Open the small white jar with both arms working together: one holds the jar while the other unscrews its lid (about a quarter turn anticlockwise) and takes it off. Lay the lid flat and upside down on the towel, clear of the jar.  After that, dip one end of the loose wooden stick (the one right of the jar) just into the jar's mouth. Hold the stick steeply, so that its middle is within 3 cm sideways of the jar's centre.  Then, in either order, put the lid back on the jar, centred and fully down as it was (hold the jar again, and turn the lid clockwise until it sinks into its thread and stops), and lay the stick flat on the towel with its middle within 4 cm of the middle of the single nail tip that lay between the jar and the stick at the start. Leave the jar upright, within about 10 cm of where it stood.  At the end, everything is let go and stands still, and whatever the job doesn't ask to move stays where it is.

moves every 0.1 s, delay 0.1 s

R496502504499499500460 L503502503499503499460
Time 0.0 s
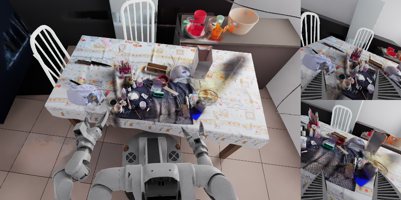C557 R568771381496539592594469517118e596726222 L424723375500536593594470512119e412738232

R491503508497498501460 L506505507497505499460
R487503510496497501473 L507506509497506499473e481476498
R489501511497497500500 L506506509497506499500e482473496
R491501510498497500500 L506508506496505498500
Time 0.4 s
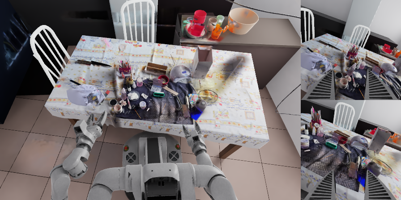C557 R565773384493543590593471521073e597732226 L427724378507539592595468506074e407733233

R491501510498497501500 L506506507497505498500
R489502510497497501500 L507505508497506498500
R489502511497497500500 L506506508497506499500e484483508
R489501511497497500500e509524530 L507506508497506499500e484483508
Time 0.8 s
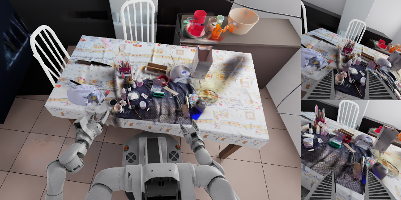C557 R561775387490546588593472525073e598741234 L429727381515542589594466501074e400728236

R489501510497497501500e508520528 L506507507497505499500
R492500511498498500500 L506505509498506499500
R491501511498498500500 L508506509497507499500
R489502511497498501500 L508506509497507499500
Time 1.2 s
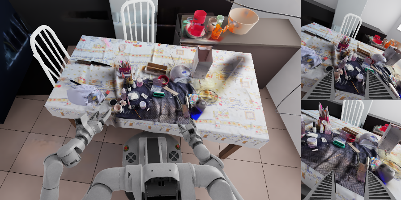C557 R557776390486550585592475530073e600750245 L432729385523545586593464494074e395723240

R490503511497498501500 L508507510497507499500
R494501509e508509525 L505505507498505499500
R494501508498499500500e511505524 L505504507498505500500
R494501509498498500500 L507506508498506499500
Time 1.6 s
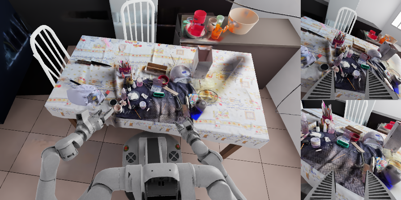C557 R552777393483554583592478533073e599757256 L435732388531548582591461488074e390720246

R495500511498498500500 L508507510497507499500
R492503509498498500500 L508506510497507499500e488483517
R494501507e508503521 L505504507498505500500e492484510
R494501506498499500500e510500521 L506506506498505499500
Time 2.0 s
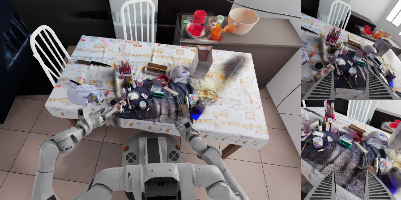C557 R549778396481556581591478536073e600760266 L439734391539550577589459481074e386716253

R494502507498498500500 L508507509498506499500
R494501510498498500500 L508507510497506499500
R491503507497498501500 L508506510497507499500
R494501508e506500521 L506505508498506500500
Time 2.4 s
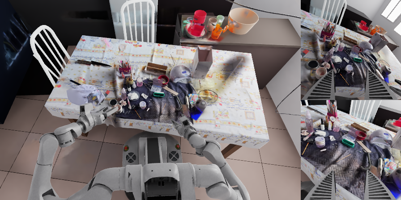C557 R546779398479559578590480539073e601761275 L442737395547551572586456475074e383712259

R494501507499499500500e512496519 L506504508499505500500e495483513
R493502508498499500500 L507505508498506500500e495480514
R492502509 L508508509497506500500
R492501509498499500500e509496523 L508508510497506500500
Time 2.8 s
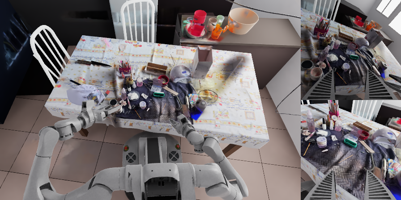C557 R543780401477561576589482541073e602762283 L445739398553553566584455469074e380706266

R493502507497499500500e516491523 L508506510498506500500
R496500512499500500500 L507505510498505500500
R492501511498499501500 L507505510498505500500
R490502510e509492524 L507505511499506500500
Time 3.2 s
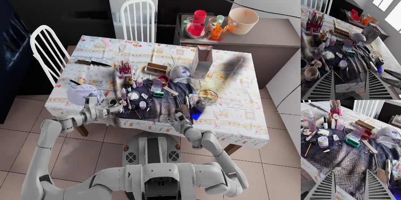C557 R540782403476563574589484543073e604761291 L448743402558555560581453464074e379701274

R491501511498499500500e514488524 L508504512499506500500
R493501511 L508503511499505500500
R494500513499500500500 L507503511499504501500
R491501511498500500500e510489523 L507504511499505501500
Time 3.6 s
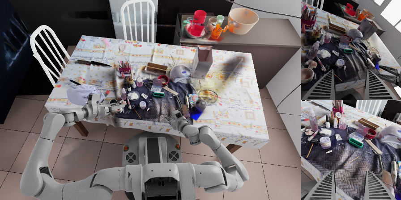C557 R536784407475566571588486545073e607758299 L452745405563556553577451459074e379695282

R490501510498500500500e513485524 L508505512499505501500
R495498514499501500500 L508505512498505502500
R495499511 L506504510499504502500
R494500509e508489516 L505490516502504502500
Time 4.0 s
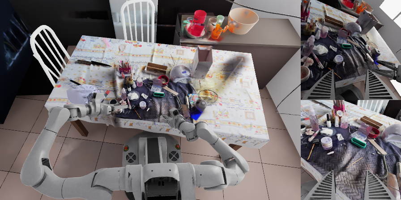C557 R532785410475568569588487545073e608755307 L455752407566560545575450457074e380690291

R492502507499500500500e511486517 L506486518503504502500
R495499510 L507485520503504502500
R495498511499501500500 L508483520503505502500e499516526
R495500506e508487514 L507481517504504501500e499521520
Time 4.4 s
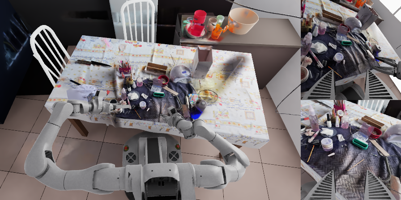C557 R528786412475569568588488546073e610752312 L457756410567563540574450455074e380691300

R497498507e512483514 L510483516504503501500
R497498507 L508501510500503502500
R496498508500501500500 L509502511499503503500
R495501506e514475519 L510500512499503502500
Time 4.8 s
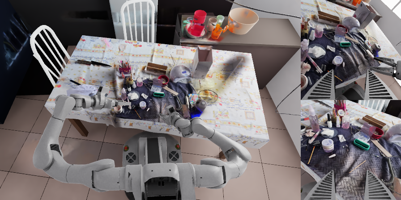C557 R526787414475570567588488546073e612748317 L461755415567564538573453451074e381698308

R497498508e516470520 L509500512500503503500
R501491514502502499500 L510502510499503504500e506494522
R498493510 L509503511499503504500e507490522
R497496509500502500500 L507496515501502504500
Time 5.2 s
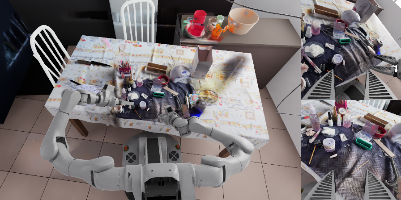C557 R524789415475571566588488545073e616740323 L464759418565569532573455449074e383700318

R498497508e507477516 L508500512500502504500
R499493511 L509505510499502505500
R499490513502502500500 L509505510498502506500e510484522
R498497507 L508502511499502506500e510480521
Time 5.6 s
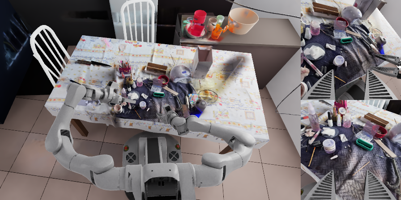C557 R522789416476571566589489545073e618733329 L468762422561574528574459448074e386698327

R499495507e504479513 L505492513502501503500
R499496507e504478513 L506495512501500504500
R498490512503502500500 L507504510499500506500
R497493510 L509503510499501507500
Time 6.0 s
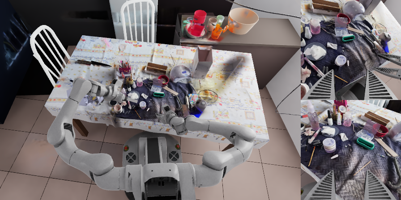C557 R521791416477572566589489544073e619726333 L470764425556579526577463447074e390693334

R496494509 L509502511499501507500
R498494508e499479514 L506498509500501505500
R497495508502502500500e498476516 L506498508500501505500
R494488515503502500500 L506505507498500508500e518480518
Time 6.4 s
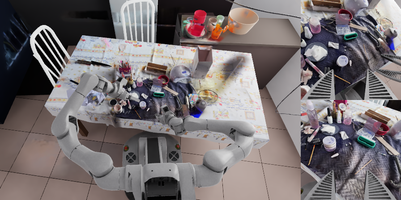C557 R520793416478572565589488543073e619720337 L473766428549584524579469447074e395687341

R493489514503502500500 L509504510498500509500
R494492511 L508497513500500506500
R492491513503501500500e491479518 L509501509499501507500
R491499509502501500500 L508506507498501509500
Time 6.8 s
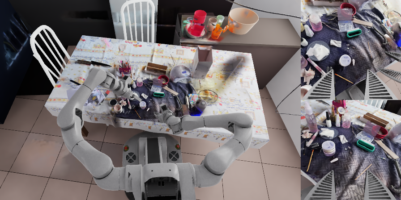C557 R518791419479571567590487541073e616710345 L475770431540589521582476448074e404681349

R489498511503502500500 L510503510499501510500
R493498508e486476519 L507500507500501506500
R489490514505500501500 L507501506499501506500
R490501509505499501500 L505507505497501508500e537480513
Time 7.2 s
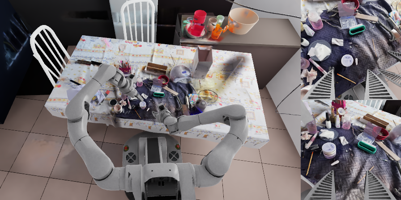C557 R514792422481570569591486540073e610702352 L478773433529594518584484448074e415675355

R488504509505499501500 L511504507498502509500
R490503507504500501500 L510498510500501506500
R490502508505497502500 L509503506499502506500
R489500510506495504500 L506509505498503508500
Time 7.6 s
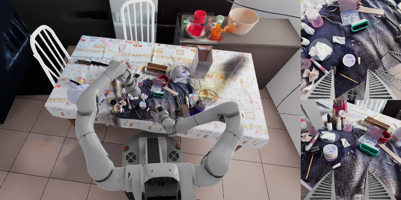C557 R511794424479565573590485540073e606700355 L480776435520597514584491447074e429669360

R492505508506494504500 L510508506498505508500
R496506504503497503500 L509503504499504505500
R497506503503496504500 L510504503499505503500
R495505504504492505500 L505510504498507504500e542500499
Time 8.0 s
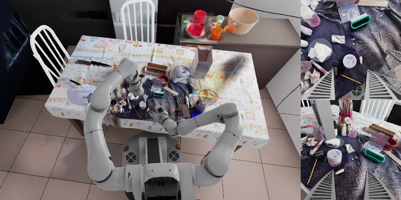C557 R507795427470559575588487546073e607702354 L482780437511599510582497443074e446667363

R499507504503493504500 L508509503498507503500e544501498
R499504506504494505500 L512503507501510502500
R497505505504493505500 L509506507501511501500
R499506504502493505500 L507508504500510500500
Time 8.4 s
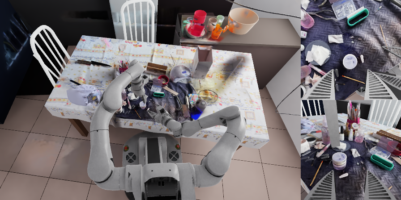C557 R504796428459553574584490554073e611704351 L483784438508599507576499435074e458668363

R499505504502492505500e511510487 L506508503500511499500
R500504505503492505500 L505509502501512498500
R501505504503493505500 L504508501501511498500
R500504504503493505500 L501506502501510498500e496499500
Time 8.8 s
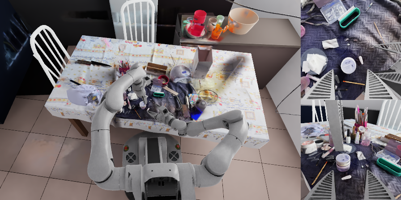C557 R503798429445546569576494565073e615708346 L486787439510599506564498423074e459670363

R500505503502493504500 L501506502501510498500e496499500
R500505503502493504500 L504504501501510498500
R501504501502495503500 L501503501501507499500
R501503502502496502500 L501503501501506498500
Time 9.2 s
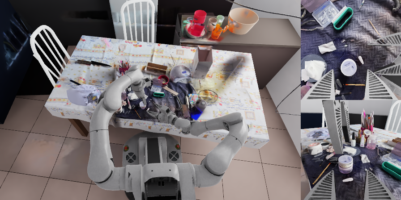C557 R502799430436541565570496572073e616711344 L486790440512599506554498416074e458669363

R498502502501494503500 L501504501501507498500
R498501503502494503500 L500504500501507498500
R499502503502495503500 L500503500501507499500
R498502501501496503500 L500502500500505499500
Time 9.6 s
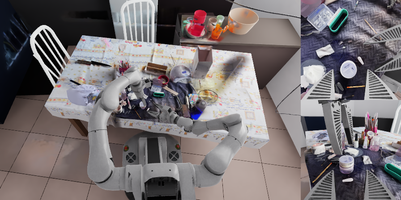C557 R502801431429537560564497577073e615714344 L486791440515599506545499411074e455669364

R498501501501496502500 L501502500500505499500
R498501501501496502500 L500503501501505499500
R499501502501496503500 L500504501501505499500
R499502502501497503500 L499504500501505499500
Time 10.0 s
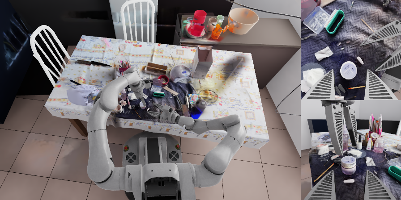C557 R501801431424534556558498581073e614716344 L487792440517598506538499408074e453670364

R500502502501497502500 L500503499500505499500
R499501502501497502500 L500503500500504499500
R500500503 L500502501501503499500
R499501502500498502500 L499503500501503500500
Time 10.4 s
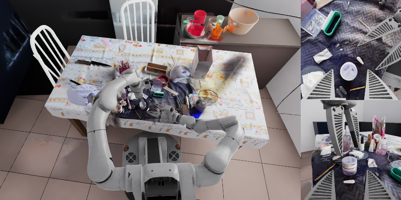C557 R500802432421531552555498584073e613719343 L487793440519598505533499406074e452670364

R498500502500496503500e497512497 L499503501501504500500
R499501502501496503500e496513497 L500502502501505499500
R502506500501497502500 L500503500501505499500
R500503501501497502500 L499504499501505499500
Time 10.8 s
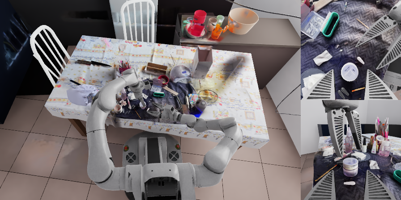C557 R500802432417528548550499587073e612723343 L487794440520598506527500404074e451670364

R499501502501497502500 L500503500501504499500
hold
hold
hold
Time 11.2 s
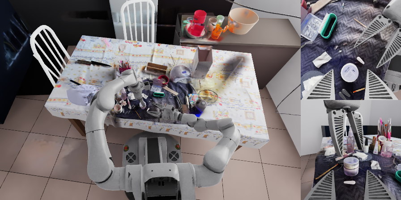C557 R500803432415526546547499588073e610726343 L487794440521598506524501403074e450670364

hold
hold
hold
hold
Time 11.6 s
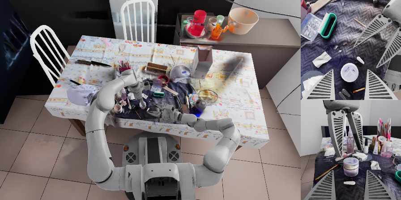C557 R499803432415526546547499588073e610726343 L487795440521598506523501403074e450671364

R496503503500500500495 L499504500
R491506506500500500495 L499507500
R489507505499500500494 L499508501
R489508504 L500507502
R489509505 L500507502
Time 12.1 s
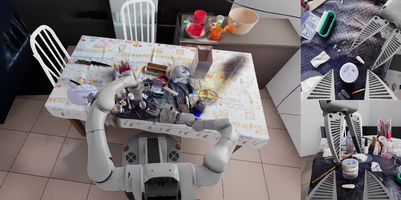C557 R496804435415525546548500588065e607728345 L487797440521598506523501403074e450672364

R488510506 L500507502
R488510505 L499506502
R488510505 L500506502
R490509504 L500505502
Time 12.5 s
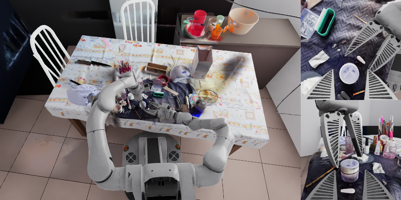C557 R492806438415525546548500588064e602731346 L486800440521598506523501403074e450674365

R490509504 L500505502
R489508505 L500505502
R488508505 L500505502
R490507504 L500504502
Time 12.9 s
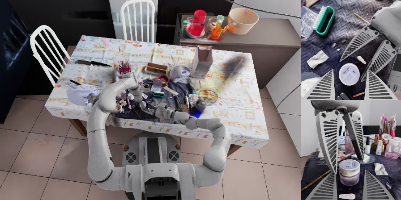C557 R487808440415525546548500588064e598734347 L487802440521598506523501403074e450675365

R491507503 L500504502
R491506504 L500504502
R494505502500500499495 L499502502500500500495
R498503500500500499495e499505497 L500500501500500500495
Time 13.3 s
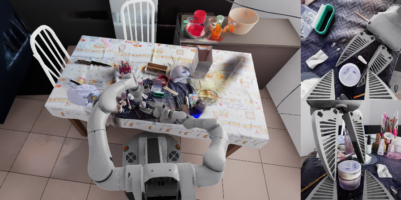C557 R484809442415526546548500588063e594736348 L486804441521598506523501403073e451677365

R500502499500500500489e501504497 L501500500500500500489
R501503498500500500489 L501500500500500500489
R501502499500500500489 L501500499500500500489
R501502498500499499489 L501500500500500500489
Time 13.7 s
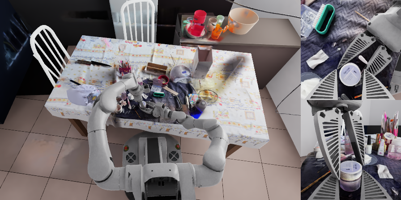C557 R483809442415525546548500588052e594737347 L486804441521598506523501403057e451677366

R501502499500499499495 L500500500500500500489
R501502499500500499495 L500499500500500500489
R500502499499500500495 L500499500500500500495
R500502499500500500505 L500500500500500500495
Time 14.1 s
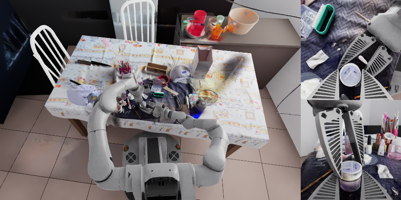C557 R483809442415525546548499588052e594737347 L486804441521598506523501403050e451677365

R500500499 L500498500500499500495
R500499500 L500497500500498500505
R500498500500503499500 L500497500500492500500
R501498501500505499500 L500496501500487500500
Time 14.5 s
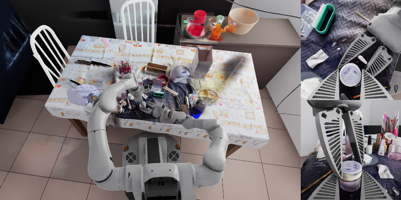C557 R483809442415525547548500588052e594737347 L486804441521598506526501403050e451676365

R501499500499506500500 L500497500500484500500
R500500500500506500500 L500498500500484500500
R499500499500506500500 L500499499499484500500
R500500499500507500500 L501499499499483500500
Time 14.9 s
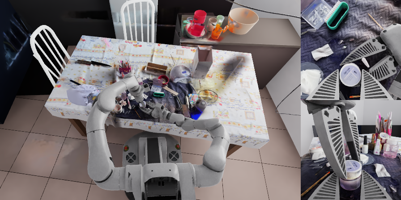C557 R483809442419526553555500584051e596735348 L486803441519598511544502410050e450675365

R500500499500507500500 L501500499500482500500e490504501
R500500498500506500500 L500500499500483499500e489505501
R499502496500505500500 L499503496499483499500
R499501497500506500500 L499501498499483500500
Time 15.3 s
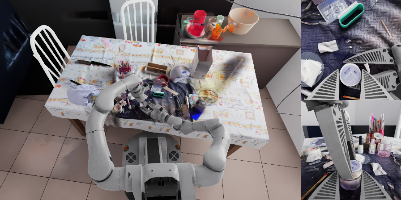C557 R484809443426525562564500577051e597734347 L486803442516598516567501426050e447676365

R499501498499506500500 L499501498499483500500
R498501497499506500500 L498502498499483500500
R498502497500506499500e499506496 L498502498499483500500
R498501498500506499500e499507495 L498501498499483500500
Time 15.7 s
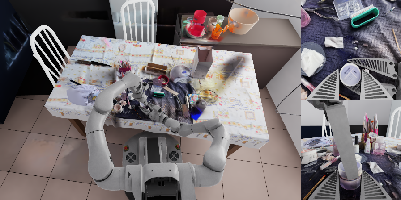C557 R484809443431526568570500571051e597734347 L487803442512598519581501442050e445678365

R499502497499506500500 L499501498500483500500
R499501498499507501500 L500501500500483500500
R499501499500507500500 L499501500500484500500
R498499499500506500500 L499501501500485500500
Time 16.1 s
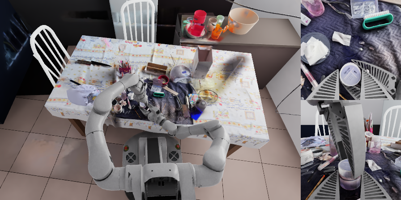C557 R484809442439526575577499563051e596737346 L486803441507598520594501466050e443680366

R497498499500503501500 L498501501500490500500
R497497500 L499501501500495500500
R498498500 L499495501
R498497501 L499490502
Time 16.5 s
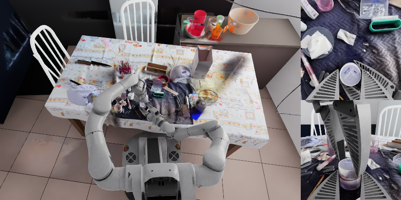C557 R484810442442527577580500560051e595738346 L486803441504598521597501477050e442681366

R499498501 L500486502
R499499500 L500484501
R499500500 L499484500
L499486500
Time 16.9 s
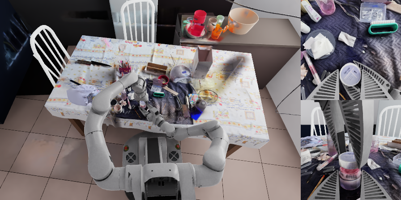C557 R484810442442526577580500560051e595738346 L486798442504598521598500478050e441679365

R499500500500501500514 L499486498500500496500
R499500500500501500514 L500485497499499493500
R499501500500500500509 L498484498499498492500
L499489498499499494500
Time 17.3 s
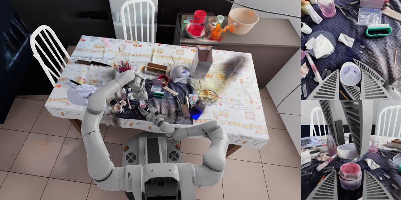C557 R484810442442526577580500560062e595738346 L486793441509597521598496479050e437676364

R502498498 L499489497499499493500
R503495495 L500487495498499491500
R505495495 L498486496498498490500
R505498498 L498491497499499494500
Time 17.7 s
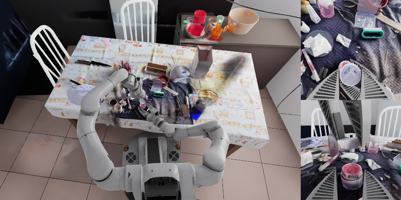C557 R484809441442526577580500560063e596738346 L487788440519596519597485481050e430675362

R510491490 L499488495498499491500
R516483481 L501482493497498486500
R516483484 L496485495498497488500
R514486490 L496490495498498491500
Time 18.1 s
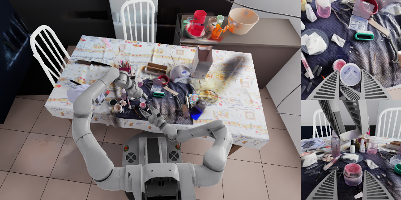C557 R487804435442526577580500560063e601734345 L487782438535592518593468484050e422675359

R508493495e510497494 L498495497499499496500
R504498500e504501495 L497499499
R503503500
R502502499
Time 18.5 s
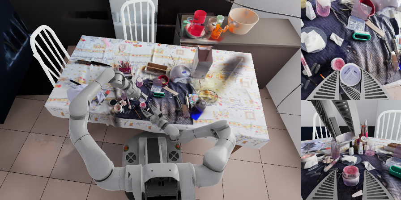C557 R490801434442526577580500560063e605732344 L487780437540590517592462486050e418675357

hold
hold
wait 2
R500496499500499501511 L500497499500500497500
R499491498500497502511 L499495498499499494500
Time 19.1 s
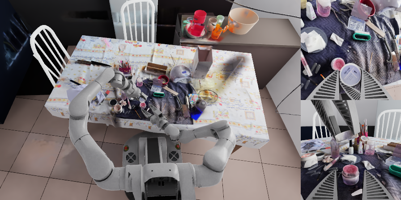C557 R490802433442526577580500560065e606732343 L487779437540590517591462486050e417675357

R500481498501494505506 L497490495498498490500
R501473497501493507500 L495486492497498486500
R504470497500492507500 L493484491497498484500
R504469498500492508500 L492484490496497484500
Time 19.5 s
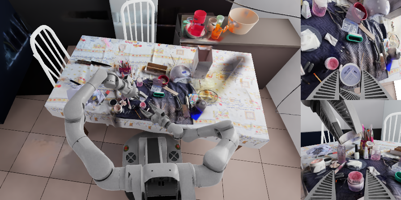C557 R489795431434522572575504567072e609729342 L487774436552584517586450488050e412676354

R505468500500492508500e515493488 L492484490496497484500
R504468499500492508500e513495488 L492483491496497483500
R505472497500493507500 L492484491496497483500
R504471497500492507500 L492485490496497483500
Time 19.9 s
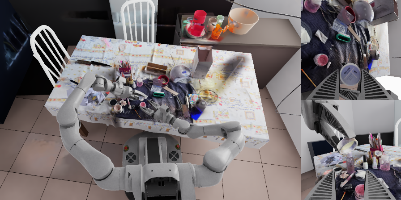C557 R489782428422514561562512577072e615725338 L485765433572567517569428494050e404681349

R503466500500492508500 L492485490496497483500
R504465501501492508500 L492486490496497484500
R503466500501492508500 L492485490496497484500
R503467500501492508500e503501495 L492485490496497483500
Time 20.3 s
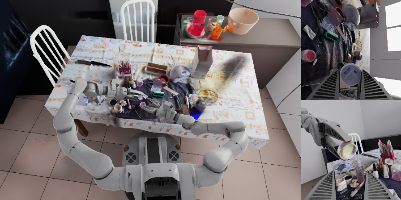C557 R488770425413506549549519585072e618723336 L484756430586548518549413499050e399686345

R503466500501492508500e502503496 L492485490495497483500
R504476497498492507500 L493486490495497483500
R503475497499492507500 L493485491496497484500
R502471498500492507500 L493486490496497484500
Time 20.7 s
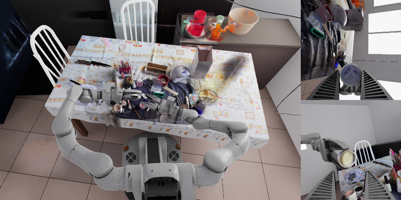C557 R489756423407495537535523591072e618723336 L482748427594526520526403504050e396691342

R502470498500491507500 L493485490496497483500
R501469498500491508500 L494485489496497483500
R500469498500492508500 L495485489495497483500e496510495
R499470497500491507500 L495483491496497483500e498510496
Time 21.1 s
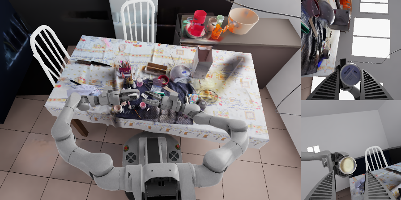C557 R489744421404485524520526595072e616723338 L479741423597503524501400509050e394697339

R499471497500491507500e491507507 L494479494498497483500
R500469498500492507500e490508507 L494480493497497483500
R498477497498494506500 L496484492496497484500
R495475499499495504500 L497483492497497484500
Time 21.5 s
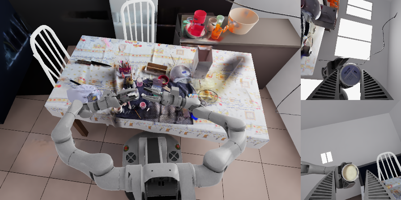C557 R489731419404476512505527596072e613724341 L477732420594481528476404512050e392701337

R493473500499497502500 L504484494498498488500
R492471503 L511485497498499492500
R495480503 L511490499499500496500
R499489503e500501499 L508496499
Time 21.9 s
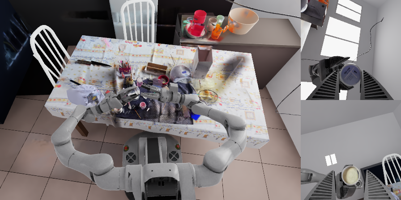C557 R486722418404474508500528596072e613722343 L479725419589467531461409514050e391704335

R500495503e500503498 L506497500
R500502500 L505497500
R500501500 L504497500
R500500501 L504497500
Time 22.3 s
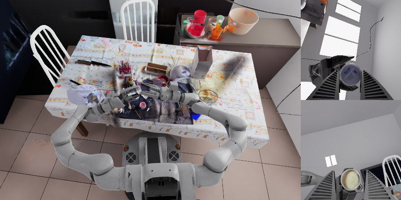C557 R486720419404473508500528596072e613722343 L482723419589466531461409514050e391704335

R499499501 L504497500
L504498501
R500498501 L503498501
R500498501 L503498500
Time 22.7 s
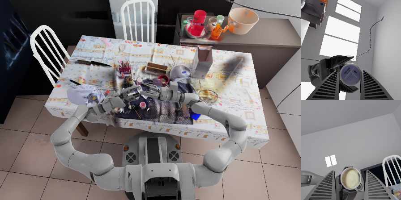C557 R486720419404473508500528596072e613722343 L483722419589467531461409514050e391703335

R500498501 L503498500
R499498501 L503499500
R500498502
R500499501 L501499500e500494502
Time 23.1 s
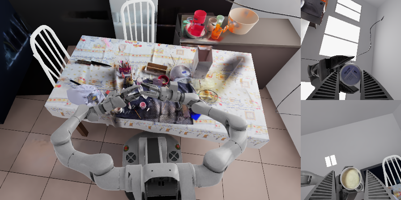C557 R486719419404473508501528596072e613721343 L484722419589466531461409514050e391703335

L501499500e500494502
L502492501
L502495501
L502498500
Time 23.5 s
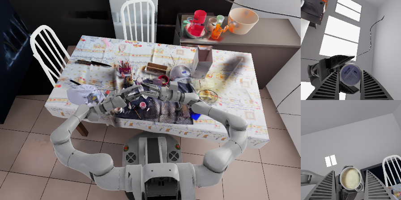C557 R485719419404473508500528596072e613721343 L485721419589467531461409514050e391702335

L502499500
L502499500
L502499501
L502499500
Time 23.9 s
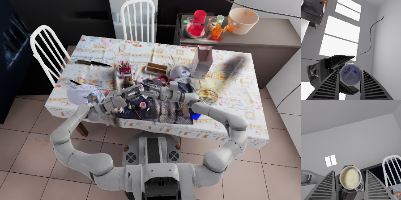C557 R485719419404473508500528596072e613721343 L486721419589467531461409514050e391701335

L502499500
hold
hold
hold
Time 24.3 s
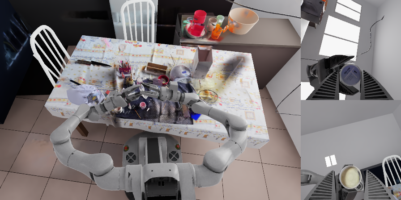C557 R485719419404473508501528596072e613721343 L486720419589467531461409514050e391701335

hold
R500500500500500500495
R500500500500500500495
R500500500500500500489
R500500500500500500489
R500500500500500500489
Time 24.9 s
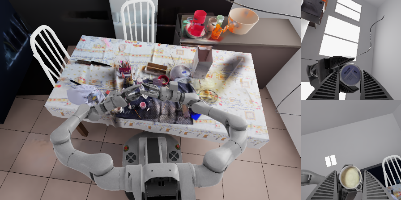C557 R486719419404473508501528596062e613721343 L486720419589467531461409514050e391701335

R500500500500500500489
R500500500500500500489
R500500500500500500489
R500500500500500500495
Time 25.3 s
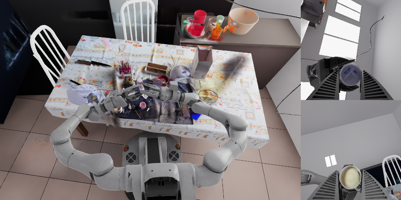C557 R486719419404473508501528596054e613721343 L486720419589467531461409514050e391701335

R500500500500500500495
R500500500500500500495 L500500500500500500523
R500500500500500500505 L500500500500500500523
L500500500500500500515
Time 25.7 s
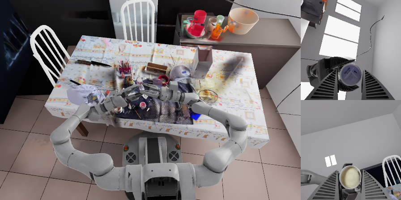C557 R486719419404473508501528596054e613721343 L486720419589467531461409514063e391701335

hold
hold
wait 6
R505498500
R510496501
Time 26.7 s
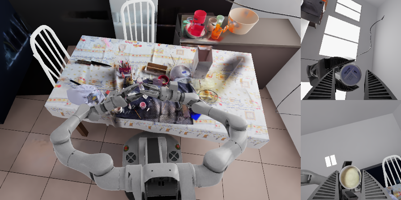C557 R486719419404473509501528596054e614721342 L486720419589467531461409514071e391701335

R519500503500501498500
R526505506499502495500
R526518507498504491500
R522529506498505488500
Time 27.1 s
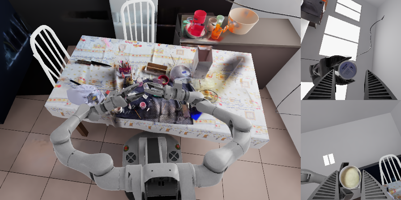C557 R492719421403476510503528596054e616719340 L486720419589467531461409514071e391701335

R518529506498504489500
R517529507498504489500e508498488
R518532507497505488500e508499488
R519536506496505488500
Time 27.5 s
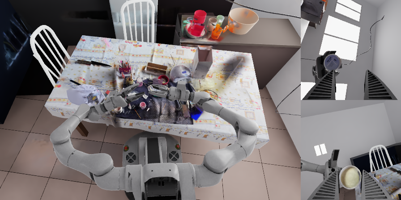C557 R500731425402494518515528595054e621716335 L486720419589467531461409514071e391701335

R518535506497504488500
R518533507498505488500
R518532507498505488500
R518532506497504488500
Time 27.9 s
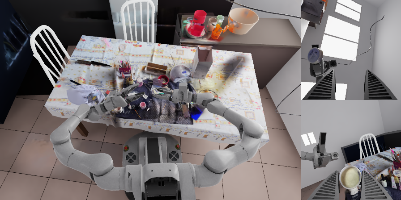C557 R508744428404511525527528592054e624714332 L486720419589467531461409514071e391701335

R518533507497505487500
R517533507498505487500
R517532506498504488500
R518533506497504488500
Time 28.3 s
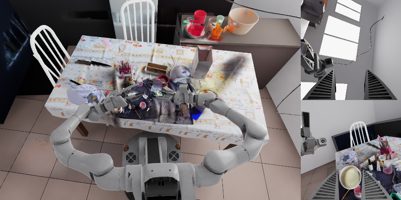C557 R514757432409528531538525589054e626712330 L486720419589467531461409514071e391701335

R518533506497505488500
R518532506497505488500e500503498
R518533506497504487500e499504500
R518540502496504488500
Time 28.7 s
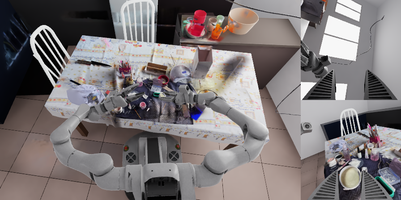C557 R522768437418544537548519585054e626711330 L486720419589467531461409514071e391701335

R517537503497504488500
R516534505497505488500
R516533505497504488500
R516533505497504487500
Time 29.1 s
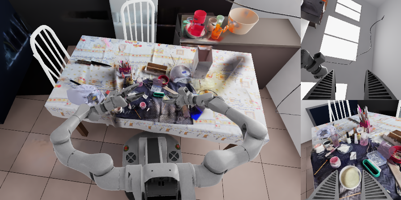C557 R529783439429558540557514581054e625711331 L486720419589467531461409514071e391701335

R518534506497505487500
R517533505498504488500
R515531504498503489500
R512528504498503491500
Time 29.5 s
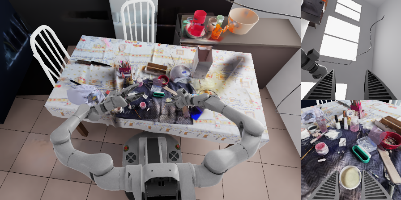C557 R536795443443570543564505576054e623712335 L486720419589467531461409514071e391701335

R509524503498502493500e493509507
R507520500498501494500e494509505
R505521496498501496500
R503517497
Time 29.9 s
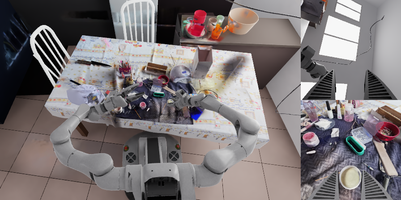C557 R539803445451576543567501574054e620714338 L486720419589467531461409514071e391701335

R502513499
R500511500
R500510499
R500509498
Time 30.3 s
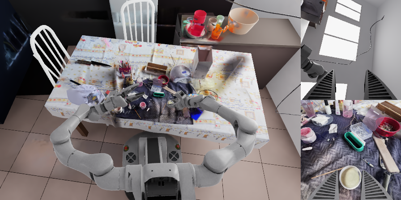C557 R540807445452576544567500574054e620715338 L486720419589467531461409514071e391701335

R500509497
R499509497
R499509497
R499507498
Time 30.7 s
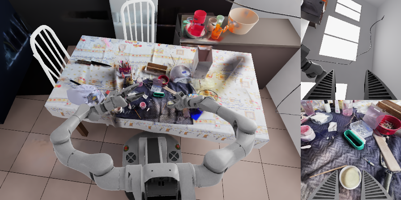C557 R540809445452576544567500574054e619716338 L486720419589467531461409514071e391701335

R500505498500500499519
R500504498500500499519
R499504497499499499513
R500504496
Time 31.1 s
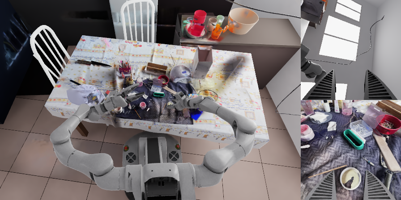C557 R540810445453576544568499574071e619717338 L486720419589467531461409514071e391701335

R501503497
R501501499
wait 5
R500493500
R500486500
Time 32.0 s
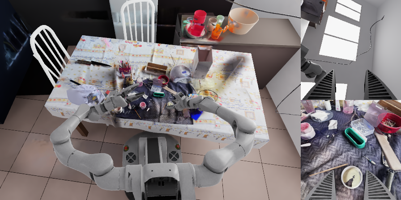C557 R540810444453577543567500574072e619716339 L486720419589467531461409514071e391701335

R499477500501499500500
R498471501501497499500
R496480500501491496500
R496490501502486493500
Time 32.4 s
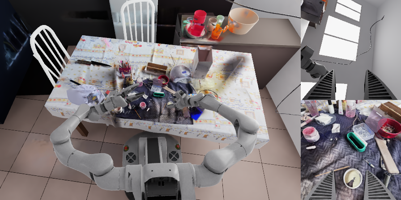C557 R540803443453578541563498577072e620713339 L486720419589467531461409514071e391701335

R495497500502484492460
R494497500502484492460
R493497501502483492460
R492496501502482492484e488499514
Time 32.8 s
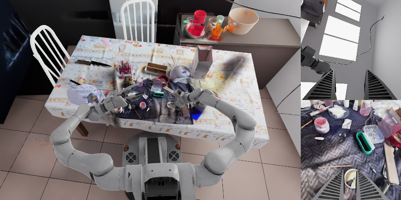C557 R539803442454583532543489589023e617710344 L486720419589467531461409514071e391701335

R491496502502482492493e488500513
R490500499502483493500
R491500498502483493500
R491497499502482492500
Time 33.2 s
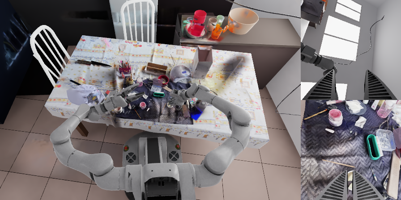C557 R538803442458588523518483597011e611709349 L486720419589467531461409514071e391701335

R491497500502482492500
R490497500502482492500
R491498500502482492500
R490497500502482492500
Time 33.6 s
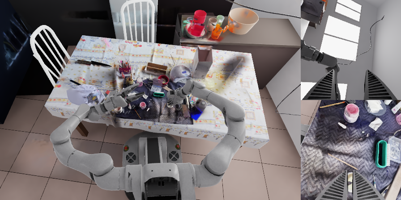C557 R536803441465592515491480598011e606707355 L486720419589467531461409514071e391701335

R491498499502482492500
R491498499502482492500
R491499499502482492500
R491499499502481492500e483500510
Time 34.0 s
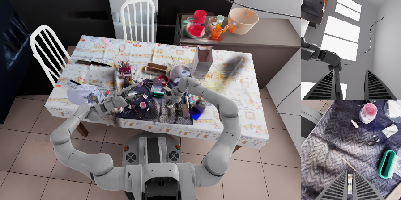C557 R535803440474596510465481592011e599705359 L486720419589467531461409514071e391701335

R491499498502481492500
R490500497501482493500
R491501496501482492500
R492499498502482491500
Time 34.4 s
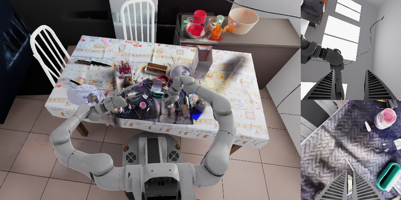C557 R533804440484598507441484579011e592704363 L486720419589467531461409514071e391701335

R492499498502482492500
R492499498501482492500
R492500497501481491500e480490508
R491500497502481492500e480488507
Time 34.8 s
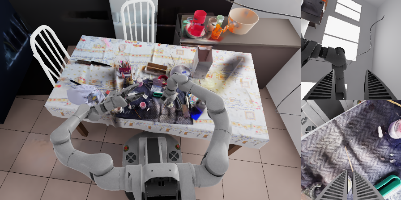C557 R532804439495600507421492561011e585703366 L486720419589467531461409514071e391701335

R489498500502483493500
R492501499501485493500
R495505498500490496500
R496507498500496499500
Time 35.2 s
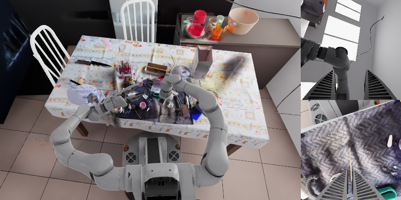C557 R530804439504599510410499543011e578700368 L486720419589467531461409514071e391701335

R498508498e497496501
R498508498e497495501
R494502500
R495504499
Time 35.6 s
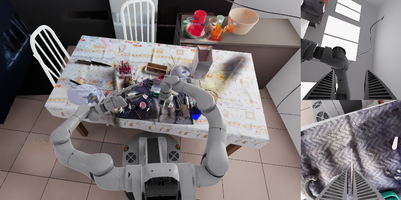C557 R530807439505599510409501541011e577700368 L486720419589467531461409514071e391701335

R496505498499499501500
R497504498
R497503497
R497502497
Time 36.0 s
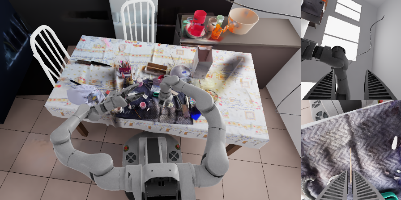C557 R530808439505599510409500540011e576700368 L486720419589467531461409514071e391701335

R497502497
R497502497
R498501498
R498501498
R498501499
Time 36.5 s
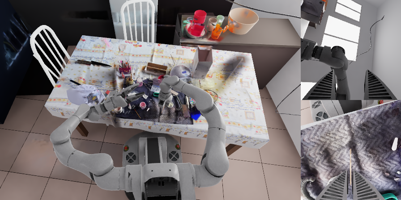C557 R529809438504599510408500540011e576701368 L486720419589467531461409514071e391701335

R499500499
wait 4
R500503501
R500505501
R500507501
R500507501
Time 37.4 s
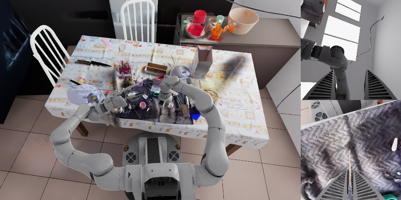C557 R529810439504599509408500540011e575701368 L486720419589467531461409514071e391701335

R501505501
R502504501
R502503501e499495501
R502503501e499495501
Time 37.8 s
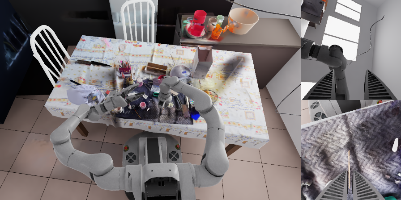C557 R529811439503600509409499540011e575703368 L486720419589467531461409514071e391701335

R498499502
hold
R500501501
hold
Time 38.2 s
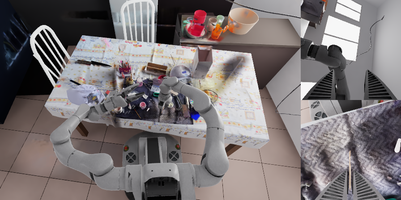C557 R529812438504600509408500540011e574702368 L486720419589467531461409514071e391701335

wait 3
R502501500
R502501500
R502501500
R502502500
R502502500
R502501500
R502501500
R502501500
R502501500
R502501500
R502501500
R502501500
R502502500501499499496
R502502500
hold
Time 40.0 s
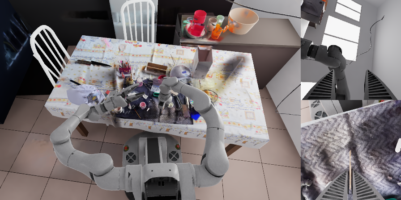C557 R529813439504599510408500539006e574701368 L486720419589467531461409514071e391701335

R501501501
R501501501500500500496
hold
hold
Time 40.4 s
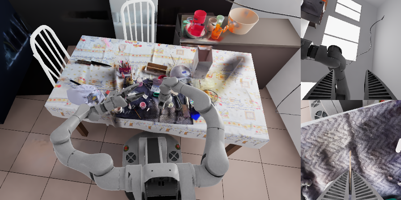C557 R529813439504599510408500539002e574701368 L486720419589467531461409514071e391701335

hold
hold
R501501500500500500509
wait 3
R500494500
R500487500
R505481503500504500500
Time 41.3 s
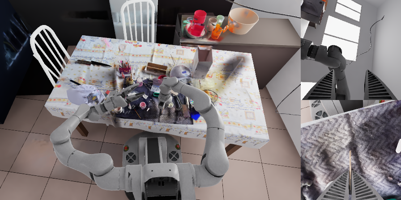C557 R530812438505599509408501539002e575701368 L486720419589467531461409514071e391701335

R509478506501507501500
R518485510501512501500
R522493512500515500500
R517497510500513500500
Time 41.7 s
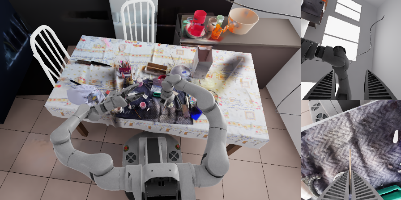C557 R535806440505599509413500549002e577698368 L486720419589467531461409514071e391701335

R513500506500510500500
R512500505500509500500
R511500505500509500500e501496500
R508500504500507501500e500495500
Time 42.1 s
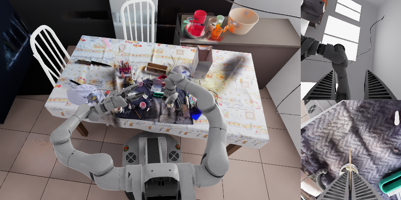C557 R541806443507599508421501561002e578699368 L486720419589467531461409514071e391701335

R506496507501505500500
R504497505501503500500
R503501503501502500500
R503503502500502500500
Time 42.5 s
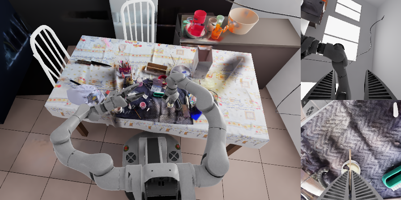C557 R543806444507599508425500566002e577698368 L486720419589467531461409514071e391701335

R503504501500503500500
R501505500
R501504500
R500502500
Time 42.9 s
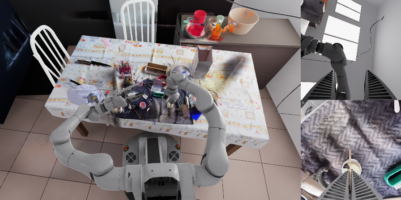C557 R544808445508599508426500568002e577699368 L486720419589467531461409514071e391701335

hold
hold
hold
R500501500500501500514
R500501500500501500509
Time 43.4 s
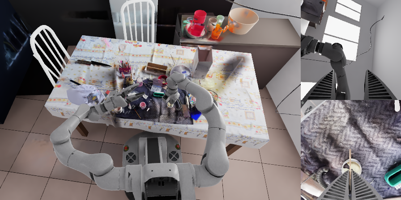C557 R544808445508599508427500568004e577700368 L486720419589467531461409514071e391701335

hold
hold
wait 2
R500502500503500497500
R500504500506500495500
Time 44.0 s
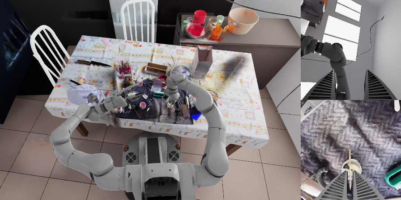C557 R544809445508599508427500569011e577699368 L486720419589467531461409514071e391701335

R502502502507499493500
R503501504507500492500
R501500503505500495489
R500499502502499498489
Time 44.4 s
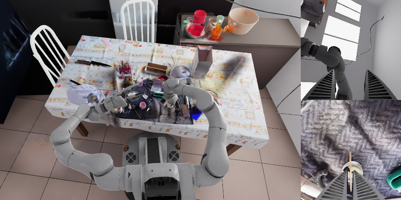C557 R544811444516597516428500569007e578696368 L486720419589467531461409514071e391701335

R502498503
R503498503
R502499501
R502494501
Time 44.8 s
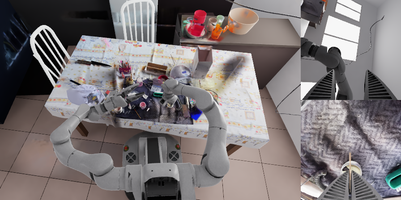C557 R543811445517597517428500569002e578695368 L486720419589467531461409514071e391701335

R501489501
R501479501
R500472501
R499474502
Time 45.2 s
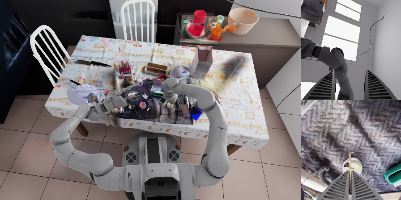C557 R545806445518597517427501568002e579692368 L486720419589467531461409514071e391701335

R497481501
R497490500
R497496499
R497498499e500494500
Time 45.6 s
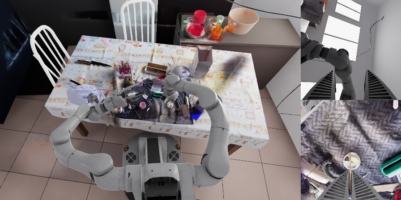C557 R545800445518597518427501568002e580688368 L486720419589467531461409514071e391701335

R498498499
R498498501
R498499500
R498500500
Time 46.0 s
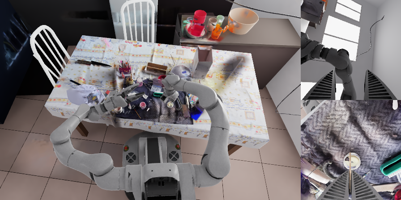C557 R545799445518597518427501568002e579687368 L486720419589467531461409514071e391701335

hold
hold
R495499500500502503499
R492499500500504505499
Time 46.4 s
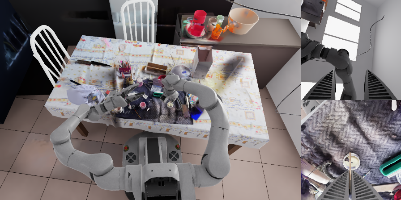C557 R544799445517597517427500569002e579687368 L486720419589467531461409514071e391701335

R486497500499508508499
R481496500498511511499
R480497500498512513499
R480498499498513514499
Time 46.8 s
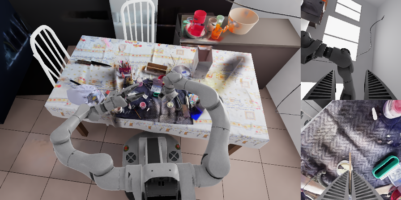C557 R536798445505599514436493576002e581688368 L486720419589467531461409514071e391701335

R479498500497514514499
R479498499497513514499
R480498500498513513499
R480498499497513513499
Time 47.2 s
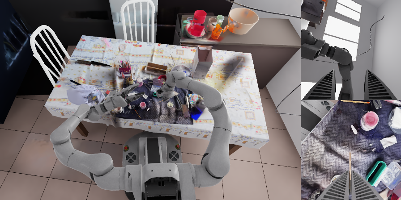C557 R526796444486599511453484587002e584691367 L486720419589467531461409514071e391701335

R479498499497513514499
R479499499497514514499
R479499498497514513499
R479499498497513513499
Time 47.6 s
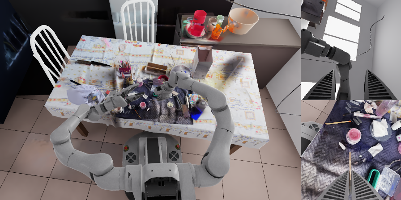C557 R515794444468594511473480594002e588694365 L486720419589467531461409514071e391701335

R480499498497513514499
R480500498497513514499
R480500498497513513499
R480500497497513513499
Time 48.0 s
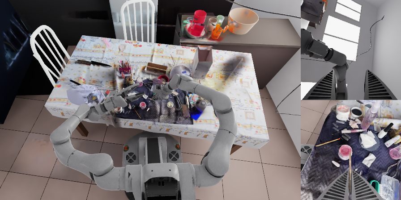C557 R504791443452586515495480598002e593699363 L486720419589467531461409514071e391701335

R480500497496513513499e512522491
R480501497496512513499e511524490
R482506495496513513499
R480504495496513514499
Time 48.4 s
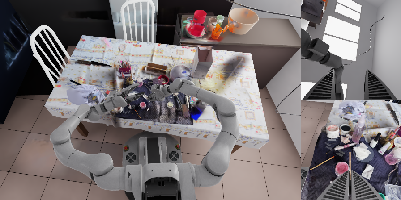C557 R494789444438576521516485598002e597706360 L486720419589467531461409514071e391701335

R479502495496512514499
R479501496497512513499
R487502496498507508499
R490505496498505506499
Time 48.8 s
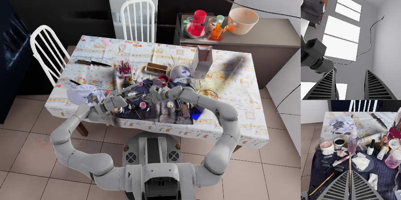C557 R486788443430565529534494594002e601713356 L486720419589467531461409514071e391701335

R487503499498507508499
R490504497498504506499
R497509497
R499510500500501501499
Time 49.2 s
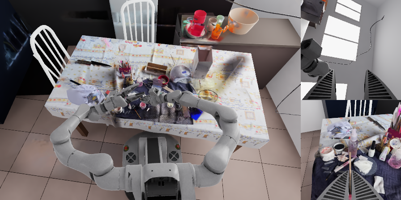C557 R482789442427560533540499592002e601717355 L486720419589467531461409514071e391701335

R498510499e498512497
R499510499
R502513497
R502511497
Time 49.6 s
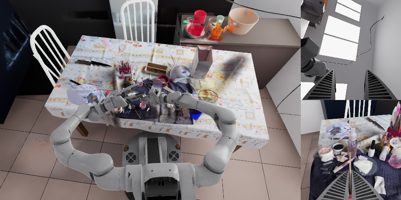C557 R481791443426558534541500591002e601720354 L486720419589467531461409514071e391701335

R501509498
R500509499
R500509498
R500507498
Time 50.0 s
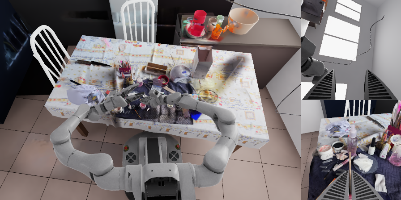C557 R481794443426559534541500591002e600721354 L486720419589467531461409514071e391701335

R501505498
R501504498
R501503498
R501503498
R501503498
R500503499
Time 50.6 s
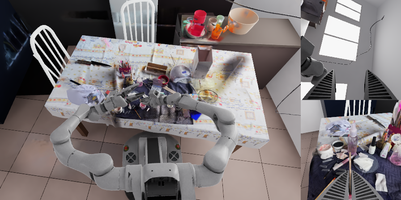C557 R481795442426559534541500591002e600722353 L486720419589467531461409514071e391701335

R500502499
hold
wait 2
R500496500 L498500500
R500492500 L496500500
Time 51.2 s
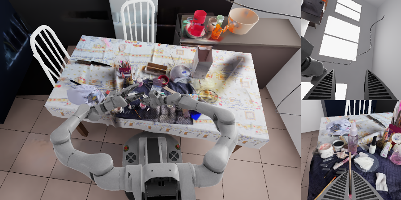C557 R481795442426559533541500591002e600722354 L486720419589467531461409514071e391701335

R502487501500499498499 L493500500
R503484501501497497499 L490500500
R502487501501498498499 L493500500
R505495500502494494499 L492500500
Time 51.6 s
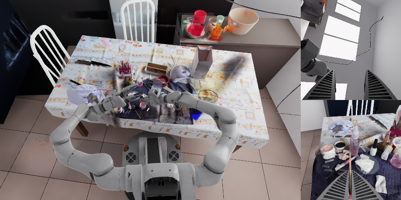C557 R481791441427560532538498592002e600719355 L484720419589467531461409514071e391701335

R508501498503490489499 L489500499
R508499500504488487499 L487501500
R507499499504487487499 L488501500
R507500500504487487499 L488501500
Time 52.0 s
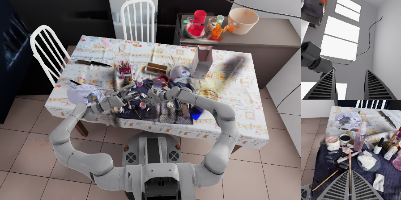C557 R484792439432569524523489597002e598713358 L480720419589467531461409514071e391701335

R507500500505487487499 L488500500
R507500500505487487499e486489510 L488500500
R506499499504487488499e485490509 L489501499
R506500498504487488499 L492501499
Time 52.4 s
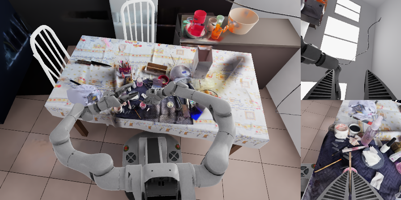C557 R488794438442580516501481598002e592708362 L476720419589467531461409514071e391701335

R506500499505486487499 L494501500
R504499499505486488499 L496500500
R503499499504486488499
R504499498504486488499
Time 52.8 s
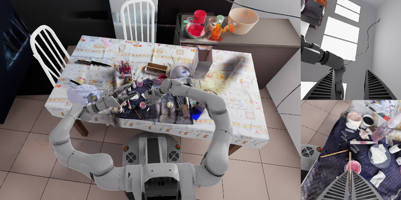C557 R492796436455589511478477595002e586703365 L474720419589467531461409514071e391701335

R504498499505487488499
R504499498505487488499
R504499498505486487499
R504500498504486487499
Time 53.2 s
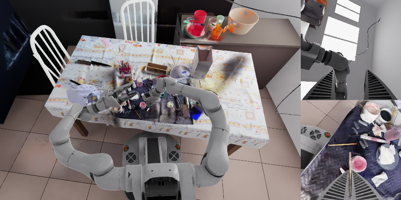C557 R495798435470595509456478587002e579699368 L474720419589467531461409514071e391701335

R503500498504486488499e482495504
R504500498504486488499e484495503
R504501496504486488499
R504501497505486488499
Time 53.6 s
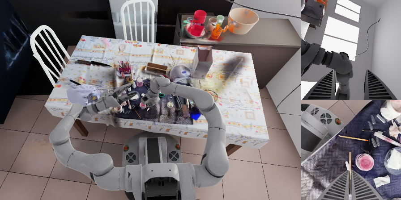C557 R499799434486598511436483575002e572697369 L474720419589467531461409514071e391701335

R504500497504486488499
R504500496504486487499
R504501498504486487499
R503503497504487489499
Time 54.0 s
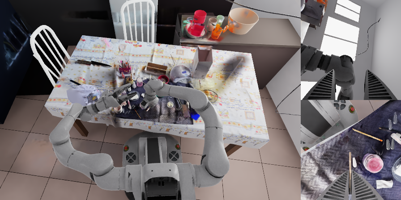C557 R502801433502599516420492560002e566694369 L474720419589467531461409514071e391701335

R502505498503489491499
R500503498502493494499
R499503500501497498499e492493500
R500505501e494493500
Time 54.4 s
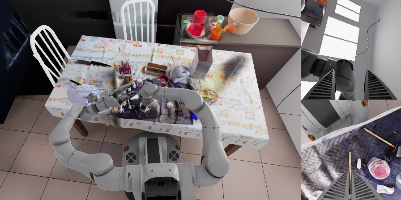C557 R504803432511597520413500549002e561693369 L474720419589467531461409514071e391701335

R496503501501499500499
R497504500
R498505499
R499505500
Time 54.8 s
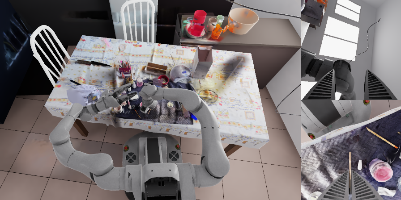C557 R504805432511597521412500547002e560692369 L474720419589467531461409514071e391701335

R499505500500500499499
R500504501
R500504500
R500504500
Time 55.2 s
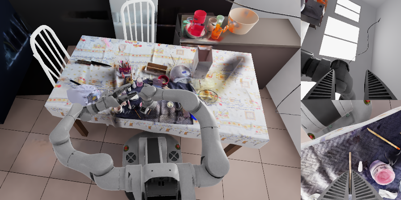C557 R503807432512597521412500547002e559693369 L474720419589467531461409514071e391701335

R499504501
R499503501e497496500
R499503500e497495500
R496499500
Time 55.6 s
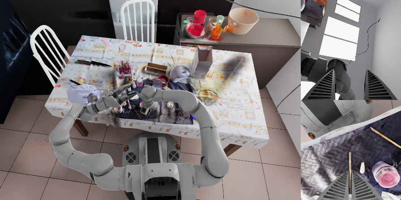C557 R504809432513597521412501547002e558693369 L474720419589467531461409514071e391701335

R497500500
R497501500
R497502500
R498503499
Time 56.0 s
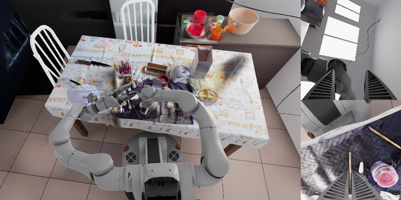C557 R504809432513597522412501547002e558693369 L474720419589467531461409514071e391701335

R498503498
R498502498
R498503499
R499503499
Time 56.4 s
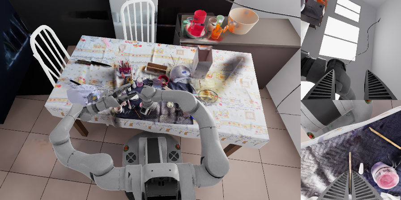C557 R504810432512597522412501547002e558694369 L474720419589467531461409514071e391701335

R499502499
R498501500500500501514
R498501500500500501511
R499501499500501500508
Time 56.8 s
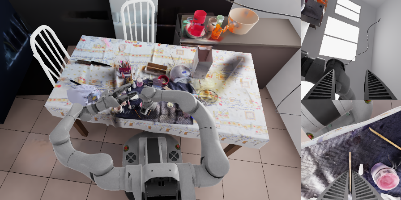C557 R503811432512597522412500547007e557694369 L474720419589467531461409514071e391701335

hold
hold
hold
hold
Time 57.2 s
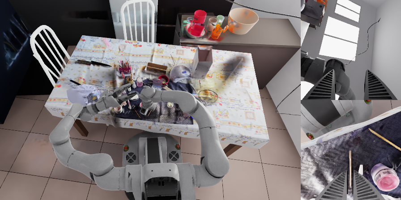C557 R503811432512597522412500547011e557694369 L474720419589467531461409514071e391701335

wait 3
R500493500
R500485500
R502477502500501502500
R502473503500503504500
R508481504500509506500
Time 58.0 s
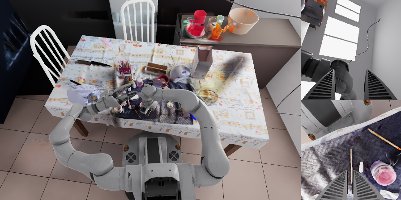C557 R504806431511597521413500549011e560691369 L474720419589467531461409514071e391701335

R512490504499514509500
R514496505499516510500
R514497505499516511500
R514497504499516511500
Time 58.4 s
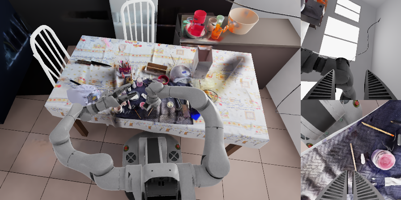C557 R509803432503598517424491564011e569688369 L474720419589467531461409514071e391701335

R515497505499517510500
R515497505500517510500
R515498504500516511500
R515498503499516511540
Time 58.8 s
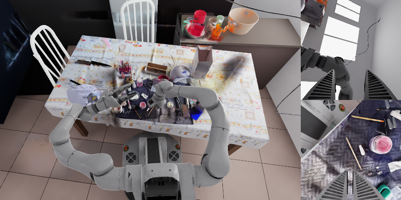C557 R514803433493598516443483580011e580688368 L474720419589467531461409514071e391701335

R515498504499516511540
R515499504499516511540
R516500504499517511526e529514488
R516500504498517510515e528515486
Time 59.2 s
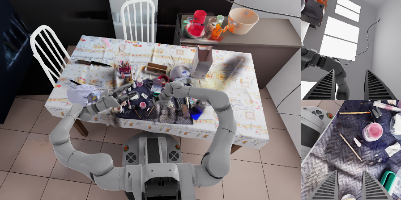C557 R520802435481597517466477591063e592691364 L474720419589467531461409514071e391701335

R518502501498517510505
R517501502499516511500
R516500503499516511500
R516499504499517510500
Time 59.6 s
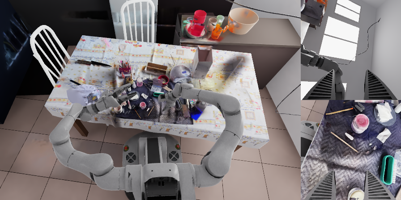C557 R525803435472594519488477597072e601695359 L474720419589467531461409514071e391701335

R517499503499517510500
R517500503499516510500
R517500503498516510500
R517499503498516511500
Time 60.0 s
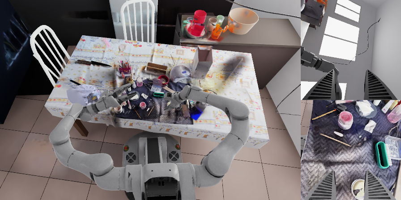C557 R531803437463589525517480596072e611700352 L474720419589467531461409514071e391701335

R517499504499516511500e518516478
R516500504499517510500e517517478
R518504500498517510500
R517504500499515509500
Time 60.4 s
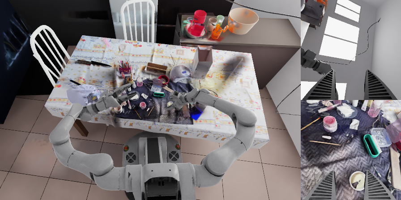C557 R537802438456584532542487590072e617705344 L474720419589467531461409514071e391701335

R514500503500512508500
R509498503500510507500
R505497503500506504500
R503497503500504503500
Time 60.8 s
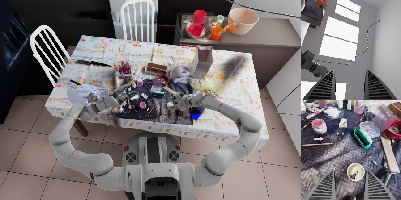C557 R542803438454580538557494582072e622708338 L474720419589467531461409514071e391701335

R504496504501505504500
R505497505501506504500
R505497504501506504500
R504496504501506504500
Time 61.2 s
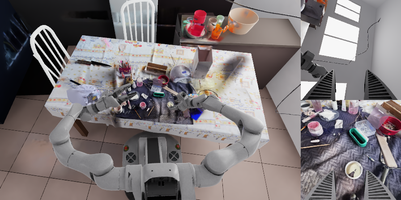C557 R544803439453579541563498577072e623709336 L474720419589467531461409514071e391701335

R504496503500505503500
R501496503
R500496503
R500497503
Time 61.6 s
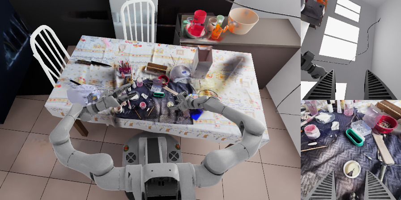C557 R545803439453577542567500574072e624709334 L474720419589467531461409514071e391701335

R500497503
R500497503
R500498502
R500499501
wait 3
R497502503
R495506506
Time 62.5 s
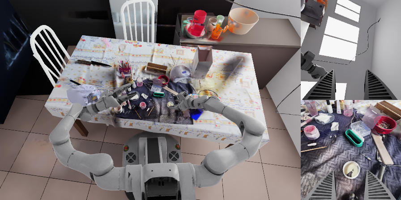C557 R545803440453577543567500574072e624709334 L474720419589467531461409514071e391701335

R494509508
R493510508
R492511508
R494507505
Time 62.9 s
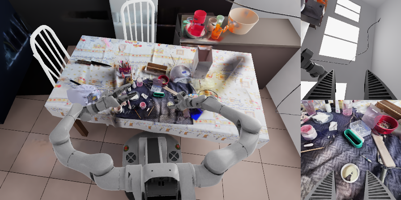C557 R543806443453577543567500574072e622711337 L474720419589467531461409514071e391701335

R494507504
R493509506
R494509505
R495507503
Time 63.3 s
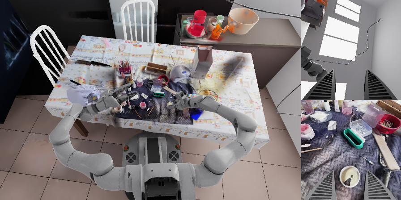C557 R541809445453577543567500574072e619713340 L474720419589467531461409514071e391701335

R497503502501500500495
R498501501501500500495
R499500500500499500489
R500500500500499500489
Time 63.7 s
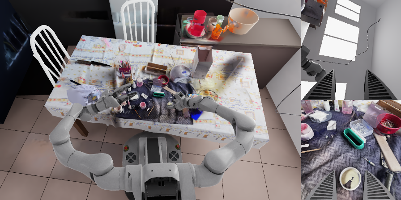C557 R540810446453577544567499574067e619713340 L474720419589467531461409514071e391701335

R501500500500500500489
R500500500500500500489
R500500500500500500489
R500500500500500500489
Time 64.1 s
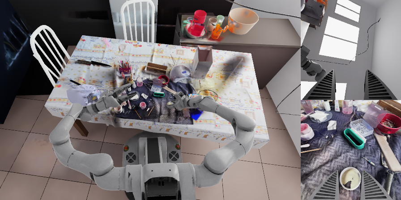C557 R540810445453577543567500574052e619713340 L474720419589467531461409514071e391701335

R500500500500500500495
R500500500500500500495
R500495500500500500495 L501500500
R500490500500500500505 L502500500
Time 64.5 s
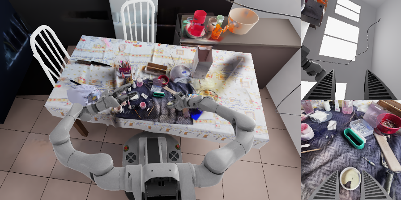C557 R540810445453577543567500574052e619713340 L474720419589467531461409514071e391701335

R500486500 L502500500
R500485499500500501500 L503500500
R499484499 L503501501
R499484499 L503501501
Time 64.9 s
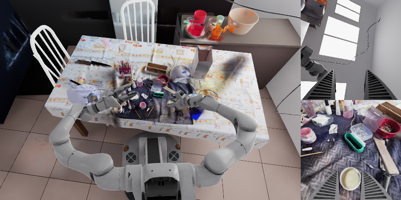C557 R540805445452576544567499574052e620712340 L474720419589466531461409514071e391701335

R499486499500500501500 L503500501
R497487498500499503500e503502495 L503500500
R495487496500498504500e504503494 L503500500
R497494492499498504500 L503500500
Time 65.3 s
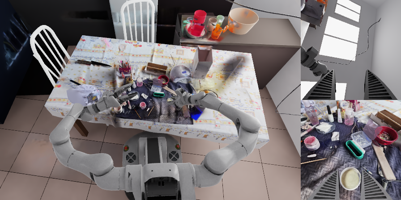C557 R538798446449574544566501575052e621710339 L475720419589467531461409514071e391701335

R496491494500499504500 L503500501
R495486497501499504500 L503500501
R494486496500498505500 L503500501
R495489498500499504500 L503499500
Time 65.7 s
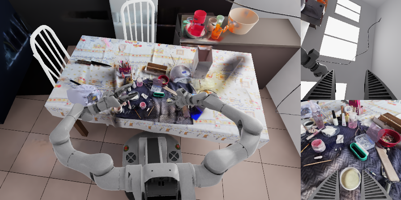C557 R536795443444572542564504577052e622710336 L475721419589467531461409514071e391701335

R496488500501499504500 L503499500
R493486498501499505500 L502500501
R492485497501498505500 L502500501
R492485495501498506500 L502500501
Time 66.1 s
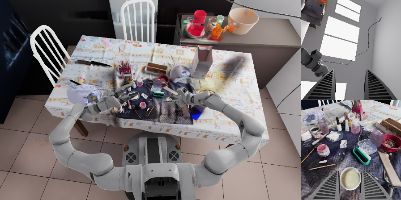C557 R535790442440568542562507578052e624710335 L476721419589467531461409514071e391701335

R493485496501498506500 L503500501
R493487496500498506500 L503499500e500495502
R492487496500498506500 L503499500e500494502
R496492498500500504500 L501494501
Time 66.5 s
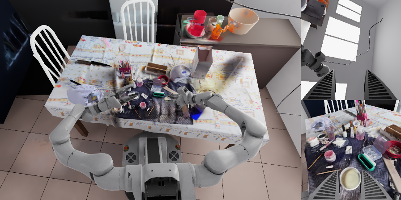C557 R532785441434563540559510580052e625710333 L477722419589467531461409515071e391701335

R496491498501500504500 L501497500
R493488496501499505500 L502499500
R492486496500498505500 L502499500
R492486496500498505500 L502500500
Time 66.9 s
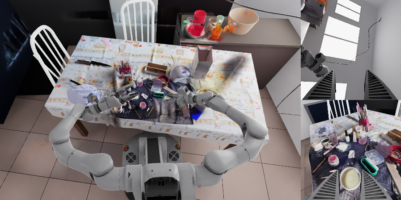C557 R530781440429559540556513582052e625710331 L477721419589467531461409514071e391700335

R493486497501498506500 L502500500
R493486497501498506500 L502500500
R493487496500498506500 L503500500
R496491498500499504500 L502500500
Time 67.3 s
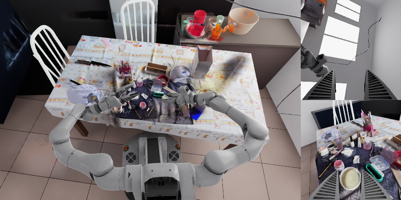C557 R526775438424553538552516584052e626710331 L478720419589466531461409514071e391700335

R496491498500500504500
R494488497501499505500 L501500500
R492486496501498506500 L502500500
R493486496500498506500 L502500500
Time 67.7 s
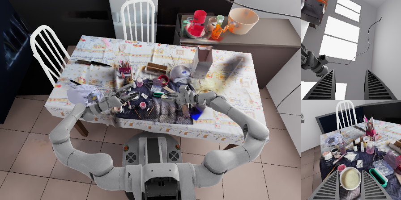C557 R524771437420548537550518585052e626711330 L478720419589466531461409514071e391700335

R494486497500498506500 L502500500
R494486497501498505500
R493487497501499505500 L501501500
R495491498500500504500e500506497 L501501500
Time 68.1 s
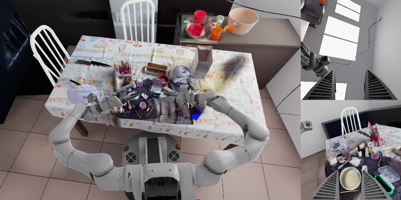C557 R522766435416542535546520587052e626711329 L479720419589466531461409514071e391700336

R495491497500499504500e500506498 L501500500
R495496492499498505500 L502500500
R494490494500498506500 L502500500
R494487496500498506500 L502500500
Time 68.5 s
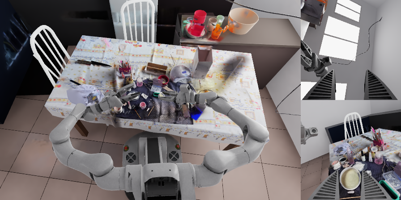C557 R519762434413537533543522588052e626713329 L479720419589467531461409514071e391700336

R493486497500498505500
R493486497501498505500 L502500500
R492486497501498506500 L502500500
R495491498500499504500
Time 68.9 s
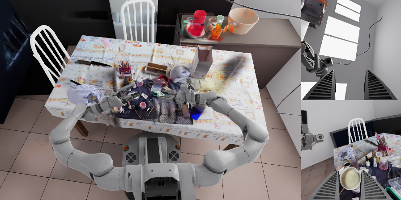C557 R517756432410530531538524589052e626713329 L480720419589467531461409514071e391700336

R495491498500499504500 L501500500
R493487497501499505500 L502500500
R493486497501498506500 L502500500
R492486496500498506500 L502500500
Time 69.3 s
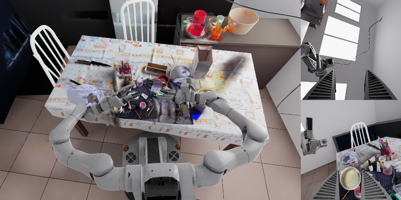C557 R515752431408525529535525590052e626714329 L480720419589467531461409514071e391700336

R493486497500498506500 L502500500
R492486496501498506500
R493486497501498506500 L502500500
R495491497500499504500 Le501495502
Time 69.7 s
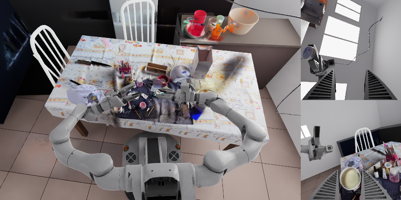C557 R512747429405517526530527591052e625715329 L481720419589467531461409514071e391700336

R495491498500499503500 Le501495502
R494487497500498505500 L501494501
R493485497501498506500 L502497500
R493486497501498506500 L502503499
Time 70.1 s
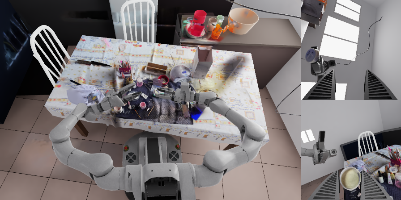C557 R510743428404512524527528592052e625716330 L481720419589466531461409514071e392699336

R492486496501498506500 L501501500
R493486497500498506500 L501501500
R493486497500498506500 L502500501
R495491499500499503500e498507500
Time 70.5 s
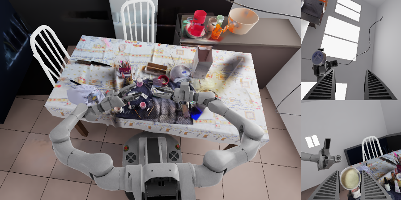C557 R507738427402504521522529593052e624717331 L482721419589467531461409514071e392699336

R495491498501499503500e498508500
R494497494499498504500 L501500500
R492491494500498505500 L502500500
R493486497501498506500 L502500500
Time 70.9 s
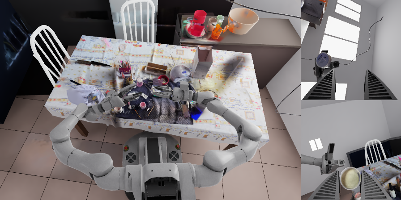C557 R506734426402500520519529594052e623719332 L482721419589467531461409514071e392699336

R493485496501498506500
R493486497500498506500 L502500500
R493485496500498506500
R495491498500499504500
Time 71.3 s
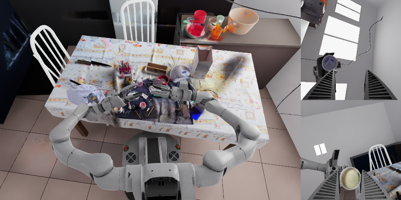C557 R503728424402492516513529595052e621721333 L483720419589467531461409514071e392699336

R495491498500499504500 L501500500
R494487497501498505500 L502500500
R493486497501498506500
R493486497500498506500 L502500500
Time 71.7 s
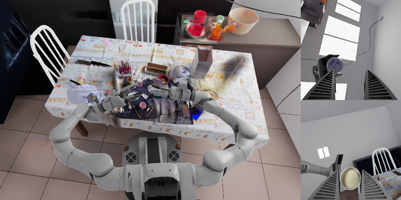C557 R501724423402486514510528595052e620722334 L483720419589467531461409514071e392699337

R493486496500498506500
R493486497501498505500 L502500500
R494489497501498505500
R493491498500499504500 L502500500
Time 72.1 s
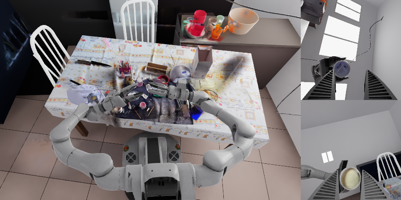C557 R498719421403479511505528596052e618724336 L484720419589467531461409514071e392699337

R491494499500499503500 L502501500
R491494499500499503500e494509503 L502501500
R492495499500499503500e494509502 L502500499
R491504497 L502500499
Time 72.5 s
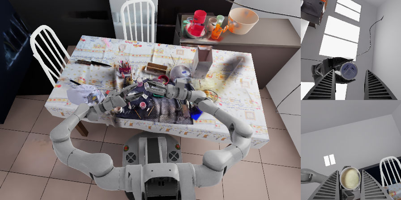C557 R495716420404475509502527596052e616725337 L485720419589466531461409514071e392699337

R492502497499499501500
R494500498 L500500501
R495501498 L500500501
R495502499 L501501500
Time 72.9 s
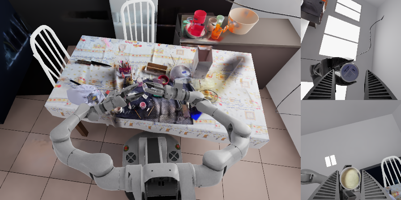C557 R492716420404474509501528596052e615727338 L485720419589466531461409514071e392699337

R494502499
R494503499
R495503499 L501500500
R496504499
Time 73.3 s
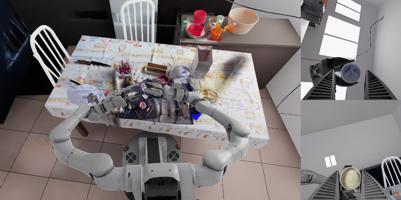C557 R491716419404473509501528596052e614727338 L486720419589467531461409514071e392699337

R496504499
R496504499 Le501495502
R497504499 Le501495502
R497504499 L501494501
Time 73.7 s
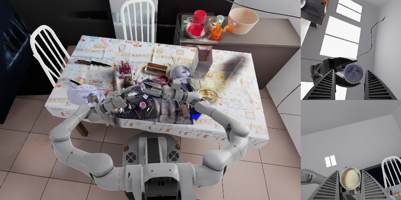C557 R489717419404473509501528596052e614728338 L486721419589467531461409514071e392699337

R497504499
R497503499 L501503499
R497504499 L501502499
R496504499
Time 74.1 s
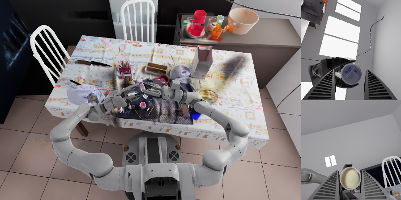C557 R489717419404473509501528596052e613728339 L486721419589467531461409514071e392698337

R496504499 L501499501
R497503499 L501500501
R497504499
R497504499
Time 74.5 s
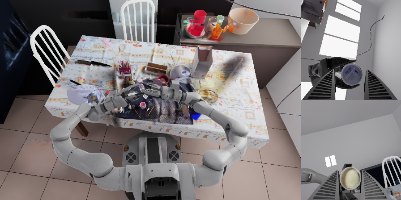C557 R488717419404473509501528596052e613728339 L486720419589467531461409514071e392698338

R498503499
R499503499
R499503500
R499503500
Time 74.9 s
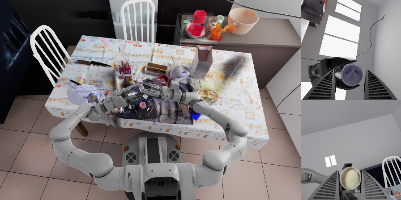C557 R487718419404473509501528596052e613729339 L486721419589467531461409514071e392698338

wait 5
L499499500
L498498500
L498499500500500500495
L499500500500500500495
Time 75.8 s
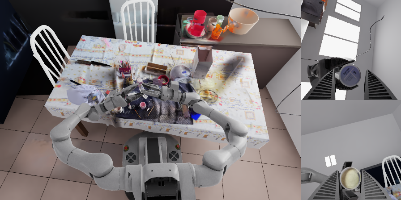C557 R487718419404473509501528596052e613729339 L486720419589466531461409514071e392698338

L500500499499500500489
L500500499499500500489
L501500498500501501489
L501500498500501501489
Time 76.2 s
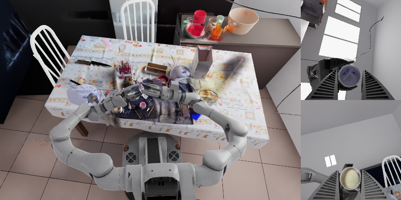C557 R487718419404473509501528596052e612729339 L486720420589467532461409514056e392698337

L500499499500500500489
L500499499500500499489
L500499500500500499495
L500499500500500500495
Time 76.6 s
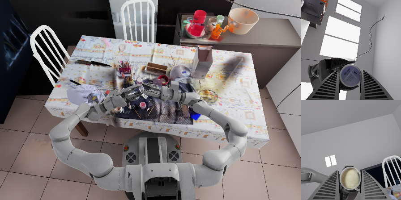C557 R487718419404473508501528596052e612729339 L486720419589467531461409514050e392698337

R500500500500500500522 L500499500500500500495
R500500500500500500522 L500499500500500500505
R500500500500500500514
hold
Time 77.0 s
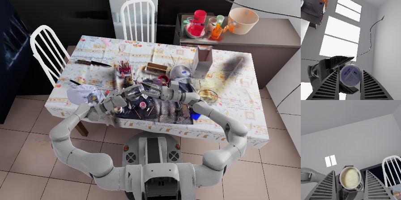C557 R487718419404473509501528596071e612729339 L486720420589467531461409514050e392698337

hold
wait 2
R506502499
R512503498
R512503499
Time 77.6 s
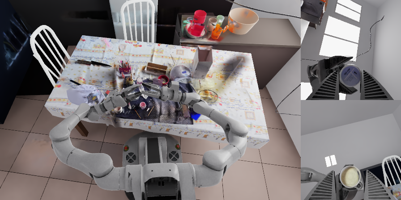C557 R488719418404473508501528596072e613729339 L486720420589467531461409514050e392698337

R512502500 L500502500500500501500
R514502499 L500504500500501503500
R515503499 L500505501501501504500
R516503500 L500506502501501504500
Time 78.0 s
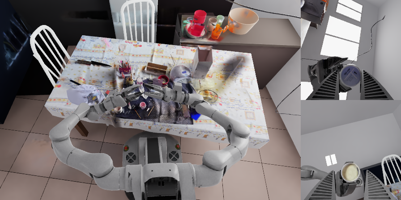C557 R493721418404474508501528596072e615729337 L486721420590469531463408514050e392697337

R515502501 L501506501501501503500
R511506502500503500500 L501510502501501507500
R507510502500504499500 L500514503502501510500
R505513500500504498500 L499515504502502511500
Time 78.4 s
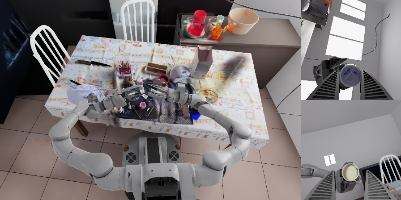C557 R497724418404474510503528596072e616729334 L486724420592475529470405513050e393696338

R503510500500503498500 L499513503502501509500
R501510500500503497500 L500512503502501508500
R500512501500504497500 L499514503502502510500
R500513501500504497500e503505491 L499515504502502511500
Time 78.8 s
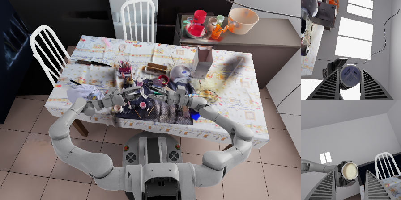C557 R498729419404478515509528596072e618729331 L486729421595486527483402512050e393693339

R500513501500504497500e502506491 L500513503502502510500
R499516500499504497500 L500513503502502509500
R499515500499504497500 L499514504502501510500
R500512501500504498500 L499515504502501510500
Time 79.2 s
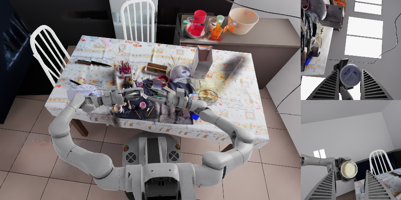C557 R498735419404483521516527595072e620730328 L486734422597499524497401510050e394690340

R500512501500504498500 L499512504502502509500
R499513501500504497500 L500514504502502510500
R499513501500504497500 L500514503502502510500
R500513501500504497500 L499514503503502510500
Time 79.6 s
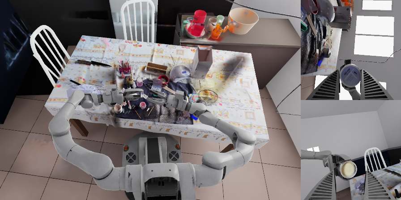C557 R498740420405487527523526594072e621730326 L486739423597512521510401508050e395687341

R500512500500503497500 L499514503502501510500
R499512500500503498500 L499513504502501510500
R499513501501504498500 L500511505503502510500
R499513501500504497500 L500513506503502510500
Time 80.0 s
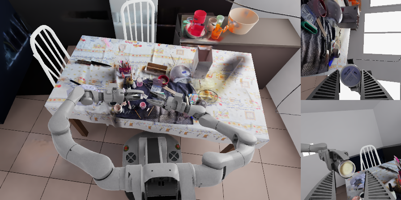C557 R497745421405491531528525593072e622731324 L486744423595523520522403506050e396685342

R499512501500504497500 L499514505502501510500
R499513500500504497500 L498514505502501510500
R499513500500504497500 L500511506503502509500
R499513501500504497500 L500513506503502510500
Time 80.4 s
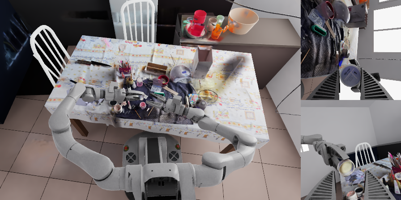C557 R497752422407496538536523590072e622731322 L486750425591537517537407502050e398681343

R499512501500504498500e500506493 L499514505502501510500e507487504
R499512500500504498500e499507493 L499512505503501509500e507487504
R499516499499504497500 L501507507504502509500
R498515500499504497500 L500510507503502510500
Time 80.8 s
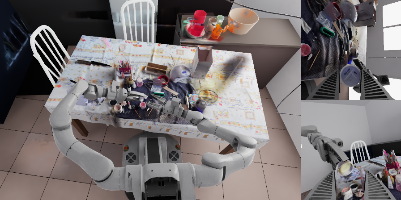C557 R497757423410499543542521588072e622733320 L486756425586548516549413499050e400677345

R499513501500503497500 L500512506503501510500
R498514500500503497500 L500512506503501510500
R498514500499504497500 L500512505503502510500
R497514499499504497500 L501512506502502510500
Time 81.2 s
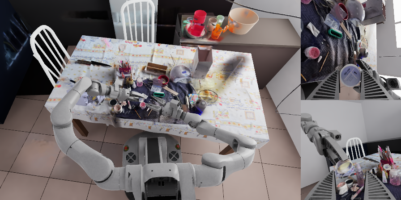C557 R497763424413503549548519585072e622734319 L485761427579560516561421496050e402674346

R497514499500503497500 L501511505502501509500
R498515500500503497500 L500511506503501509500
R498515501499504497500 L500512506503502509500
R497514500499504497500 L500512506503502510500
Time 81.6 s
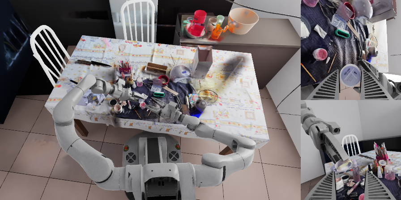C557 R497768424415507553553517583072e622735318 L485765428571568515570429493050e405671348

R497514499499503498500 L499512506502501510500
R497514499499503498500e496509496 L501511505502501509500
R498515500500504497500 L501512505503502509500
R497518499499504497500 L501512505503502510500
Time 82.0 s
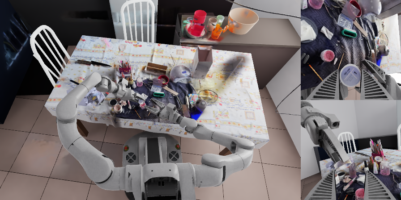C557 R497774425420511558559514579072e621737317 L485771429561578515579440489050e409668350

R497515499499503497500 L500512505502502509500
R497514499500503497500 L501511505502502509500
R497514500500504497500 L499513507503501510500
R497516500499504497500 L500512507503501510500e510500506
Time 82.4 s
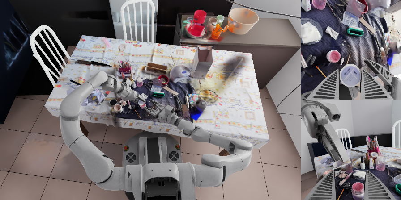C557 R496780426424514563565511575072e620739317 L485776430550585515586452486050e413667353

R496515499499503497500 L501511505502502509500e510502506
R497514499499503497500 L501514503502502509500
R497514500499504497500 L499515503502502510500
R497515500500504497500 L501513504502502509500
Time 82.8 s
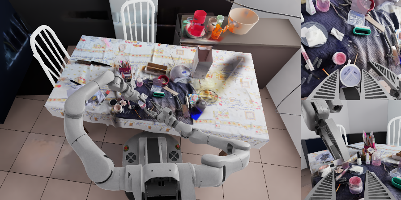C557 R496786427428518568569508571072e618741317 L484781431538591516592465482050e418667355

R496514499500503497500 L501511505502501509500
R498510499 L500507505502500505500
R498509499499502499500 L501506505502501504500
R499511500499503498500 L499508505502501506500
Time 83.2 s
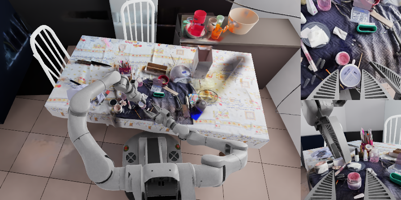C557 R495790427432520571573506568072e616744317 L485785432530594517594474480050e423666357

R498511500500502498500 L499509506502501507500
R498509500500502498500 L499508505502500506500
R498509500499502498500 L500508505502500506500
R497509499499502498500e495508496 L500507503501501505500
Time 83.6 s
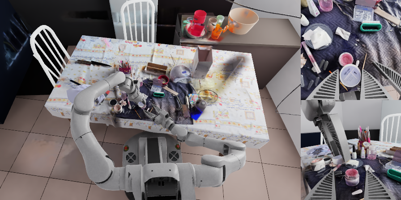C557 R496794428435522573575504565072e615745317 L484788433521596519596483478050e427666359

R497506499e495507496 L501505503501501504500
R498507497499501499500 L499506503501500504500
R499506500 L499506503501500503500
R499505500500501499500 L499505504501500503500
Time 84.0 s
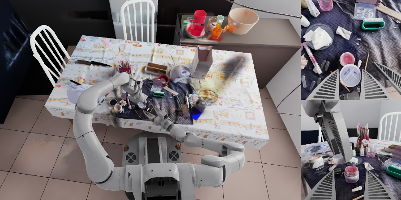C557 R495797428437524574577503564072e613747316 L485790433516597519596488476050e431666360

R499505500 L498505504501500503500
R498505499500501499500 L499505504501500503500
R499505500 L499504504501500503500
R498505499500501499500 L500504503
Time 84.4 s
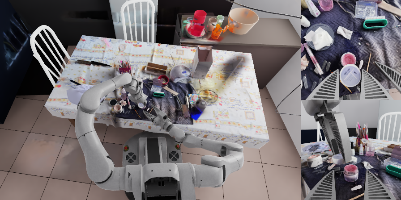C557 R495798428439524575578502563072e612748316 L484792434512597519597492475050e433667361

R499504500 L500503503501499502500e501505502
R499504499 L499503503
R499504500499501499500 L499504502501500502500
R498503499 L498504503
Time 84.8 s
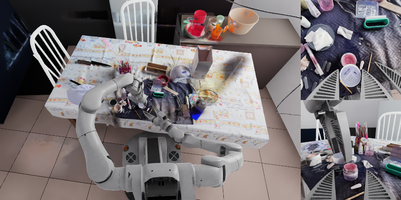C557 R495800428440524576579501562072e612749316 L484793434510597520597495475050e434668361

R498503499 L499504503501500502500
R499503499500501499500 L499504503
R499503499 L499503504501500502500
R497503499 L498503504
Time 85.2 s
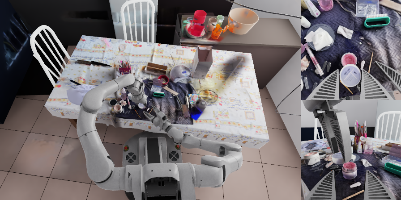C557 R495801428442525577580500560072e611750316 L484794434508598520597497475050e435668362

R498503499 L498503503501500502500
R499504499 L498503504
R499503500500501499500 L499503504501500502500
L498502504
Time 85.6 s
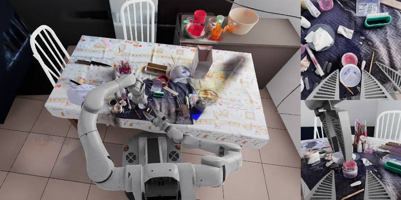C557 R495802428442526577580500560072e611750316 L484795434507598520597499474050e436668362

R498501499 L498501503
R498501498 L498501503
R499501498 L498501503
L498501503
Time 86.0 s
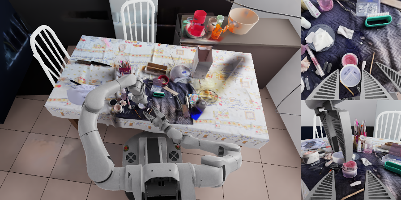C557 R495802428443526578580499559072e610750316 L484795434506598521597500474050e437668362

L499501502
hold
hold
hold
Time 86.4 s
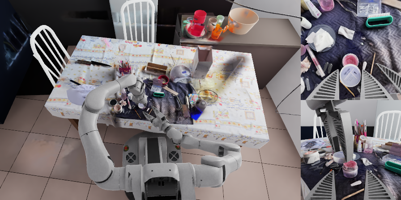C557 R495802428443526578580499560072e610751316 L484795435505598521597500474050e438669363

hold
R497503505500500500495 L501503504
R494506509500500500495 L502506507500499500500
R492506511500500500494 L504507506
R492504513 L505507505
R492504513 L504507505
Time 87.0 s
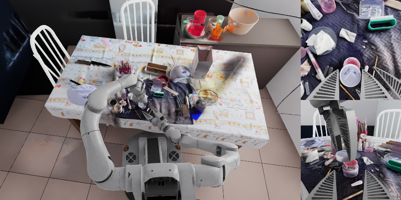C557 R493805431443526578580499560065e607752317 L484797438504597522597501476050e440671364

R493503513 L504507504499500500500
R494502512 L505506503
R495501512 L505505503
R496501511 L504505503
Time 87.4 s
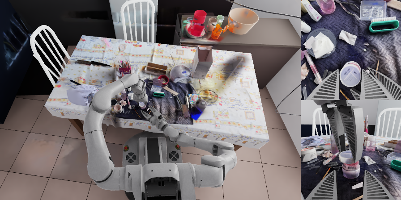C557 R490808434443527577580498560064e603754319 L485800441504598522597501476050e444674365

R498498508 L503503500
R497496508 L503502498
R497496509 L502502498
R497497510 L502503498
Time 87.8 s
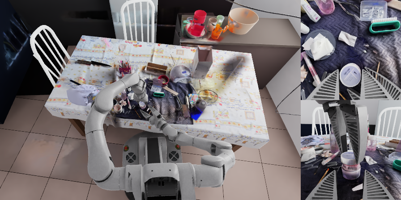C557 R488809436443527577580498560064e601755321 L485801442504598522597501476050e446675365

R497497509 L502502497
R497496509 L502502498
R497497508 L501502498
R498497508 L501502498
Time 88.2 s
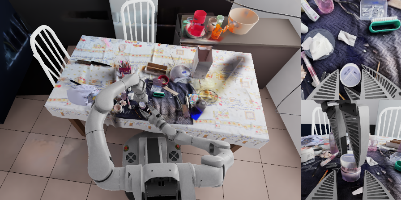C557 R487810438443527577580498560064e599756322 L485802442504598521597501476050e446676365

R499496507 L502501499
R499496507 L502501499
R499496507 L502501499
R499496507 L502501499
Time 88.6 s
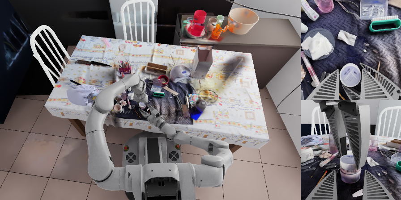C557 R486810439443527577580498560064e597756322 L485802442504598521597501476050e447676365

R499496507
R499497506 L501501499
R499496506 L500501500
R500496506 L500502500
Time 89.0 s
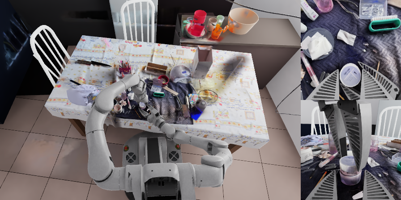C557 R485810440443527577580498560064e596757323 L486803441504598521597501476050e447676365

R500497506
R500497506
R499497506 L500501500
R499497506
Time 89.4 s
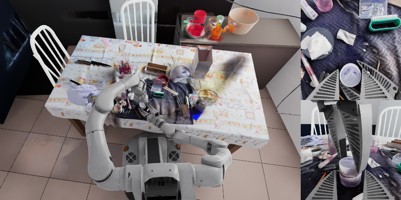C557 R485810441442526577580498560064e596757323 L486803441504598521597501476050e447676365

R500497506 L500501500
R500497506 L500502500
R500497506
R501497505500500501495
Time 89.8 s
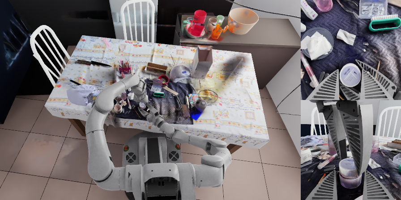C557 R484810441442526577580498560064e595757324 L486803441504598521597501476050e447676365

R501497504500500501495
R502497504500501501489e498502497
R503497504500501501489e498502497
R500501500499500501489
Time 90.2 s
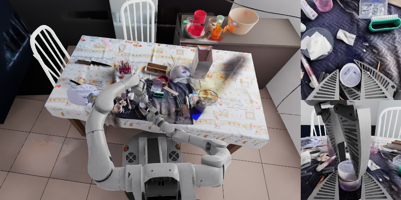C557 R484810442442526578580499560053e594757324 L486803442505598521597501476050e447677365

R501500501500500500489
R501500501500500500495
R501500501500500500495
R501500501500500500495
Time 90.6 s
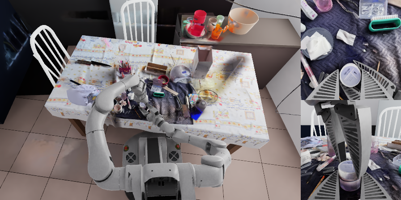C557 R484810442442526577580499560051e594758324 L486804442505598521597501476050e447677365

R501500501500501500505
hold
hold
hold
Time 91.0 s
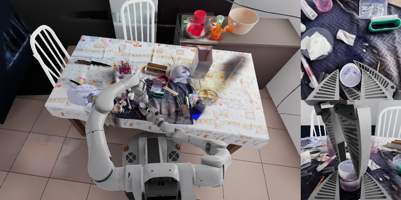C557 R484810442442526578580500560051e594758323 L486804442505598521597501476050e447677365

hold
R500499500
R500498500
R500497500
R500496501
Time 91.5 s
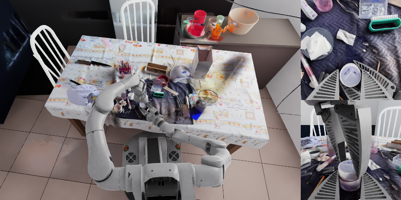C557 R484810442443526578580499559051e594758323 L486804442505598521597501476050e447677365

R501496501
R501495501
R500495502
R500495502500499501500 L500500501501502500500
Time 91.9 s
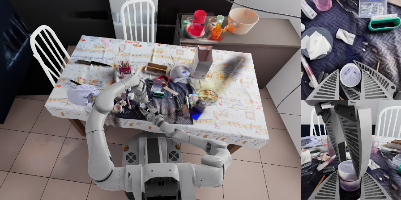C557 R484810442443526578580499560051e595758323 L486804441505598521597500475050e447677365

R500495502500498501500 L500499501501504500500
R499495502500496501500 L500499501500510500500
R499495502501494501500 L499499501500514500500
R499495502501493501500 L500499501500515500500
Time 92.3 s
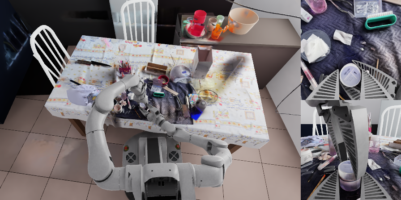C557 R484810442439527575578499563052e596757324 L486804441507598520594500465050e447676365

R500495502500494501500 L500499501500516500500
R500495502500494501500 L500499501500516500500
R500495502501494501500 L500499500500516500500
R500495502501494501500 L500499500501516501500
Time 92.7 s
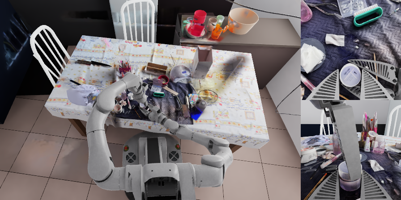C557 R484810442433527569571499570052e597755326 L486804441512598518583500445050e449675365

R500495502501494501500 L501499501501516501500
R501496503500494501500 L501499501500516500500
R501496503500494501500 L501499501500516500500e499500500
R501496503501494501500 L502499501501516500500e497501500
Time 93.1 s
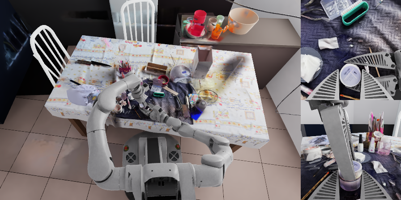C557 R483809441426527562564499577051e597754327 L486804441515598515568501427050e450674365

R501498502500494501500 L501501500500516499500
R500498502500494501500 L500500500500516499500
R500497502501495501500 L501499501500516500500
R501498502500495501500 L501499501501516500500
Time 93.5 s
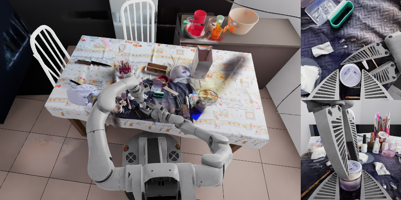C557 R484810441421526555557499582051e596753330 L486804441519598511550500413050e450675365

R501498502500494501500 L501499500501516500500
R500499502500494500500 L501500500500516500500
R500499503500494500500 L501500500500516500500
R501500503500494500500 L501500500500517500500
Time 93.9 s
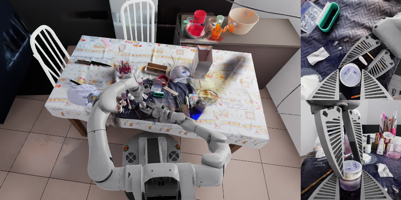C557 R483810441416526548549500587051e593753332 L486804440520598507529501404050e451676365

R501500502501494500500 L502500500500517500500
R501500502e490503503 L503500500500510499500
R501499502 L504501500500503499500
L502501497
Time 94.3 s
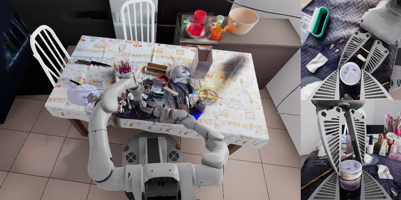C557 R484810442413526543544499590051e590753335 L486804441521598504512501401049e453678366

L502501497
L502501497500501500505
L502500497
L502500497
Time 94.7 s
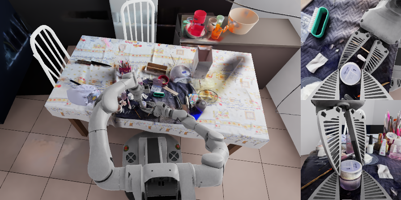C557 R484810442413526543544499590051e589753334 L486804441521598504512502401049e453678366

L502501497
L502501497
R499499500500500501514 L501500497499500499524
R499499500500500501514 L501500497499500499524
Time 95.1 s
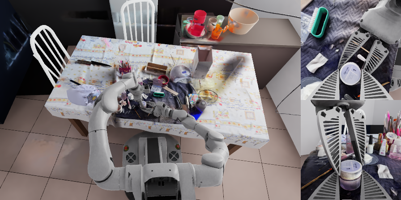C557 R484810442413526543544499590053e589753334 L486804441521598504512502401053e453678366

R499499499500500500509 L502500499499500500516
R499498500 L502500500
hold
hold
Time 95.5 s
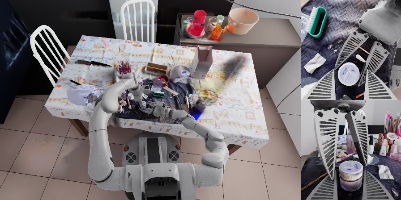C557 R484810442413526543544499590063e589753334 L487804440521598503512501401071e453678366

hold
R503496498 L500495501
R507493496 L500491500
R517487492 L500479500
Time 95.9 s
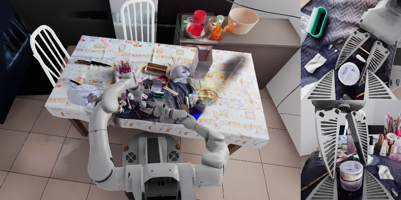C557 R484809441413526542543499590063e591752334 L486803440521598503512501401071e453677365

R525482489 L500471500
R530480488 L499466501
R531480489 L500466501
R523486492 L500474501
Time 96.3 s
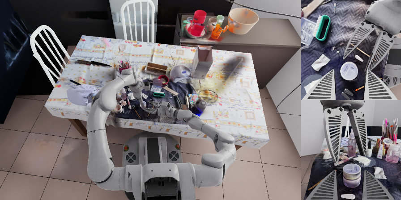C557 R493801437413526542543499590063e602748330 L486793440521598503511501401071e452671364

R516492495 L500482501e494489497
R509497498 L500491499e494495499
R505499500 L497499499
L498501499
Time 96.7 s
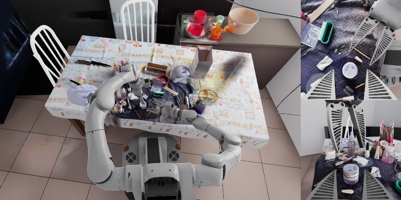C557 R498798435413526542543498590063e608745328 L487786441521598503512501401071e450667363

hold
hold
hold
hold
hold
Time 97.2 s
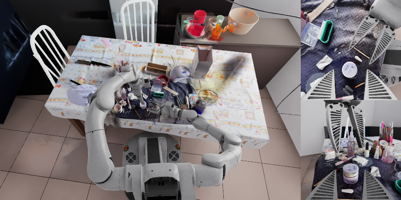C557 R498798435413526542544499590063e609745327 L487786440521598503512501401071e450667363

hold
hold
hold
hold
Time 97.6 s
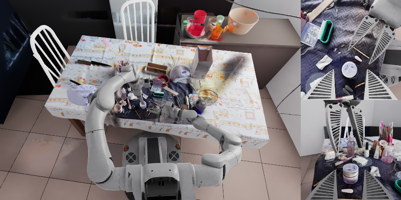C557 R498798435413526543544499590063e609745327 L487786440521598503512501401071e450667363

hold
hold
hold
hold
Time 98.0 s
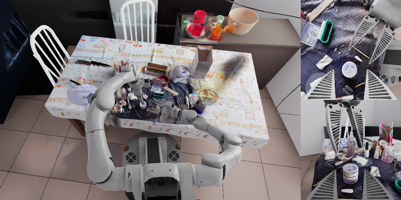C557 R498798435413526543544499590063e609745327 L487786440521598503512501401071e450667363

hold
hold
hold
hold
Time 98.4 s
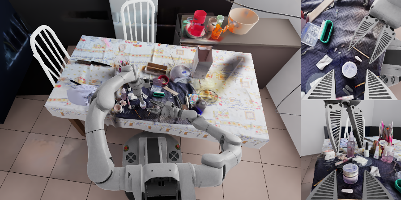C557 R498798435413526543544499590063e609745327 L487786440521598503512501401071e450667363

done
